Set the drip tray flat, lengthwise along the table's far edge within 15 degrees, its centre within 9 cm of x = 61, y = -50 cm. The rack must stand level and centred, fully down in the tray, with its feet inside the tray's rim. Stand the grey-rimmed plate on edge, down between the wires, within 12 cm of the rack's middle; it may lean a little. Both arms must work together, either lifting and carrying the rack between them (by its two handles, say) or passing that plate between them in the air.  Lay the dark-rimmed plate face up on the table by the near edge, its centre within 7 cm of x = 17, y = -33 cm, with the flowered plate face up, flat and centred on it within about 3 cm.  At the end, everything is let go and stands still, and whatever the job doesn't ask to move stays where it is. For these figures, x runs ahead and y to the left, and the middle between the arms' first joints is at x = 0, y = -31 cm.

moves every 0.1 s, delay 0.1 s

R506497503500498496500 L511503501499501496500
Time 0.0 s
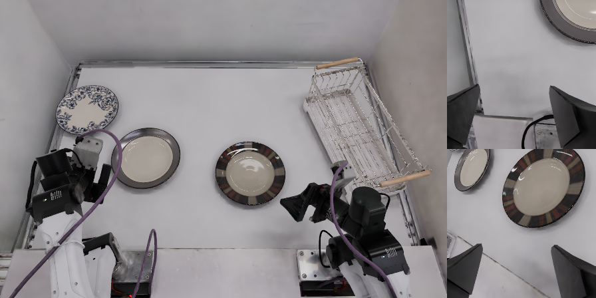C560 R544702330442540571578554533087 L404705339481577561594532489087

R511494505501496492500 L522505502498501491500
R518488508502493487500 L536508503497502485491
R518480506504487485500 L544510503496501481491
R512476503507482486500 L542509503496500481493
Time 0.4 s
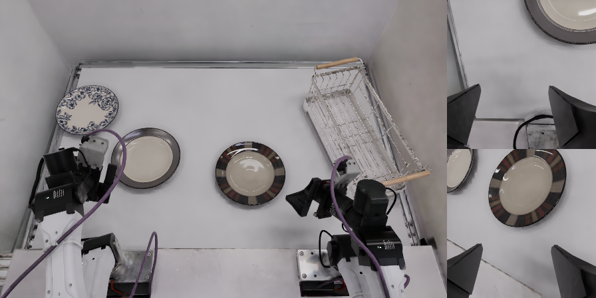C560 R550703334449547572583549527087 L410706340489580559596525485082

R511478502507480485493 L545509503496500480494
R510480501507478484493 L547509504496500479494
R510480501507480485495 L546508504496500479500
R514480504506482485500 L548509504496500478494
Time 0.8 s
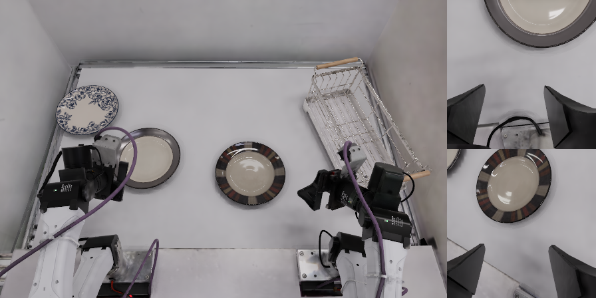C560 R555699336449554567586537535080 L421708341502583556598510482073

R515481504506483484500 L549509506497499477494
R514481504506484486500 L547507507498500478500
R515481505505484485495 L549505509498500478494
R516482504505484485495 L551504511499500477494
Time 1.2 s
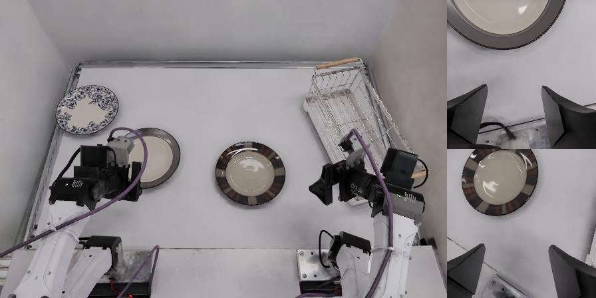C560 R563694339451561562586520547080 L435713340519585550598489481067

R515482504504486486500 L549503511499501478500
R519484504503487484500 L551503511499501477494
R521486502502487483500 L552501512500500476495
R521487501501488484500 L550500512500501477500
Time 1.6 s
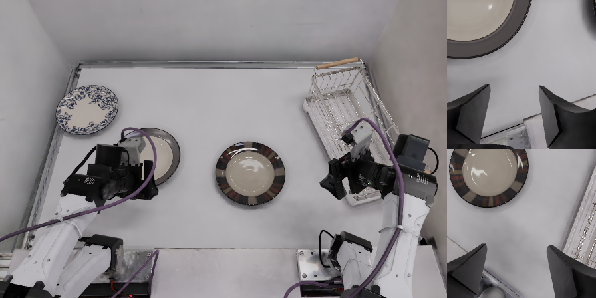C560 R568690341453566558581507558076 L448716341534582545594472481059

R522488500500488483494 L552500512500501476494
R522490498499488483494 L553498513500501476494
R521490497498489484495 L552497513501502477495
R523491496497489484500 L554496512501502475494
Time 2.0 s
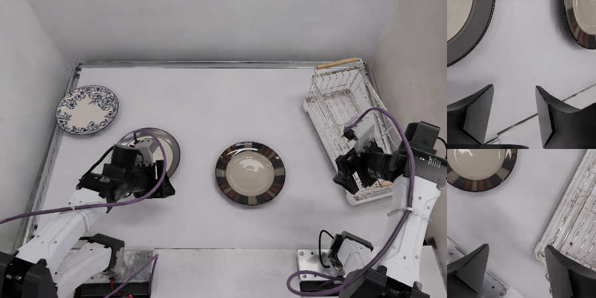C560 R575687343459574554575494566070 L460720342548578540587455483052

R524492494496489483500 L555494514502502474494
R522493493496490484500 L551493513502502476500
R525493491495488482495 L549491512502502477500
R528494489493487481495 L547488513503502477500
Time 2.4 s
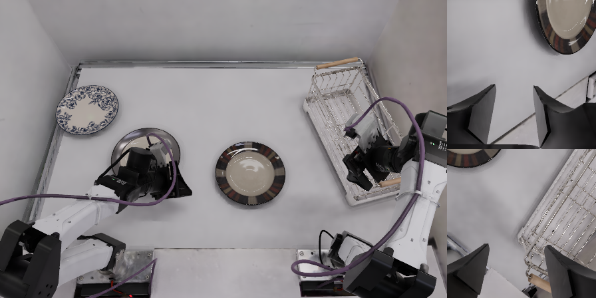C560 R582687344465581548568487572070 L471724342560571536579441484046

R532494487491486479494 L536485512504502481500
R533496485489486478500 L525485509504502486500
R533498482488486478495 L516482508506501490500
R534497481488486477500 L512484505506502493500
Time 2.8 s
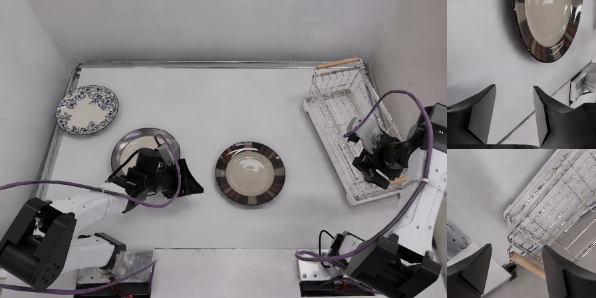C560 R592686342478590538554479582063 L480724345569563536570430486046

R535497481487486477495 L509488502504502495500
R534497482488487478500 L508490501503503495500
R526496485490490483500 L506491501503502496500
R523496486491491485500 L504493500502502497500
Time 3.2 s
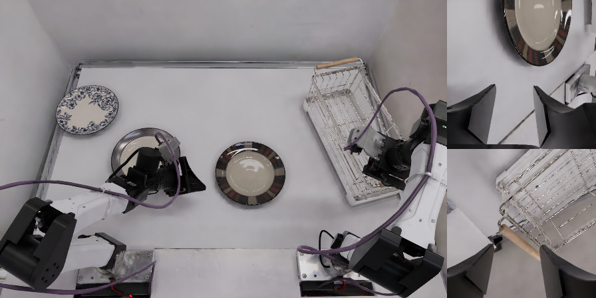C560 R601687339494596526539478590058 L482722346572559537568428484046

R519496487492492488500 L502496500
R518496488493493489500 L501498499
R516496489493494490500
R512496491495496492500
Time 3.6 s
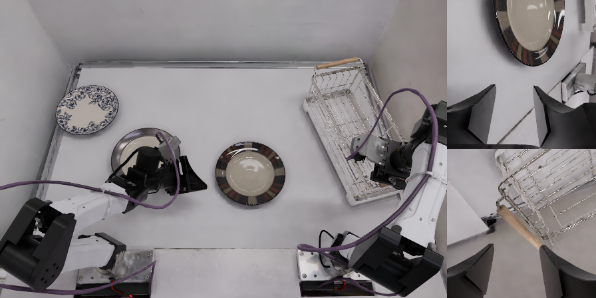C560 R607687336504598520529479593058 L483721346574557537566427482046

R510497492495496493500
R510498493496497494500
R511498493495496494500
R511499493495496494500
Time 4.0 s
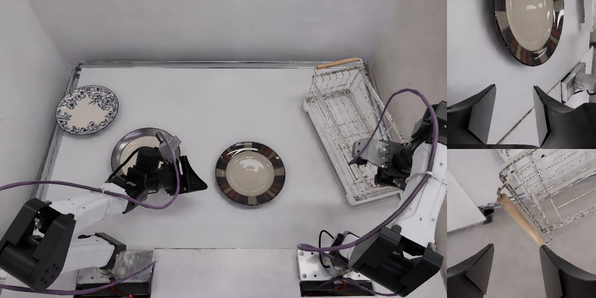C560 R610686335509598518524481595058 L483720346574557537566427482046

R508500493496497496500
R505500494497499497500
R502501494
R501501495
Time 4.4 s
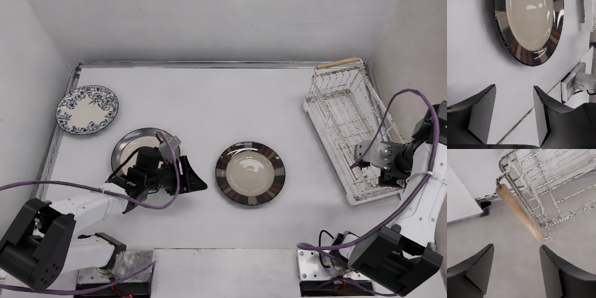C560 R613686335513598516521481596058 L483720346574557537566427482046

R500502494
R499502494
R499502495
R499501495
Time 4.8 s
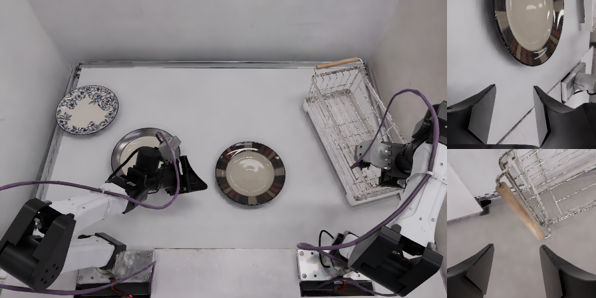C560 R613686335514598516521481596058 L483720346574557537566427482046

R498501496
R498501496
R498501497
R499500498
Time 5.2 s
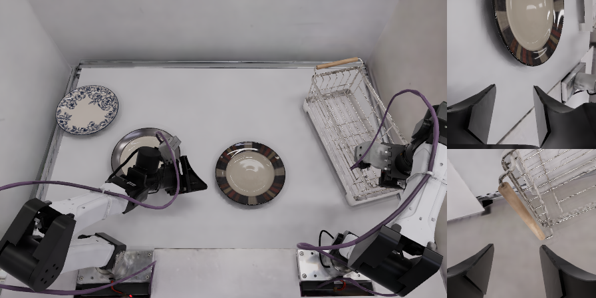C560 R613686334514598515521483596058 L483721346574557537566427482046

hold
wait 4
R508505505499502500500 L503503502498498499500
R516511509498505500500 L506506504495495497500
R526518516497508500500 L511510506491492495500
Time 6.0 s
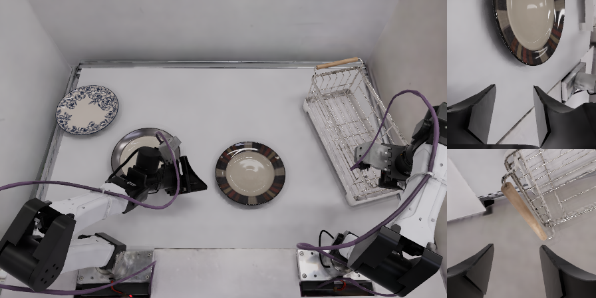C560 R613686333514598514522484596058 L483721345574557536566427483046

R535524522496510499500 L514513508488490493500
R530519520498509498500 L512510508490491493500
R527520518500507497500 L513508510490489492500
R523519515502506497500 L514508511490488491500
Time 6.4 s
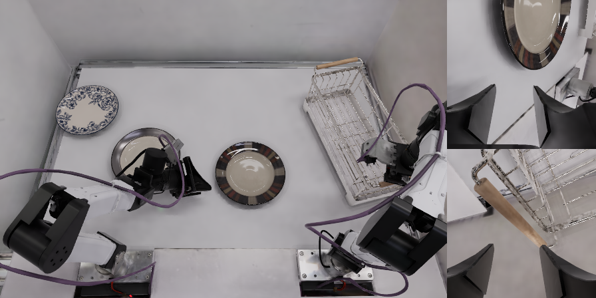C560 R621693337513599506528490595058 L486725346573559534564423496046

R520523512502504498500 L517511512488487490500
R519527511501504499500 L517513512486486490500
R514520510502502498460 L520512514487486490500
R510511510502501498460 L523509517488486489500
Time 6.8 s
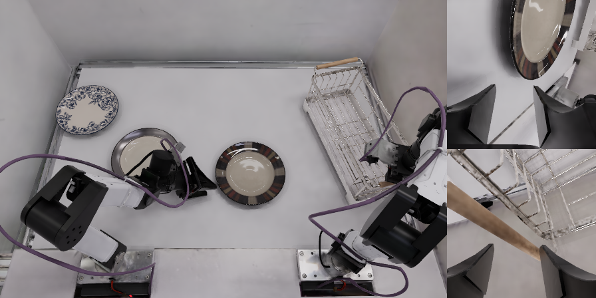C560 R625700339514599506532490594053 L490730348573560533559420513046

R507504507502501498460 L527505520493489491500
R503504501500504500477 L530500525497492492500
R503504501500504500477 L532494528502494494500
R503504501500505500477 L530494527504496495500
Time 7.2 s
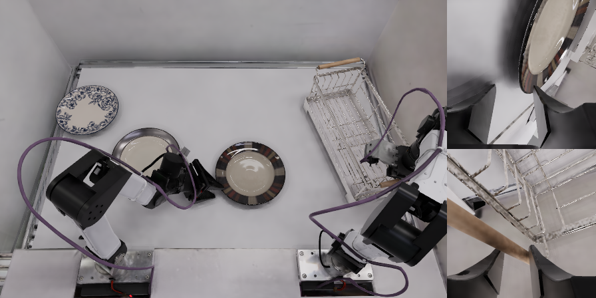C560 R627701341515599508528488595031 L495736349573561532555421527046

R503504501500505500490 L525499523503496496500
R503504501500505500490 L521504519502497497500
R503504501500505500490 L514503515502497498500
R503504501500505500490 L510499512503497498500
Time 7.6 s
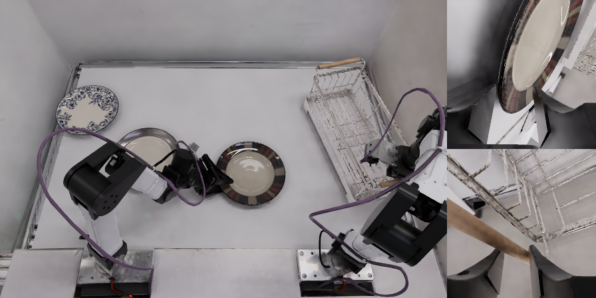C560 R627701341515599508528488595031 L503736354574559534552419527046

R503504501500504500490 L506496510503498497460
R502504501500504500490 L504496508502498498460
R503504501500505500490 L504497508502498498464
R503504501500505500490 L504496508502498498490
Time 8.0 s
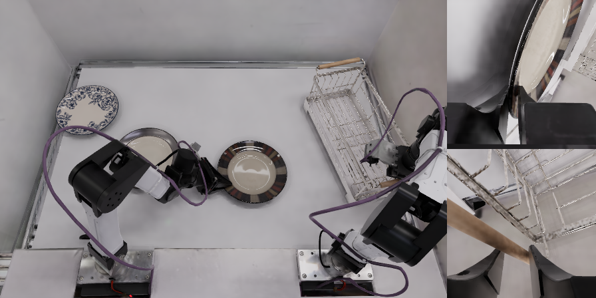C560 R627701341515599508528488595031 L504737356574558534552419527010

R503504501500504500490 L503497507501498498491
R503504501500505500490 L502500504500499499492
R502504501500505500490 L499503501499499501493
R502504501500505500490 L498505499499499502493
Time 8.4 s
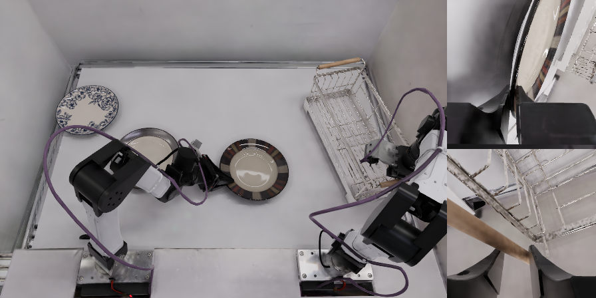C560 R627701341515599508528488595031 L506735357575555536549416525007

R503504501500505500490 L497505499499499502493
R503504501500505500490 L497505499
R503504501500505500490 L497505499
R502504501500504500490 L497504499
R502504501500504500490 L497504499
R502504501500504500490 L497492499500499500493
R503504501500505500490 L498480499501499498493
R503504501500504500490 L497465499502500496493
R503504501500504500490 L497451498503500494493
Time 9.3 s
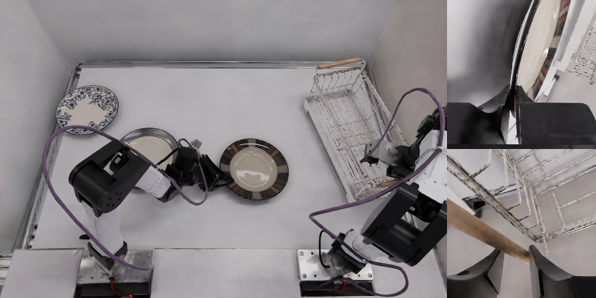C560 R627701341515599508528488595031 L505734357575556537549417526007

R502504501500504500490 L499452498504501492493
R502504501500505500490 L495449491505506491494
R503504501500505500490 L493443486507511488494
R502504501500504500490 L494441484508512487494
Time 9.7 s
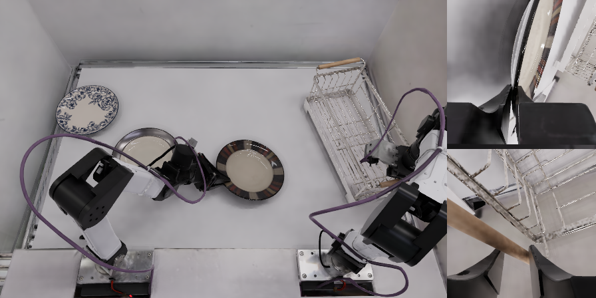C560 R627701341515599508528488595031 L503730356571560537552420529006

R499504500500504500490 L491445477508518487494
R495504499500504501490 L490450472509522488494
R492504499500504501490 L490454469509525487494
R485503497501504501490 L488457464508527487494
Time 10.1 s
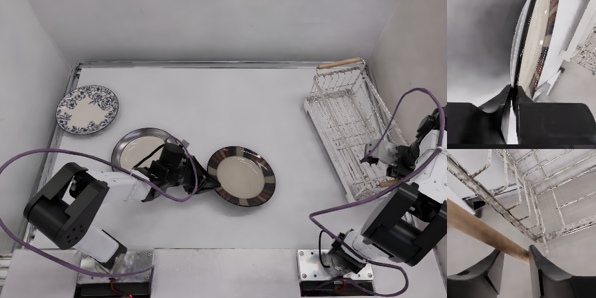C560 R627701341516599507528489595031 L494726349571564530557423530007

R478503496501503502490 L488458461508529487494
R476503495502503503490 L491460463508528486494
R464502493502502505490 L492471463508528486494
R454502491502500507490 L493482464507527485494
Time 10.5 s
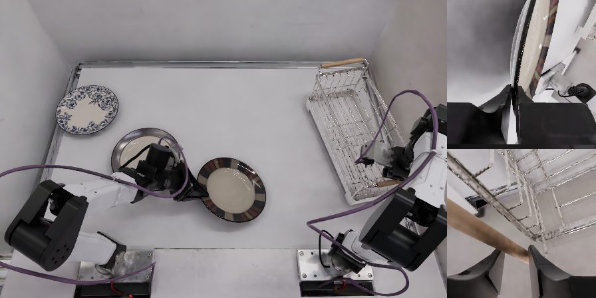C560 R625701340519598507529488595030 L487724341572567519563426523007

R443502490502499508490 L498490471506523485494
R439501489502499509480 L504492479506519484494
R445501489501500509483 L508492485505515485494
R446501489501500509485 L509495489504513485494
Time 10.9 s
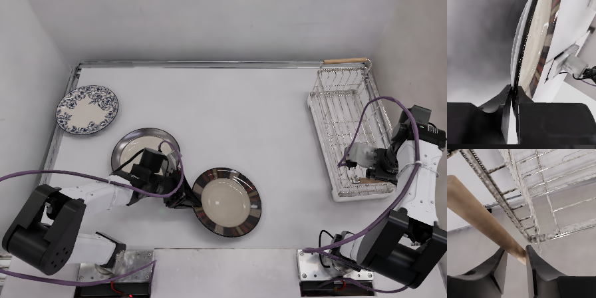C560 R612700340518598510526485595023 L482727334575566509565425513006

R446501489501500508487 L508498491504510486494
R443501489500499508488 L508500493504509487494
R441501491500500508489 L507501494504507489494
R442501493500503508490 L506503495504507490494
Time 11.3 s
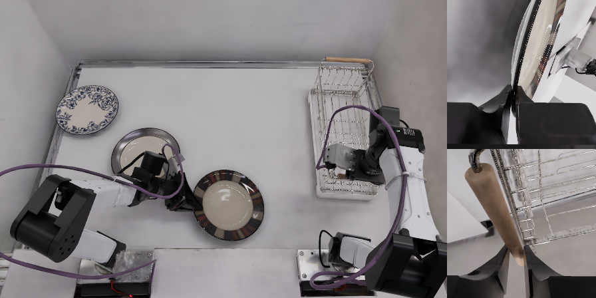C560 R600700339516598513524483596018 L483730333578563506562422510006

R443501493500505508492 L504506495503506492494
R456501492500505508493 L502505495503505493494
R456501494499508509493 L501502494503504495494
R454501498499510509490 L499499494503503496494
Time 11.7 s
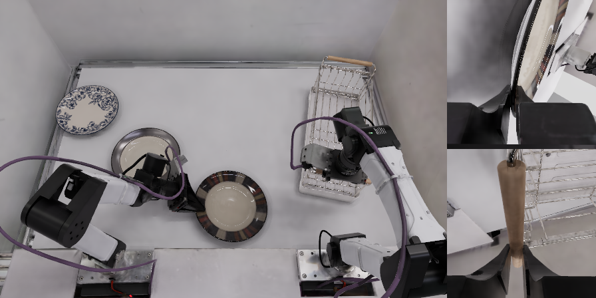C560 R584700340515598515524481595015 L485732333581559504558419507007

R446500501499512510490 L499498494502503496493
R453499501499509510490 L499497495502503497494
R451500505500510512490 L499497495502503497536
R448500508501511513490 L499497495501503497536
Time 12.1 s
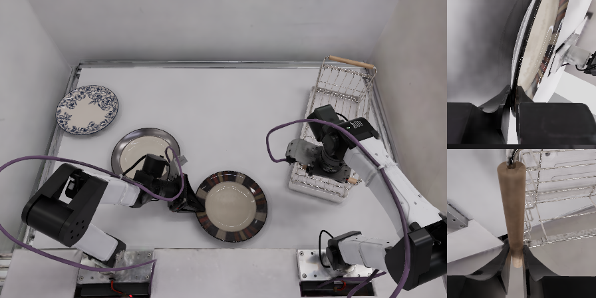C560 R575700341518597514533481592015 L485733332581558505558419506008

R439500512502513514490 L500496496501502497532
R447500511502511514490 L502493499501502496500
R445500514503511515490 L504491501501502496500
R442500518504512516490 L504492501501502496500
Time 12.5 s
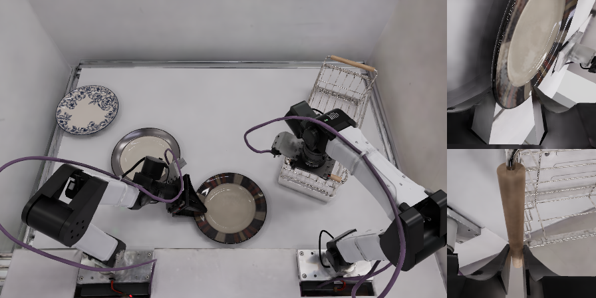C560 R565700343519597513543480588015 L484734331581559504559419506042

R434500523504514517490 L504492501501501496500
R442500521505511517490 L503493502501501497500
R440500523507511521490 L492491502
R438500525510511525490 L481488502
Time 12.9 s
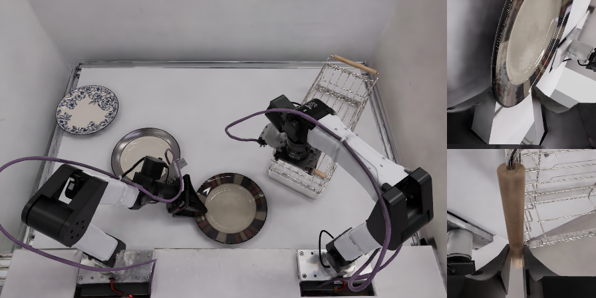C560 R556700347520597512552479583015 L484733330582557502557418505042

R440500524510510525490 L481490501
R446499521513506531490 L474490496
R453499518515502536490 L470491490497503501500
R456499516517500540490 L471480489496502502500
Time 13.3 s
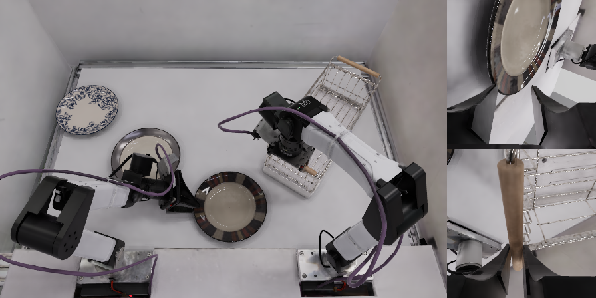C560 R551701350515597516559478577015 L478728333584553507553416502042

R456499516516498542490 L476471490496501504500
R456499515513496539490 L485467486495503504500
R457499514512495536490 L477476488495500505500
R458499513511494535490 L465489491495495507500
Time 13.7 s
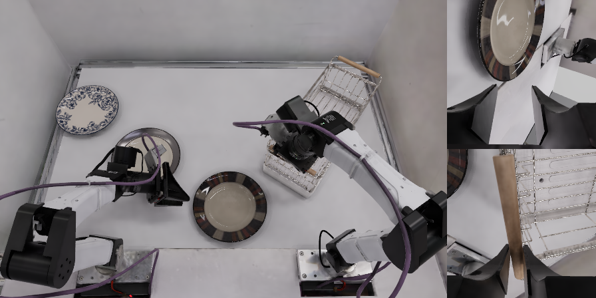C560 R549700351495595531565480573016 L472716334585552510552415497042

R460499512511493534490 L456499494495491508500
R462498510510492533490 L454503495497491508500
R465498508510491531490 L455504496500493507500
R500500500500500500490 L500500500500500500500
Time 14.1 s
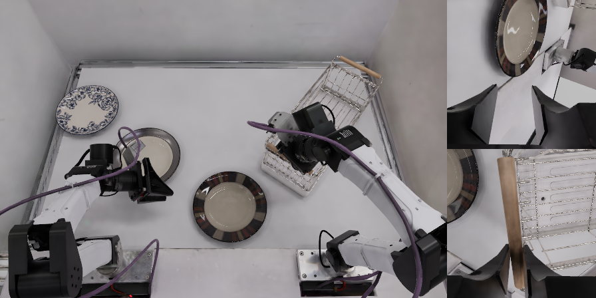C560 R547700353479589540568484571016 L459713337581555522556417502042

R500500500500500500490 L500500500500500500500
R502499498496501494490 L509500497498503499500
R503497499498501496490 L497503498496498500500
R504499497499500497490 L496506498495497501500
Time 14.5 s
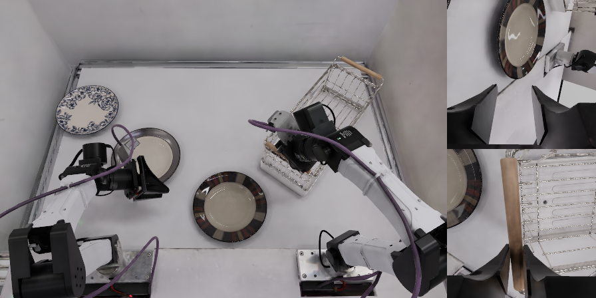C560 R545700354475588540569486571016 L458712339581553525555417498042

R504499497 L499506495495499501500
R504499497 L499507495495499502500
R503499497501499500490 L485508497496496503500
R503499497502498504490 L472509499498493504500
R502498498504498508490 L459510500499490506500
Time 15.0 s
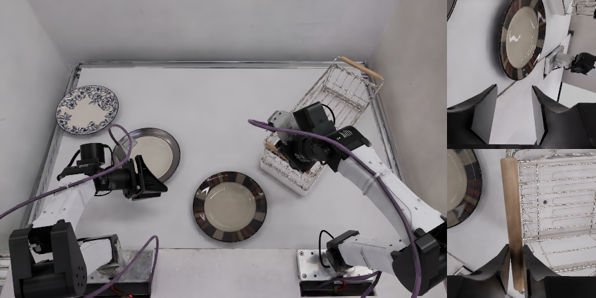C560 R545700354476588540569486571016 L455712340580553528556417499042

R502498498506497511490 L455509499501491506500
R501498498506497513490 L455506499502493507500
R499499500505497511490 L468504497501497506500
R497499501505497512490 L469504496501498506505
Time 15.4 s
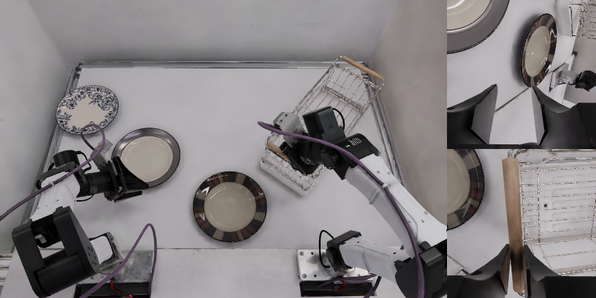C560 R546700353468584544568488572016 L441714342572556541559419506042

R496499502506496513490 L467505496501497506505
R496499502507496515490 L458506498501494506500
R497498501506497513490 L466506498500495505500
R497498501505497513490 L467505497501496506500
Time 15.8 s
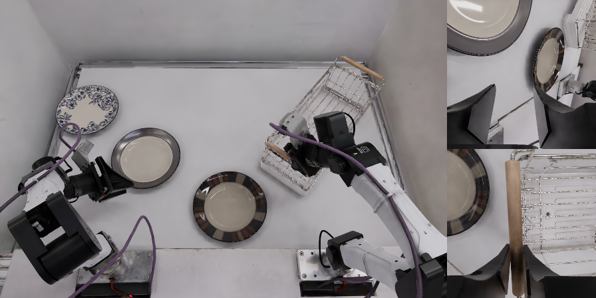C560 R545700353458578547567492574015 L429715344565557550562422507047

R497498502505497513490 L468505497500497506500
R496498502506497514490 L464505498500495505500
R497497502506497513490 L466506498499495505500
R497496501507497512490 L474506496499497504500
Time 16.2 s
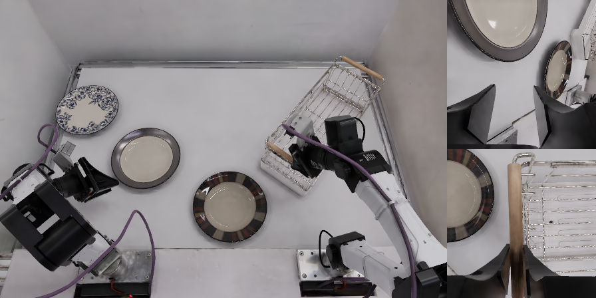C560 R545700353449571549566497575015 L418716346558557558565425508047

R497496501507497511490 L480505495498498503500
R497495501507497510490 L483504496497499502500
R497495501507497509490 L487504496497499502500
R497495501506497508490 L490504496496499501500
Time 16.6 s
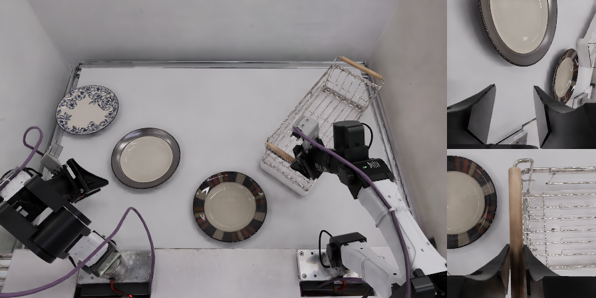C560 R545700354443565551566499575015 L411717346554557562567427509047

R498495501506497507490 L491504495496499501500
R498495501506498505490 L493503496496499501500
R498494501510498509490 L495503496496500500500
R498493501514498513490 L497503496496501500500
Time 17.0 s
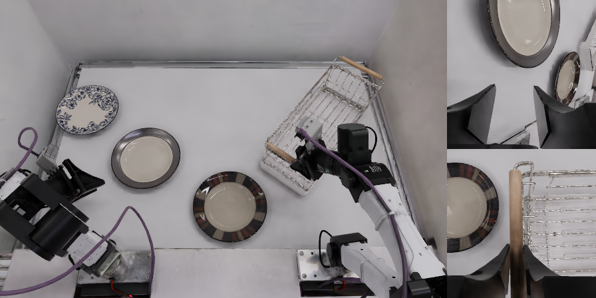C560 R545699354439559553566501575015 L409717346552557564568427510047

R498490501513498512490 L498503496496501500500
R497487501509497508490 L498503495496501500500
R496487502505497504490 L499503495496501500500
R496486503505497503490 L500503495495501500500
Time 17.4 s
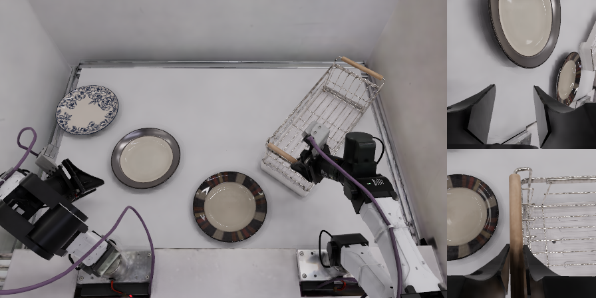C560 R545699353435550557566501575015 L408717346552557564569428509047

R496486503505497503490 L501502496496500499500
R496486502506497503490 L502501496497500499500
R497486502506497503490 L502501498
R497486502506497503490
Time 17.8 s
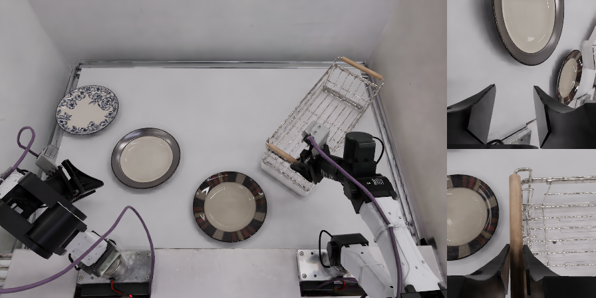C560 R545699353435550557566501575015 L408718345552559561568428511047

R497488502505498503490
R497488503505498502490
R496489503505498502490
R496489503505498502490
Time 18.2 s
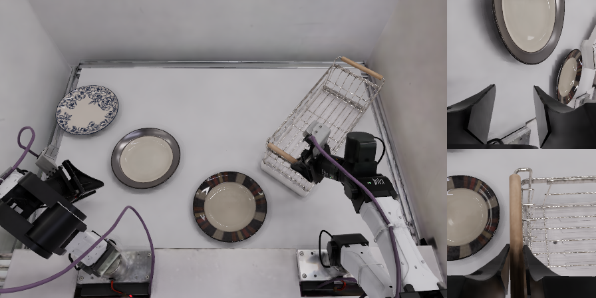C560 R545699353434549557566502575015 L408718345552559561568428512047

R496489503505498502490
R497490503505498501490
R497490503504498501490
R497491503504498501490
R497491503504498501490
R497492503504498500490
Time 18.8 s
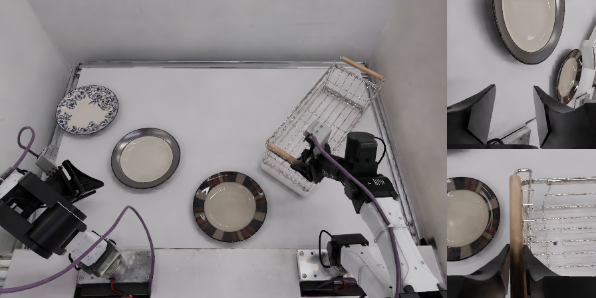C560 R545698353433548557566503575015 L408718345552559561568428512047

R498493502504498500490
R498494502503498499490
R498495502503498499490
R499495502503498499490
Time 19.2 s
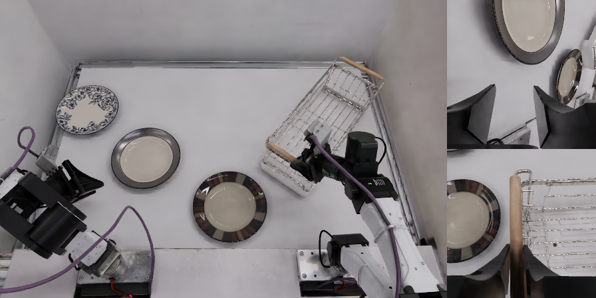C560 R545697354433547557566503575015 L408718345552559561568428512047

R499496502503498499490
R500497502
R499498501
hold
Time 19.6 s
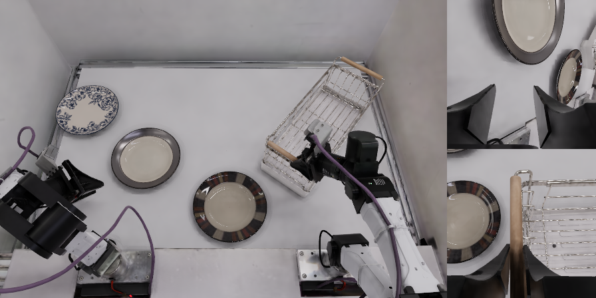C560 R544697354433547558566502575015 L408718345552559561568428512047

hold
hold
hold
R496499504500502500490 L504504502498498497500
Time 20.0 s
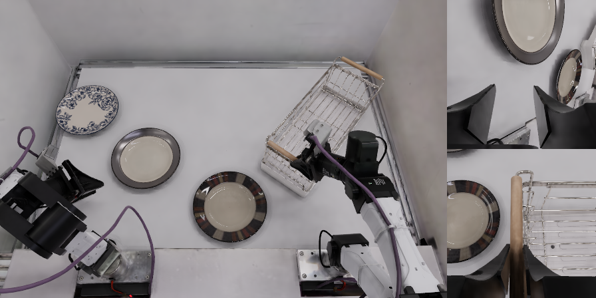C560 R544696354432546557565501576015 L408718345552559561568428512047

R493499507500503501490 L507508505496496494500
R487499513500506501490 L511514508494493490500
R483499518500509502490 L515519511492491487500
R476500526499512502490 L516521514492490486500
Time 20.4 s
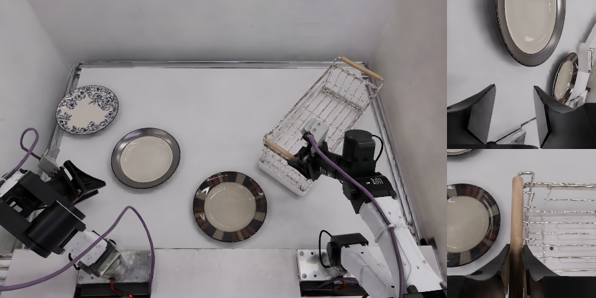C560 R542696355432545558565500576015 L409719346552559561565426517047

R473499532499515502490 L514520516492488486500
R471498538499519502490 L512518517493488487500
R472497541500522502490 L510516517494488487500
R479497538500522502490 L508512516496490490500
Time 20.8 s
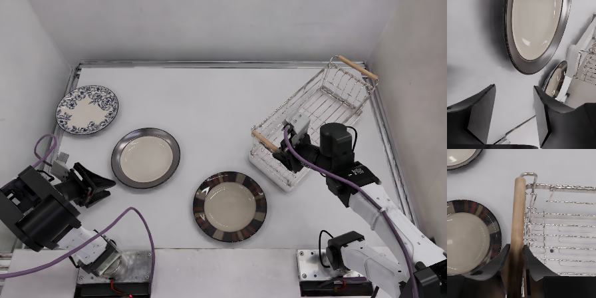C560 R531696362436546561569500572015 L415727349555558560550420532047

R482497541501523502490 L508510517497491491500
R483497543501524502490 L510509519498493492500
R484498545501525501490 L511509519498494493500
R485499547501526501490 L511508520499495495500
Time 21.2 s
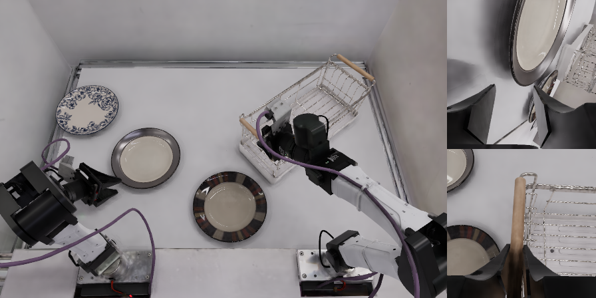C560 R523695370442546567576501565015 L417731352555557561541418540047

R487499548501526501490 L510505520500496497500
R488499549501527500490 L509503520502497499500
R497500538501523500490 L505502516
R499501538501523500490 L505504514
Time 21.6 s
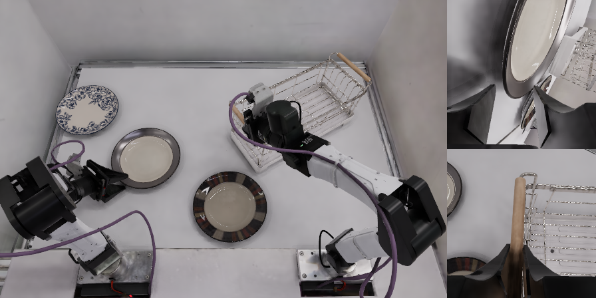C560 R513695382451547574584501554015 L421733356557556561535417543047

R500502538501524500490 L505505514
R495502546501526499490 L508506515
R501505536501523498490 L505505512
R504507535500522498490 L502507511501499503500
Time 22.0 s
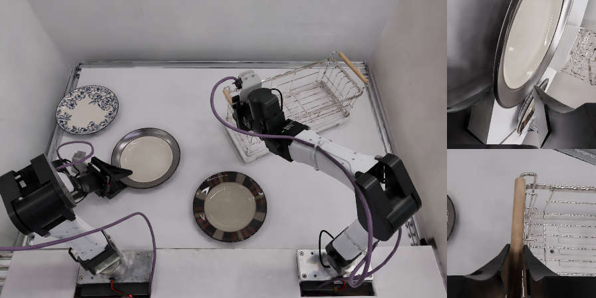C560 R506694395461546580591502542015 L424734360558554561533416543047

R506507535499523497490 L501508511500498504500
R502506544499525497490 L503510511500499504500
R506508533499522497490 L503509509500499504500
R509511531498522496490 L499506507501499504500
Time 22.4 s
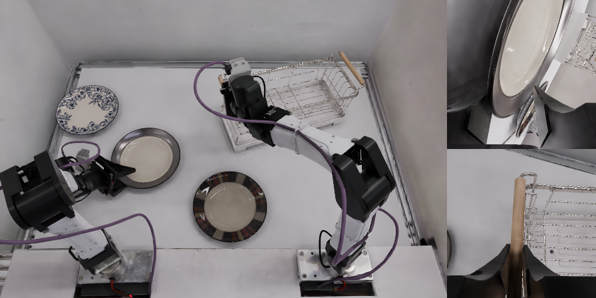C560 R500693406470545585595503531015 L426735362558554561533416543047

R511512531498522496490 L497505505501498504500
R508511540497524496490 L497504503501499504500
R509513544498525496490 L497504502500499504500
R510514543497525495490 L498504502500499504500
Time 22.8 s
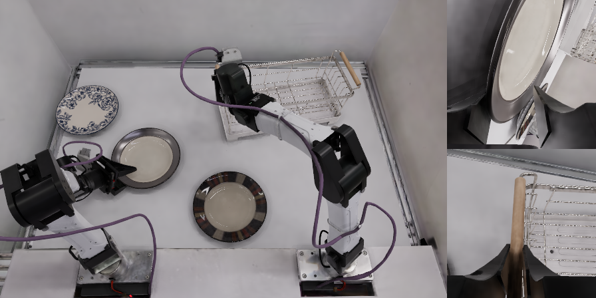C560 R496693416478544587597503522015 L426736363557554562533416543047

R513513537497523496490 L498503501500500503500
R515512535497523496490 L499502501501500502460
R518513534496523496490 L499501501501500502460
R521516523496520496490 L499500501501500501464
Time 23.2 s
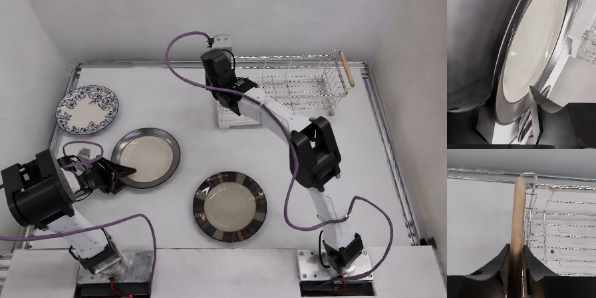C560 R492694429490544589599503510015 L426737364556555562534417544036

R524522511496516495490 L500498502501501500493
R526524498495512495490 L500497502502501500494
R527522496495512495490 L500497502502501500494
R527522496495512495524 L500484502502501500494
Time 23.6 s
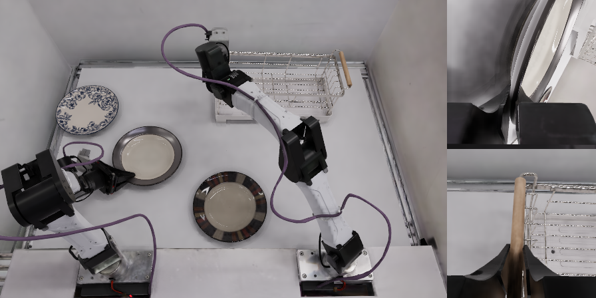C560 R490694436495543590600504503015 L426737363555556562535418544006

R527521496495512495524 L500471502
R527512487495512495522 L501454501
R528505477494512493500 L501439503503502499494
R529489462494511493500 L509433505507506495494
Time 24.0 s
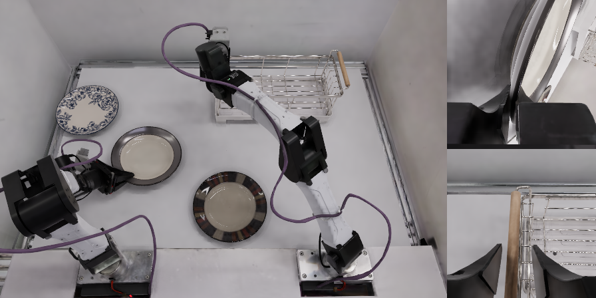C560 R490694436495543590600506502038 L425733362553559561537419546006

R527469449495510493500 L518434503508510491494
R529466442493505497500 L529451499508514487494
R530472440490501500500 L537461496509517483494
R531493450488500499500 L533467497510516484494
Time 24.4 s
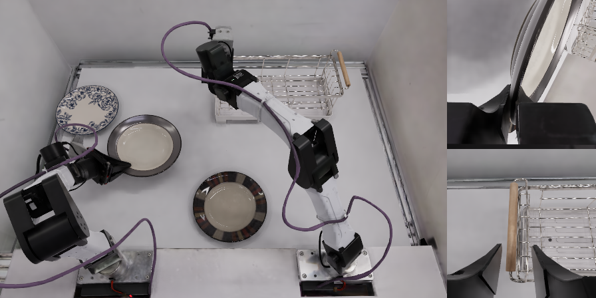C560 R492683426494544590600508503038 L427721364555557560539418542006

R530512452483497500500 L535466499514517483494
R529526451479494501500 L538467500515518482494
R528534458480496498500 L534469501514516484494
R528526456480494500500 L540469499514517482494
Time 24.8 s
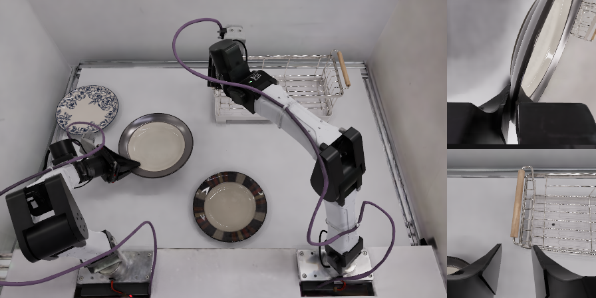C560 R495676415484547587598516510038 L434718363565551556538414534006

R526518454481493503500 L544469498514516481494
R525521457482494501500 L539471498513514483494
R526520455482494501500 L543470498513515482494
R524520455482494502500 L542468500514515483494
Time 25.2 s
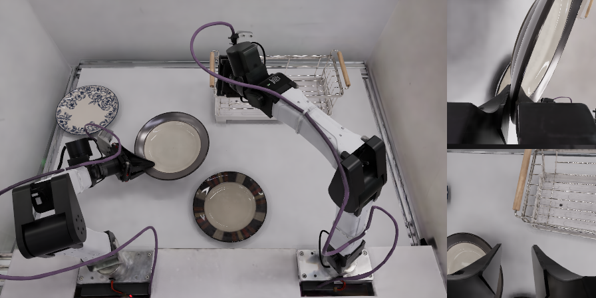C560 R498675404469555578595525520038 L447716362576540550533409523006

R524526456481494501500 L541469501514515484494
R526525451479492502500 L543469499514516485494
R527522447478491503500 L541467500515515485494
R524524454480494501500 L530469501514512488494
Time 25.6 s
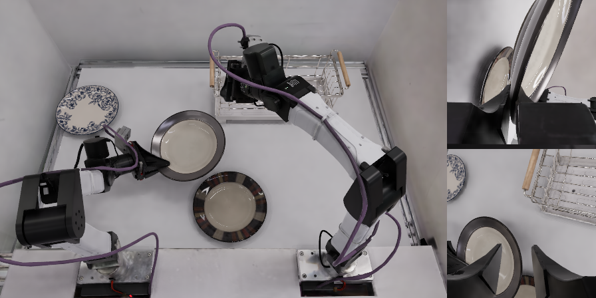C560 R501673395456558569589535528038 L459714362584530544526405515006

R523524450479492501500 L518472500512509490494
R521524450478491502500 L506474500510506493494
R521530455479493500500 L502478500509504495494
R522529456479493499500 L501482498507505496494
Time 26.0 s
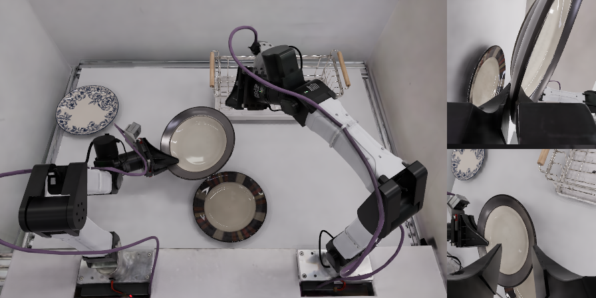C560 R504671386444558559583544534038 L465711363588523541521403510006

R519527458480494499500 L501483498507505496494
R519527460481494498500 L501485497507504497494
R519528463482495497500 L500487499506503498494
R518528469484497496500 L500491500504502499494
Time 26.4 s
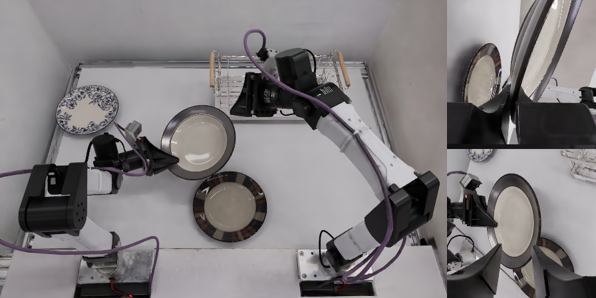C560 R506669376434559547575554538038 L465708362590519539518402506006

R516529472484498495500 L500495501
R516529474485499494500 L500497502
R516530475485499494500 L499499503
R517529475486499494500 L499499504
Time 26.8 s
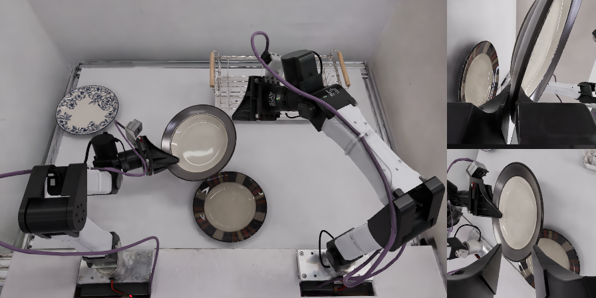C560 R507669372430558541571558539038 L466706361591517537517401503006

R518529476486499494500 L499500503
R517528477486500494500 L499501503
R515528480487501493500 L499501503
R514530483487502493500 L499501503
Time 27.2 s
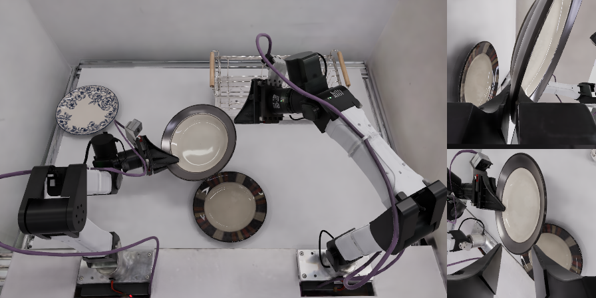C560 R508669369427558538569560541038 L466706361591517537517401502006

R514530485488502492500 L500501503
R514531486488503492500 L500501503
R514530487488503492500 L500502502
R513527488489503492500 L499502501
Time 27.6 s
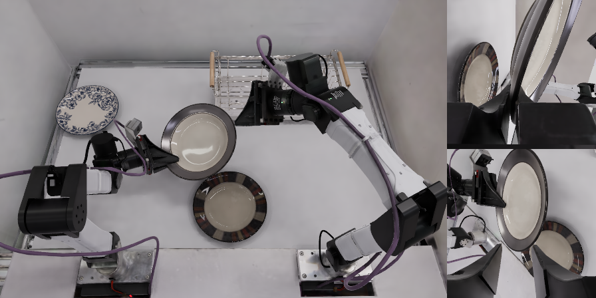C560 R508670368427559535568561540038 L466706362591517537517401502006

R511519491492503493500 L499502501
R508512495495502495500 L499502501
R505508498497502497500
R503504500
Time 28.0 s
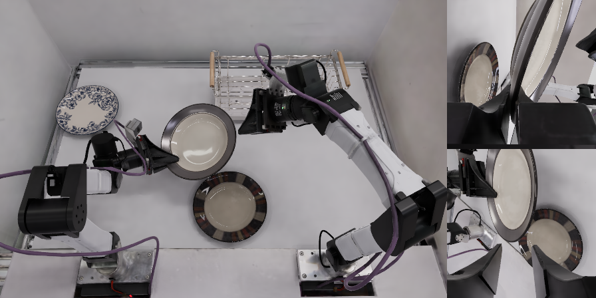C560 R511675365431565531572560534038 L466706362591517538517402503006

hold
hold
R499498501
R499498501
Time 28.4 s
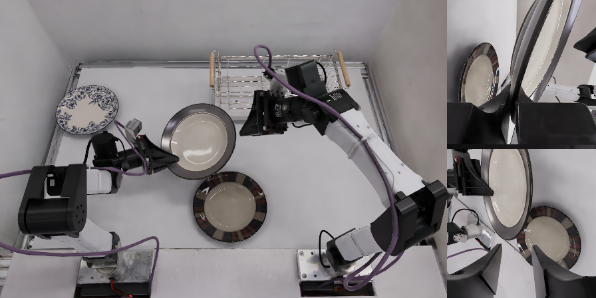C560 R512676365432566531573560532038 L466706362591517538517402503006

R498498501
R498498501
R499498501
R499498501
R499498501
R499498501
R498502499498503502500
R496506496495506503500
R495512493491510505505
R494515490488513507505
R492515490487515508507
R490514491487516509500
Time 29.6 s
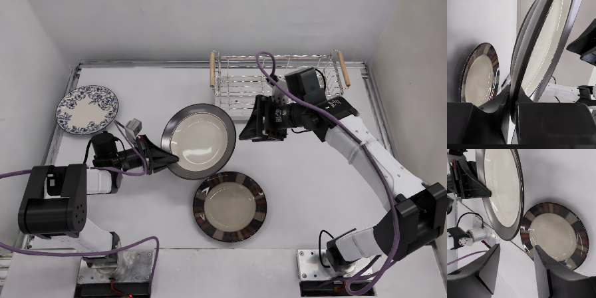C560 R512681363433567531574564520043 L466706362591517538518402503006

R483516498490513508500
R477518504493511507500
R473519510496507505496
R471521514498504503500
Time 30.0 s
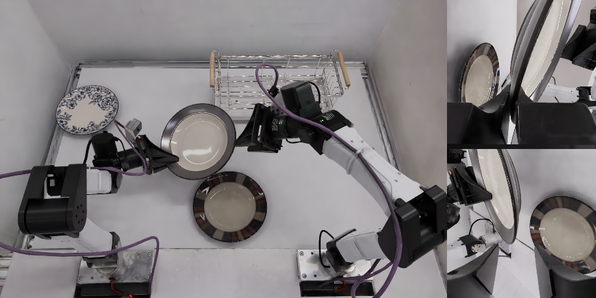C560 R509686361432566532571570505045 L466706362591517538518402503006

R472524517499503501493
R473527517
R481520512
R488512508
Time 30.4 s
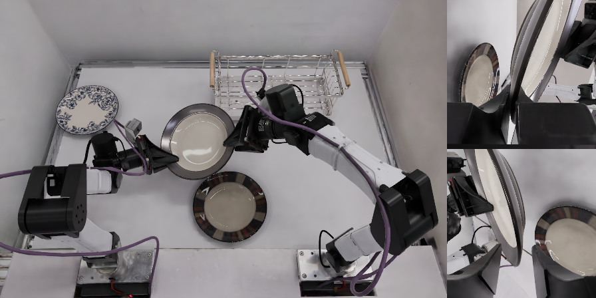C560 R502691364432566533570571503039 L466706362591517538518402503006

R494507504500502500461
R496505502500501500461
R497506501499501500473
R494503500499500501495
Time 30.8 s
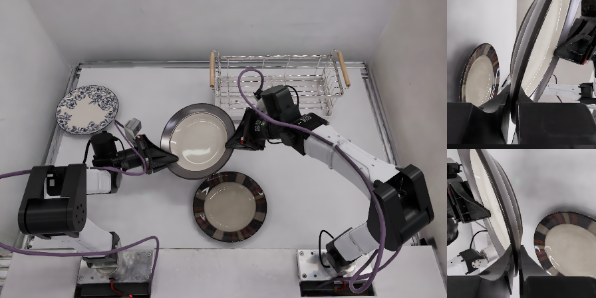C560 R500694366433566534571571502006 L465706362591517538518402502006

R494503500499500501495
R495503500500499501495
R495502500 L501501499499500500533
R496502499 L501501499499500500533
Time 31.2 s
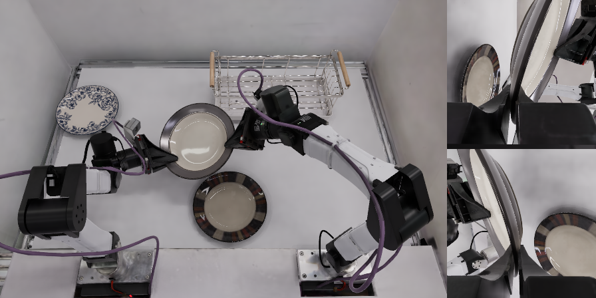C560 R500694366433566535570571502006 L465706362591517539518402502006

R497501499 L502501499499500500529
R498491501502499503495 L501503499
R499490501503499502495 L501502499
R498490501503499502495 L501503499
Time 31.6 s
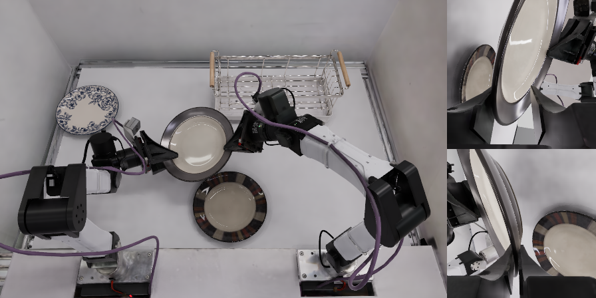C560 R500697366434568533571570499006 L465706362591517539517402501039

R498490501503499502495 L501502499
R499490501503499502495 L489500493
R499490501503499502495 L476498487
R499490501502499502495 L463494485498497501500
R500491501502499502495 L454491485498495502500
R501493502 L462493487497496501500
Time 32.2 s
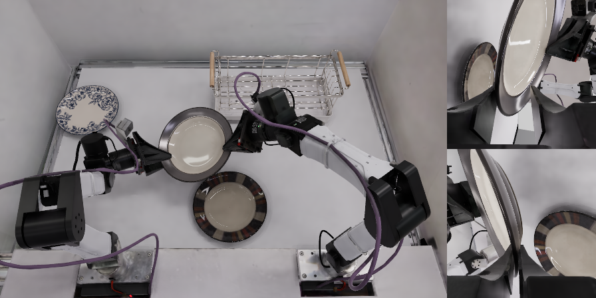C560 R499697365433567533571571500006 L460704361590517540518402501039

R504491501503498497495 L477492500494492503500
R507491500504496493495 L491492511492487504500
R512486500506493487495 L494492521490480506500
R515480502509491483495 L491492531490475508500
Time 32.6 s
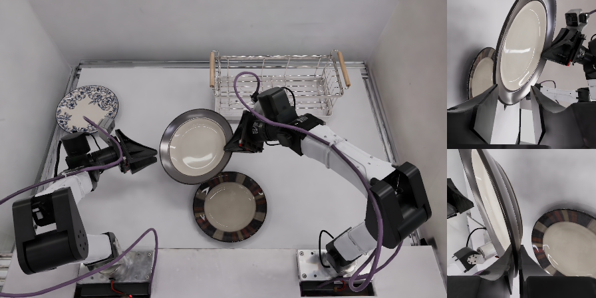C560 R499696364434568532572569503006 L451699361586520548522402502039

R518478502511489480495 L481499534490471509500
R521483500510489477495 L473506535489469509500
R523491497508489474495 L464517529488468510500
R525497495506489472495 L458523525488468510500
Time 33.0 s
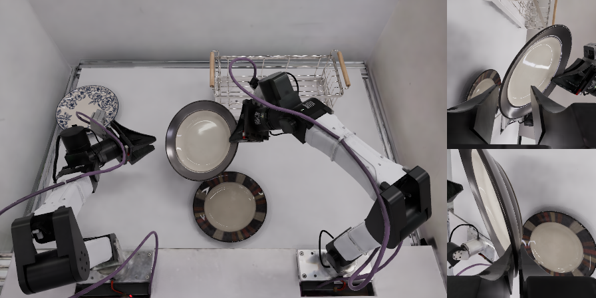C560 R503685366441573535580556520006 L448695370570529566528405512039

R526500496506489471495 L453526521489469511500
R528502497506489471495 L448528519490468511500
R529501498506490470495 L445531518490468511500
R529499499507490470495 L444532516490468511500
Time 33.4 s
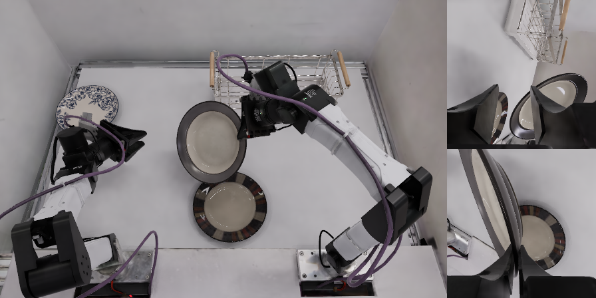C560 R508680364453580537587535535006 L438700377548539578532409526039

R529497501508490470495 L444534513490468511500
R530496502508490470495 L443536512490468512500
R532496504509490470495 L442538511490468512500
R533495505510490470495 L441539511490467512500
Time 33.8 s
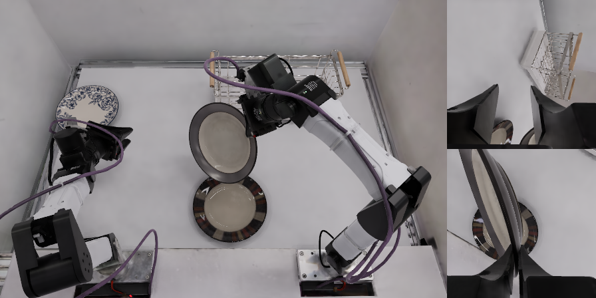C560 R513676364464584540587515547006 L427704381527546585533413537039

R533495507511490470495 L440537510491467512500
R534494509512491470495 L439535509491467512500
R534492511513491470495 L439533508492467512500
R535490513514491470495 L440530508493468513500
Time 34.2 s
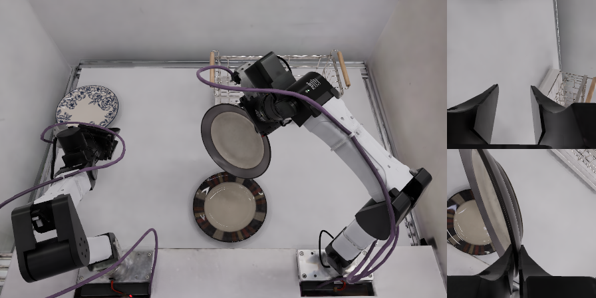C560 R519671364477585547580489559006 L413713386497555584529420553039

R536487515515491470495 L445524508494471512500
R536483516517491471495 L450516508496474512500
R537479517519491472495 L461506506499481509500
R539475517520491473495 L472500505500486507500
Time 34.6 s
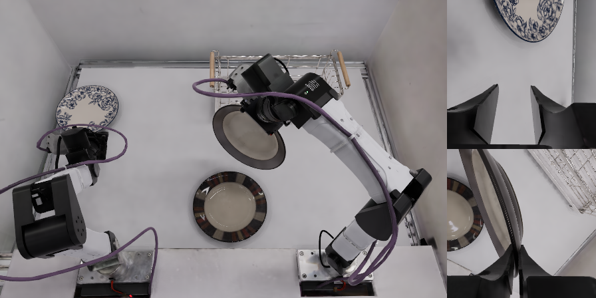C560 R524669367487583554567467566006 L401721388474560576522427565039

R539474518522491473495 L481499502500491505500
R539476519522492473495 L485501501500493504500
R537478521522492472495 L488503500499495504500
R535478522522492472495 L489504499499495503500
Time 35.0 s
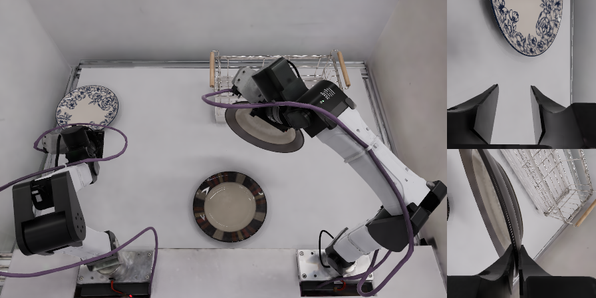C560 R532662369491574566551446567006 L398721389467558575520427565039

R534476524522493473495 L491504499498496503500
R534474524523493473495 L494503499499498502500
R535471525524494474495 L496500500
R536471526524495474495 L498499500
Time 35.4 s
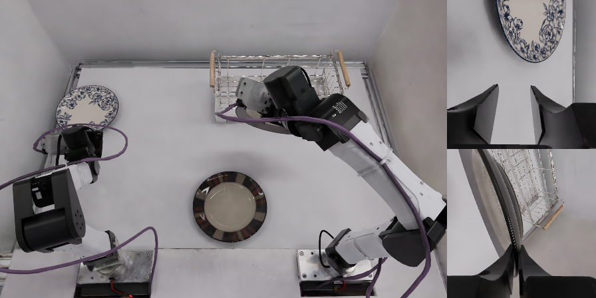C560 R537658372492564576529429563006 L396722388464558573519428566039

R534471536523496475495
R531471546521497477495
R525475545517499480495
R516482549512500485495
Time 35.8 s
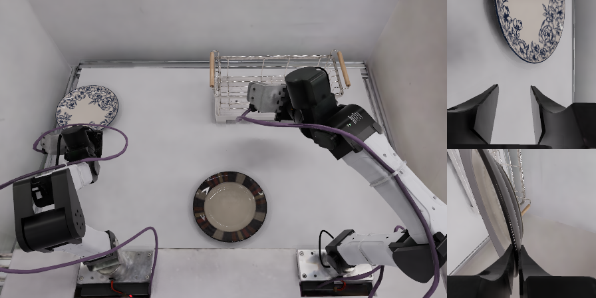C560 R546652379494551586510415552006 L395721388463557573519428566039

R506491552507499489495
R502497558504500492495
R501496548503501494495
R502488546505502497495
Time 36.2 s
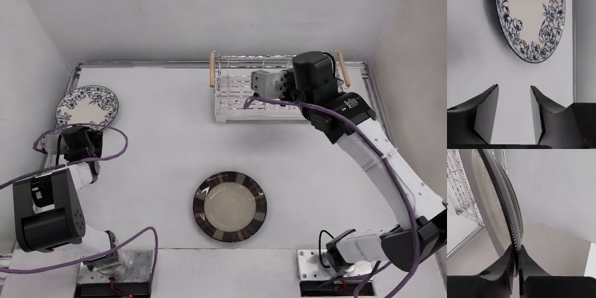C560 R548652390496549587501413549006 L395722388463557573520428566039

R502483546506502498495
R504482554506504499495
R506487545505504498495
R505498545502504498495
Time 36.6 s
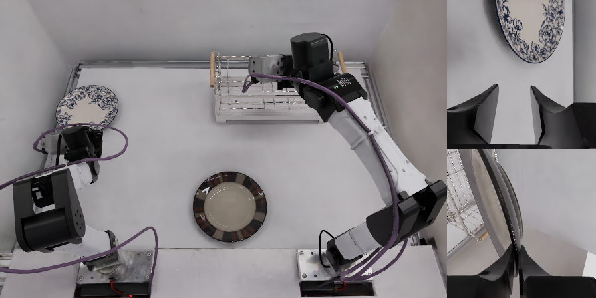C560 R547651401494550586499414550006 L395722388463557573520428566039

R505504544501504498495
R505503546501504498495
R507513546499505497495
R509522543497504497495
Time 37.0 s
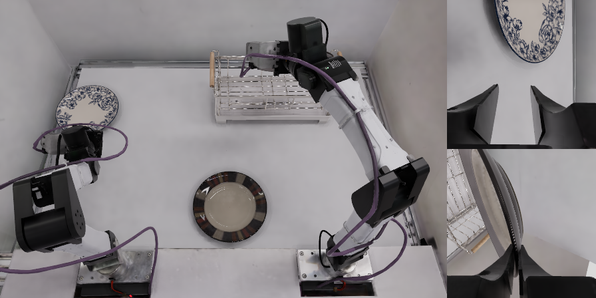C560 R546653415494552585500415552006 L395722388464557573520428566039

R509520534497504497495
R509522531497504497495
R509520527497504497495
R509517526498504497495
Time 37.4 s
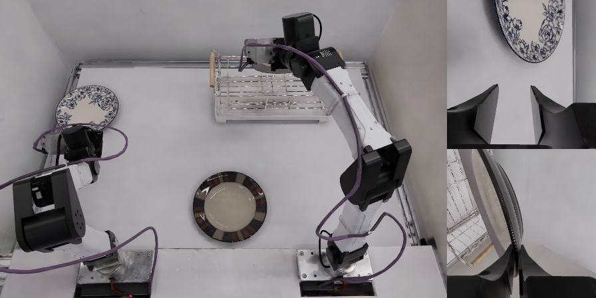C560 R546662423494557582500418557006 L396722389464557573520428566039

R510513524499504497495
R511512521499505496495
R511509519500505496495
R511507517501505496495
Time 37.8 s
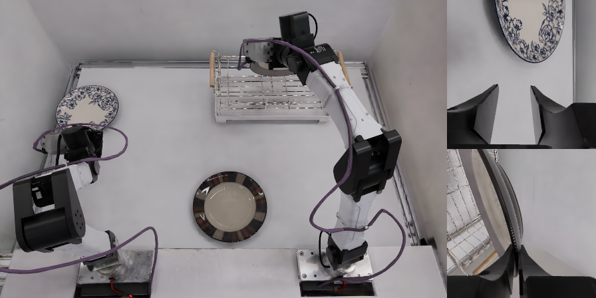C560 R545667428494561579500420561006 L396722389464557573520428566039

R512506516501505497495
R512505515501505497495
R513505516501505497495
R512505515501505496495
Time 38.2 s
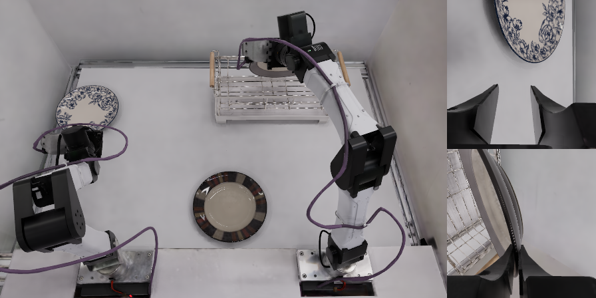C560 R545670430494562578500421562006 L396722389464557573520428566039

R512505514501505496495
R512504512501504496495
R512502510501504496495
R513499509502505496495
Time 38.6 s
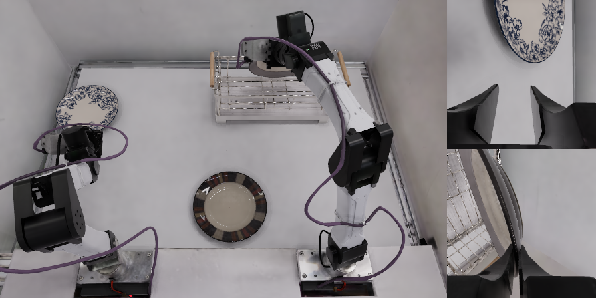C560 R545671432494563578500422563006 L396722389464557573520428566039

R513499508502505496495
R512499508502505496495
R513499508502505496495
R512499508502505496495
R511499506502505497495
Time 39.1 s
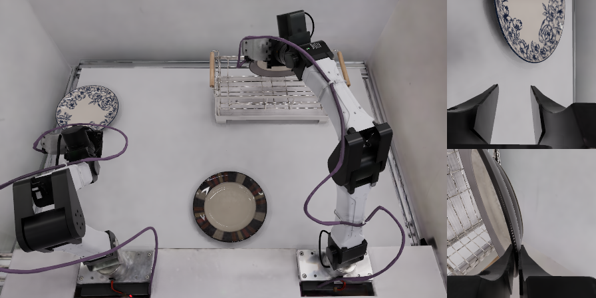C560 R545672433494563578499422563006 L396722389464557573520428566039

R509498503502504497495
R505497501
R501496501
R498497501
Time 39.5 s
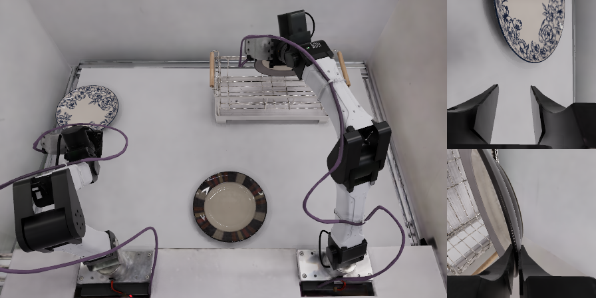C560 R548672434500562578499422562006 L395721389464557573520428566039

R497497501
R497497501
R497498500
R497498500
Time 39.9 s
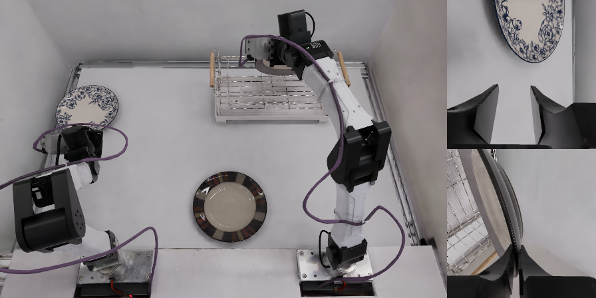C560 R549672434500562579499421562006 L395721389464557573520428566039

R498499499
R498500499
R498500499
R498500499
hold
R496506496 L498504503501497497500
R493511493499499500495 L497507507503495494500
R492516491 L495512512505492489500
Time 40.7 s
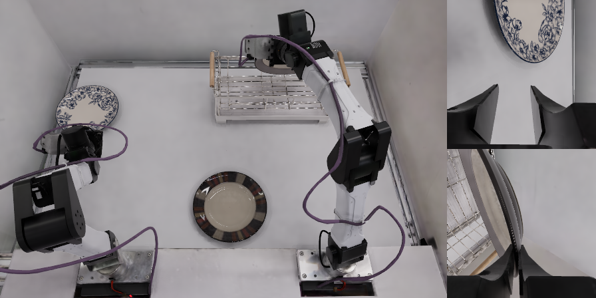C560 R548672435500561579500421561006 L395721389464557573519427566039

R492518488 L493517516507490486500
R496511489 L491519519509488484500
R500502492 L489516520511487484500
R502501493 L488512523512486484500
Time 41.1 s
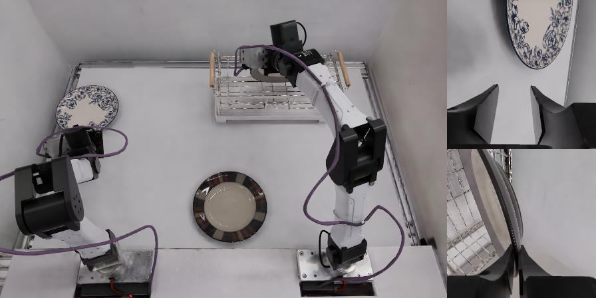C560 R545679433499563578497422563006 L394727392464560572504424565039

R502504494 L488510523513486484500
R502504494 L487510526513487484500
R502503494 L486512526512488485500
R502503494499500501514 L484511528509491489500
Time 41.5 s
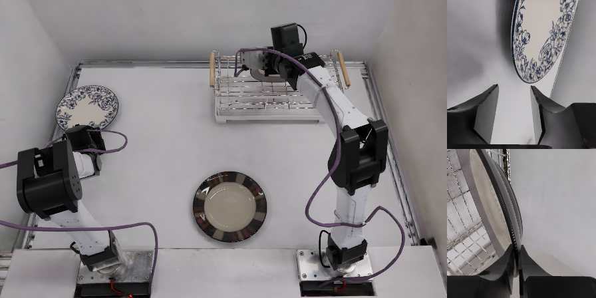C560 R545679433499561579498421561006 L391732398464559572485420558039

R502503494499500501512 L484509528507494493500
R502500506502500501515 L484507527505496496500
R502505514501500500500 L485508525503498498500
R502509526501499499510 L487513520
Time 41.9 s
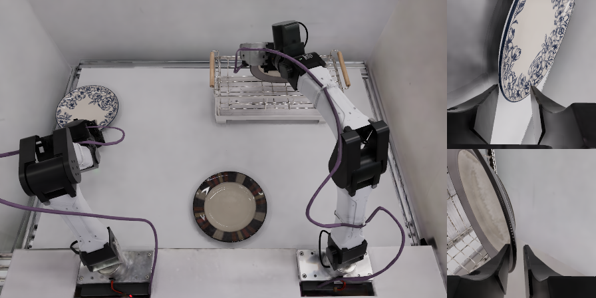C560 R545676435498556583499417556018 L387734405464557574477418552039

R502512538502500498508 L489514516
R503522534499500498506 L491512510
R505537536497500497509 L494509505
R505546536496500496508 L496506502
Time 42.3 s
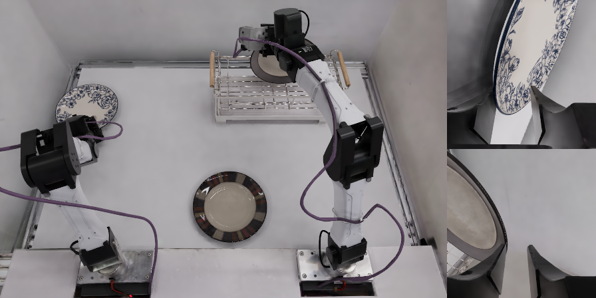C560 R544666445497544590501410544028 L385736411465557574476418552039

R504542530495500497506 L497506501
R504543530495500497507 L497505501501499500460
R504544528495500497506 L497505501501499500460
R504540521494499498505 L496503501502499500473
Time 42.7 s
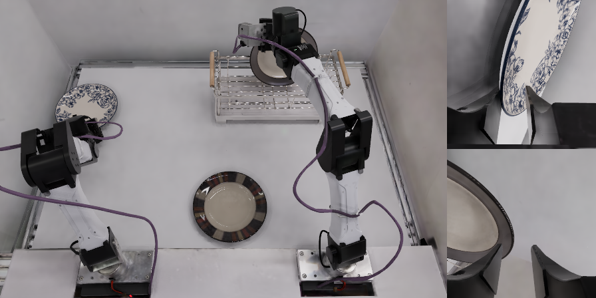C560 R544669455498538592500408538039 L385738411465558573475419553016

R505542513492499498500 L496497502502499500495
R505543505489499497515 L497496502502499500495
R503540502489499498515 L497496502502499501495
R502541502489499498511 L497496502
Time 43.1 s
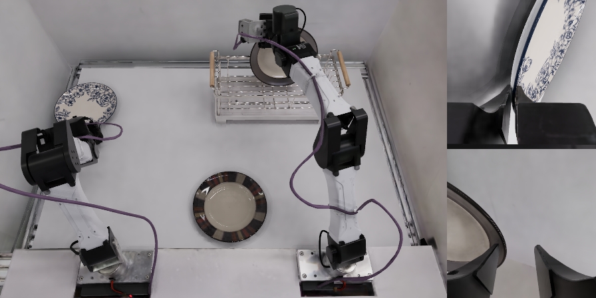C560 R544669459498534594500406534045 L384739411465558573475419553006

R502542502488499498500 L498497502
R502540501489499498500 L498496502
R502534500490499498500 L498496501
R502522497492499499500 L498497501
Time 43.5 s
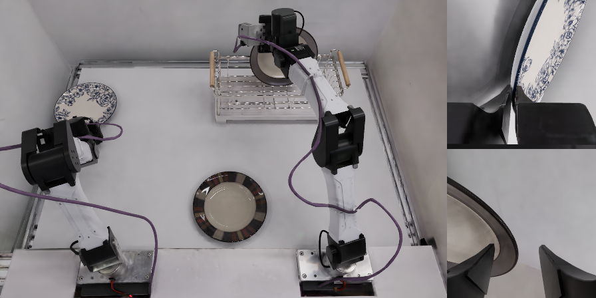C560 R545674460499537593499407537056 L384739411465558574475419552005

R500503486495499500500 L502483500
R499489476 L505470499
R500480465 L509456497
R501467456 L513444496
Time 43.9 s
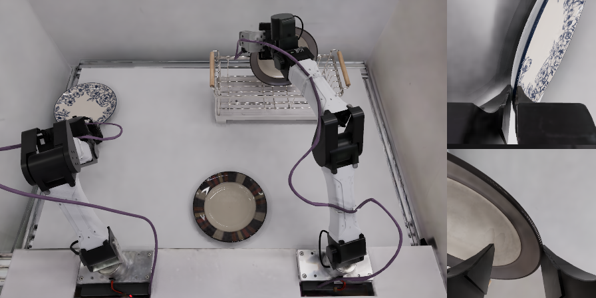C560 R546681458499545589497411545057 L384738411465559573474419553005

R501466459 L513443497
R506469458503501502500 L522444499505506501495
R509475456503501502500 L529448498506510500495
R513482451503501501500 L534452496505514500495
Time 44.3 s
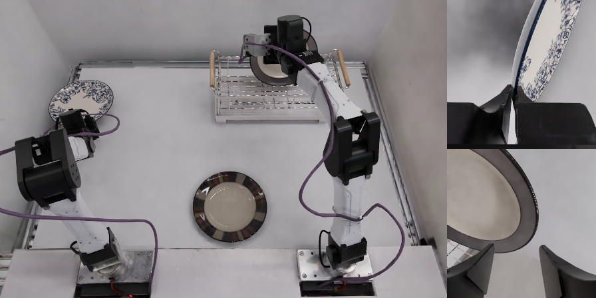C560 R549676447499547588497412547057 L385727408463560571474420554005

R515476452505501502500 L540460493505518500495
R515470454508500503500 L544467492505522501495
R516469456508500503500 L546474491505524501495
R517473458508500503500 L552478488505528500495
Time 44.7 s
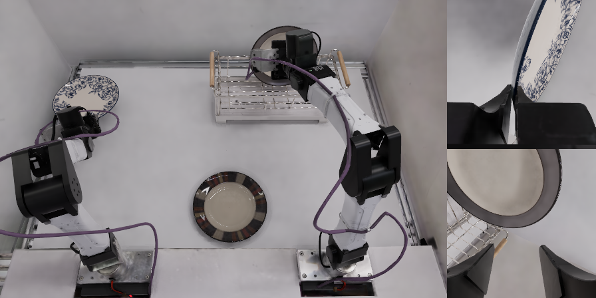C560 R553675432500549587496413549057 L392720405471560574479420556005

R518477460507500503500 L557476487506532500495
R512482473506500502500 L562472485507535500495
R506486485505500502500 L565469485509537500495
R500488495505500502500 L553470491509530500495
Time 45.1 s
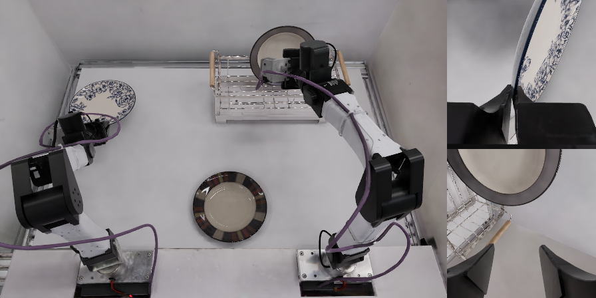C560 R559672422500547588497412547057 L401721401486563577488422561005

R499493497504500501500 L553473487509530500495
R500494497503500501500 L553476483508531499495
R500494497503500501500 L547479484507527499495
R500493497503500501500 L551478479507529498495
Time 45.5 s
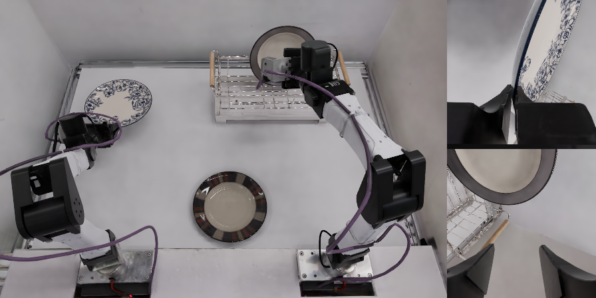C560 R559670421499546589498411546057 L412717397503561579501421561005

R499491498503500501500 L554478476507531498495
R499491498503500501500 L549479476507528498495
R499494499 L552479471507530498495
L554480467507531497495
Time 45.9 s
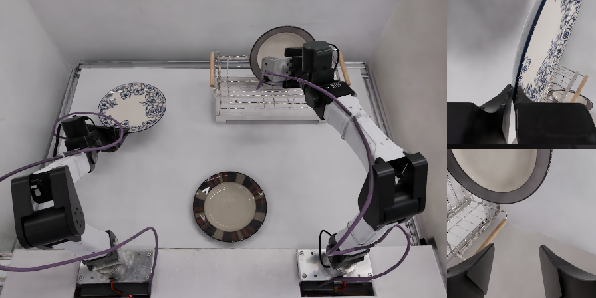C560 R559668421499543590498410543057 L422716391519560577513420559005

R499503500 L550482468506529497495
R499504500 L553483463506531496495
R499504500 L554484460505532495495
R499504500 L551486459505530495495
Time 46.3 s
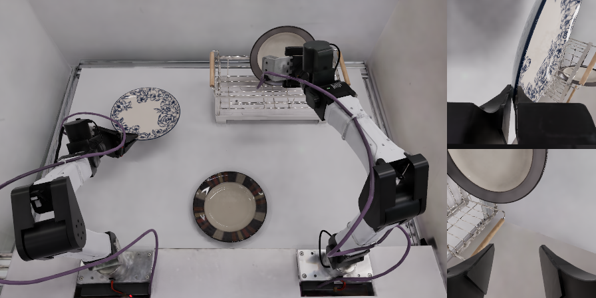C560 R559668420499543590498410543057 L430714385532559574524420555005

R500503500 L552487455504531494495
R500503500 L552487452504532494495
R500503500 L551487451503531493495
R500503500 L551488447503531493495
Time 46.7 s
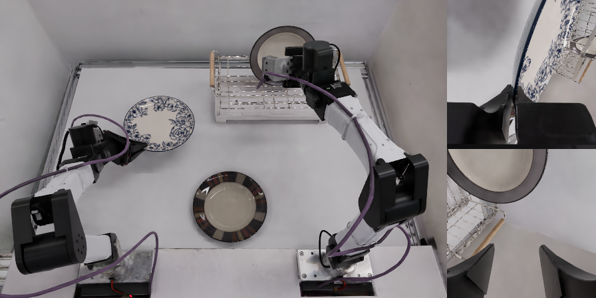C560 R559668420499543590498410543057 L438713377543559568533419549005

R500503500 L551489444502532492495
R500503500 L550490441502532492495
R500503500 L549490439501532491495
R500502500 L549491437500531491495
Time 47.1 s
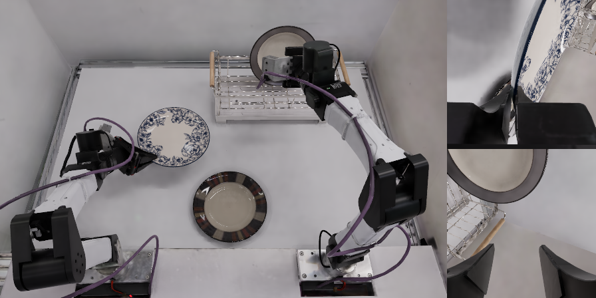C560 R559668420499543590499410543057 L448713365556559558544420540005

R500502500 L548491435499531490495
R500502500 L539490447499526490495
R500502500 L538491447498526489495
R500502500 L537491445497526489495
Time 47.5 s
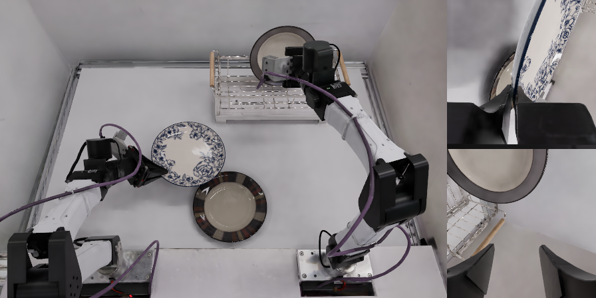C560 R559668420499543590499410543057 L457712354565559548551420530005

R500502500 L541492439497528490495
R500502500 L536491445497525489495
R500502500 L538493447495524491495
L538497451494523493495
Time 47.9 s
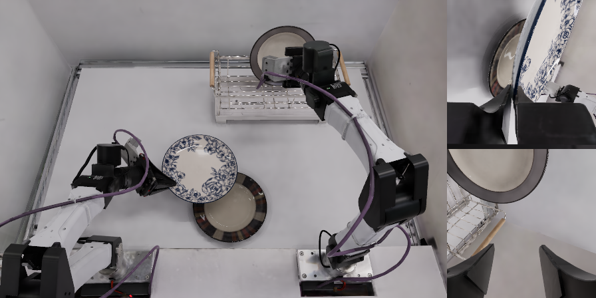C560 R559668420499543590499410543057 L464713345571559538555420522005

L541499451494522495495
L536501454493519496495
L528503468494512498495
L523502480495508499495
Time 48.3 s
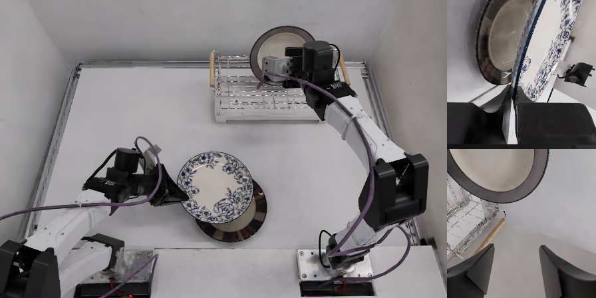C560 R559668420499543590499410543057 L474714334576561522560421514005

L520502487496506499495
L519502489495505499495
L517499490496505498495
L517496491497506497495
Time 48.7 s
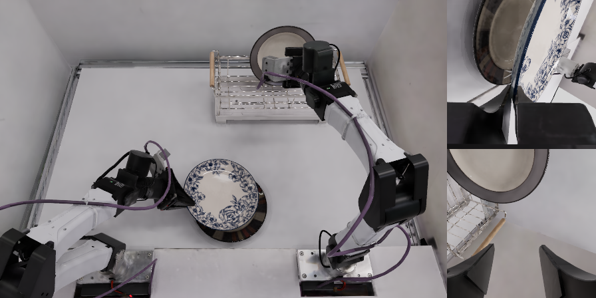C560 R559668420499543590499410543057 L478717332573565519564424515005

L518493492498506497495
L519492493499506497495
L518489493499506496495
L516486495500506494495
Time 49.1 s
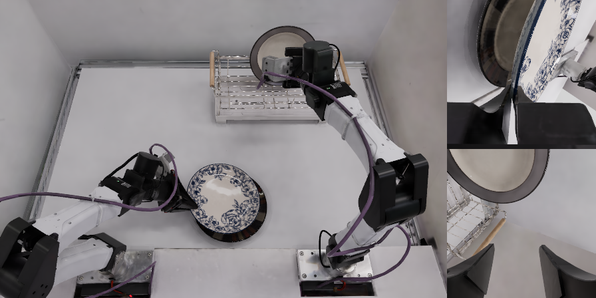C560 R559668420499543590499410543057 L480721331569570517568429517005

L514483497500506493495
L514482496501506492495
L514482495500506492495
L513483494500507492495
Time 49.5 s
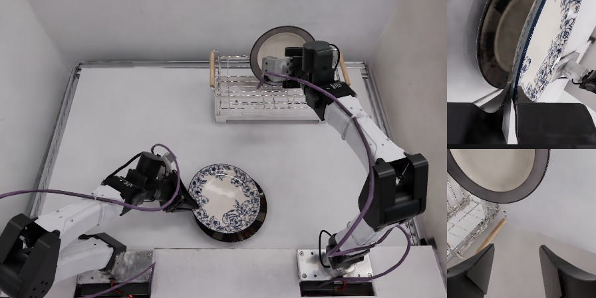C560 R559668420499543590499410543057 L480722331568571517569430518005

L512484494500506493495
L510486493500506493495
L508490492499505494495
L505494492498504495495
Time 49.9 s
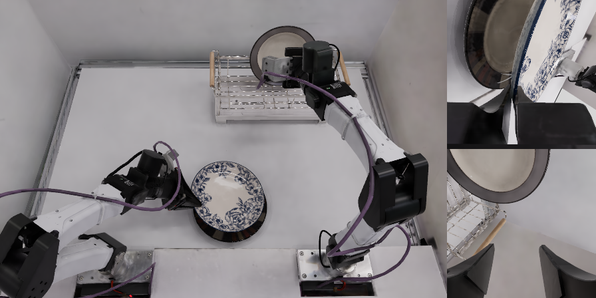C560 R559668420499543590499410543057 L483719332571568517567427515005

L503496494498503497495
L501498496
hold
hold
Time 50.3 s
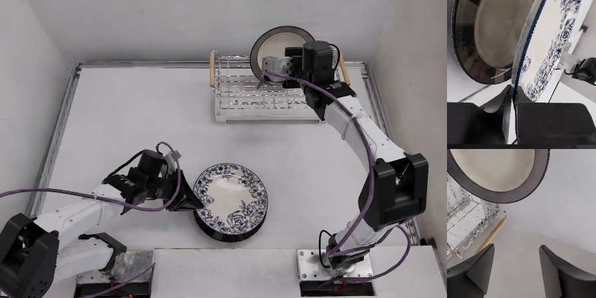C560 R559668420499543590499410543057 L484717330574566513564425514005

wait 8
L500513500
L501525501
L502534501
L501541499
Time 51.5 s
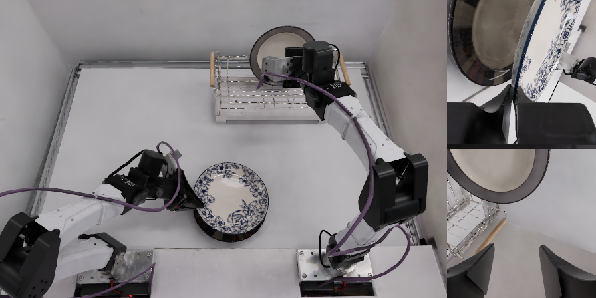C560 R559668420499543590499410543057 L485719331575565514564424513005

L499538497
L500530499
L501519501503500499495
L501512501503500499495
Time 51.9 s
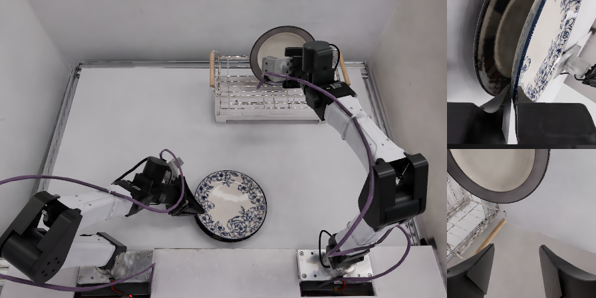C560 R559668420499543590499410543057 L484729330574567512565426515005

L500508500502500500518
L499508498501499500518
L497510495499499502516
L494514492497499504500
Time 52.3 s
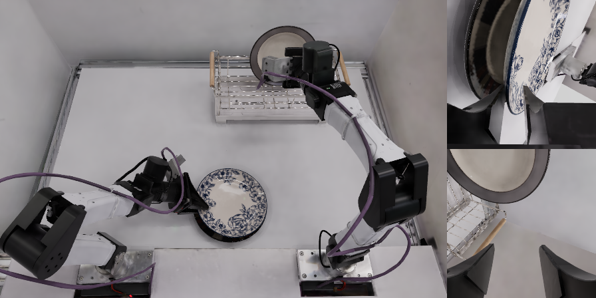C560 R559668420499543590499410543057 L486727332577563515562422511022

L493514492496499505500
L493513494496498505500
L494510497497498504500
L495507498497498510500
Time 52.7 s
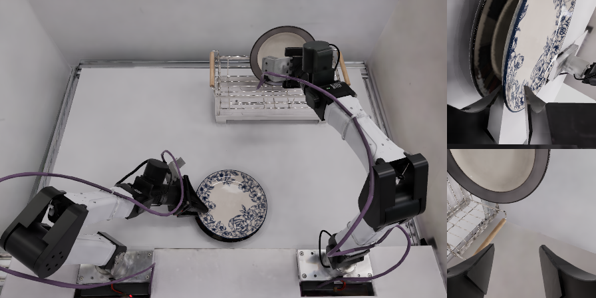C560 R559668420499543590499410543057 L486729330576563513562423512023

L496505500496499517500
L496503500495499522500
L495497505495498524500
L481494502497498521500
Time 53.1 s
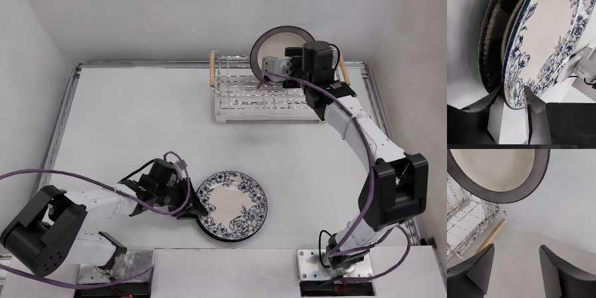C560 R559668420499543590499410543057 L485731329569572510570430515023

L466494496496498518500
L455489491497499513500
L451479490498499509500
L458460492499500506500
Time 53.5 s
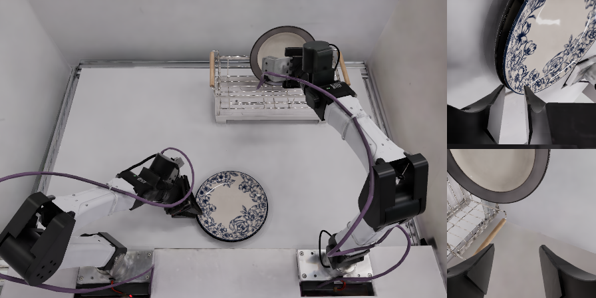C560 R559668420499543590499410543057 L479728329557581510579442517023

L464448487497502505500
L472449483495504505500
L474456480494504505500
L479478478491504506500
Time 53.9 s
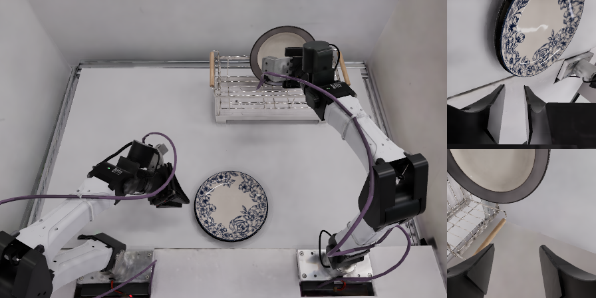C560 R559668420499543590499410543057 L472712331558580516579440515023

L483492479491503506500
L488500483492502505500
L490501487494502504500
L492499491496501503500
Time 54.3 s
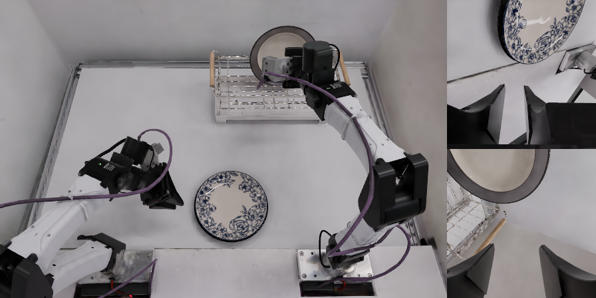C560 R559668420499543590499410543057 L469708328556582512581443516023

L493499493497501502500
L494498494497500502500
L496498496
L497499497
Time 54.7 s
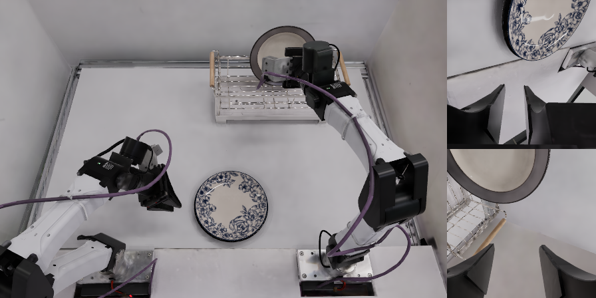C560 R559668420499543590499410543057 L468708326554583509582445517023

L499500498
L499500499
hold
hold
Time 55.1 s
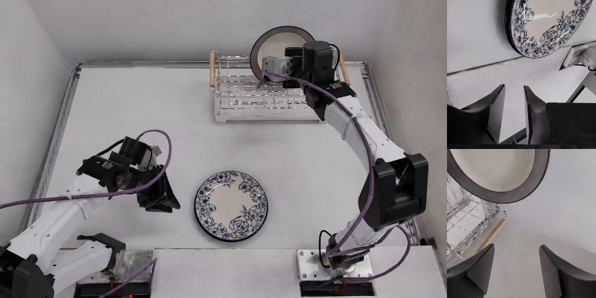C560 R559668420499543590499410543057 L467708326554584508582446517023

hold
hold
hold
hold
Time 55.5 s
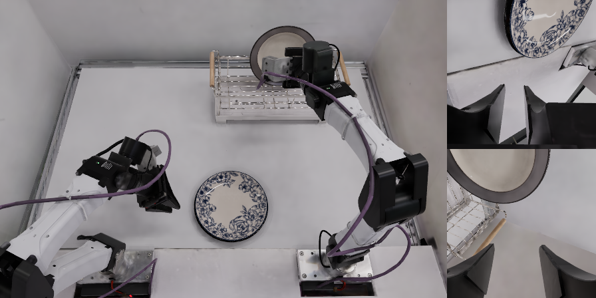C560 R559668420499543590499410543057 L467708326554584508582446517023

hold
hold
hold
hold
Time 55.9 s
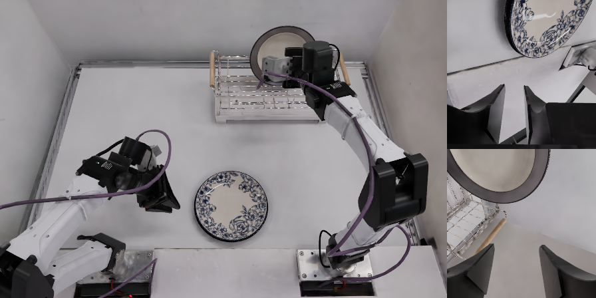C560 R559668420499543590499410543057 L467708326554584508582446517023

hold
hold
hold
hold
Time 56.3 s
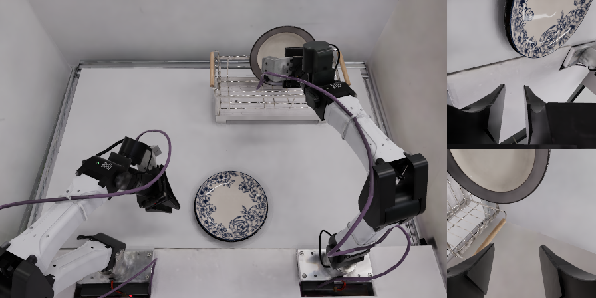C560 R559668420499543590499410543057 L467708326554584508582446517023

done
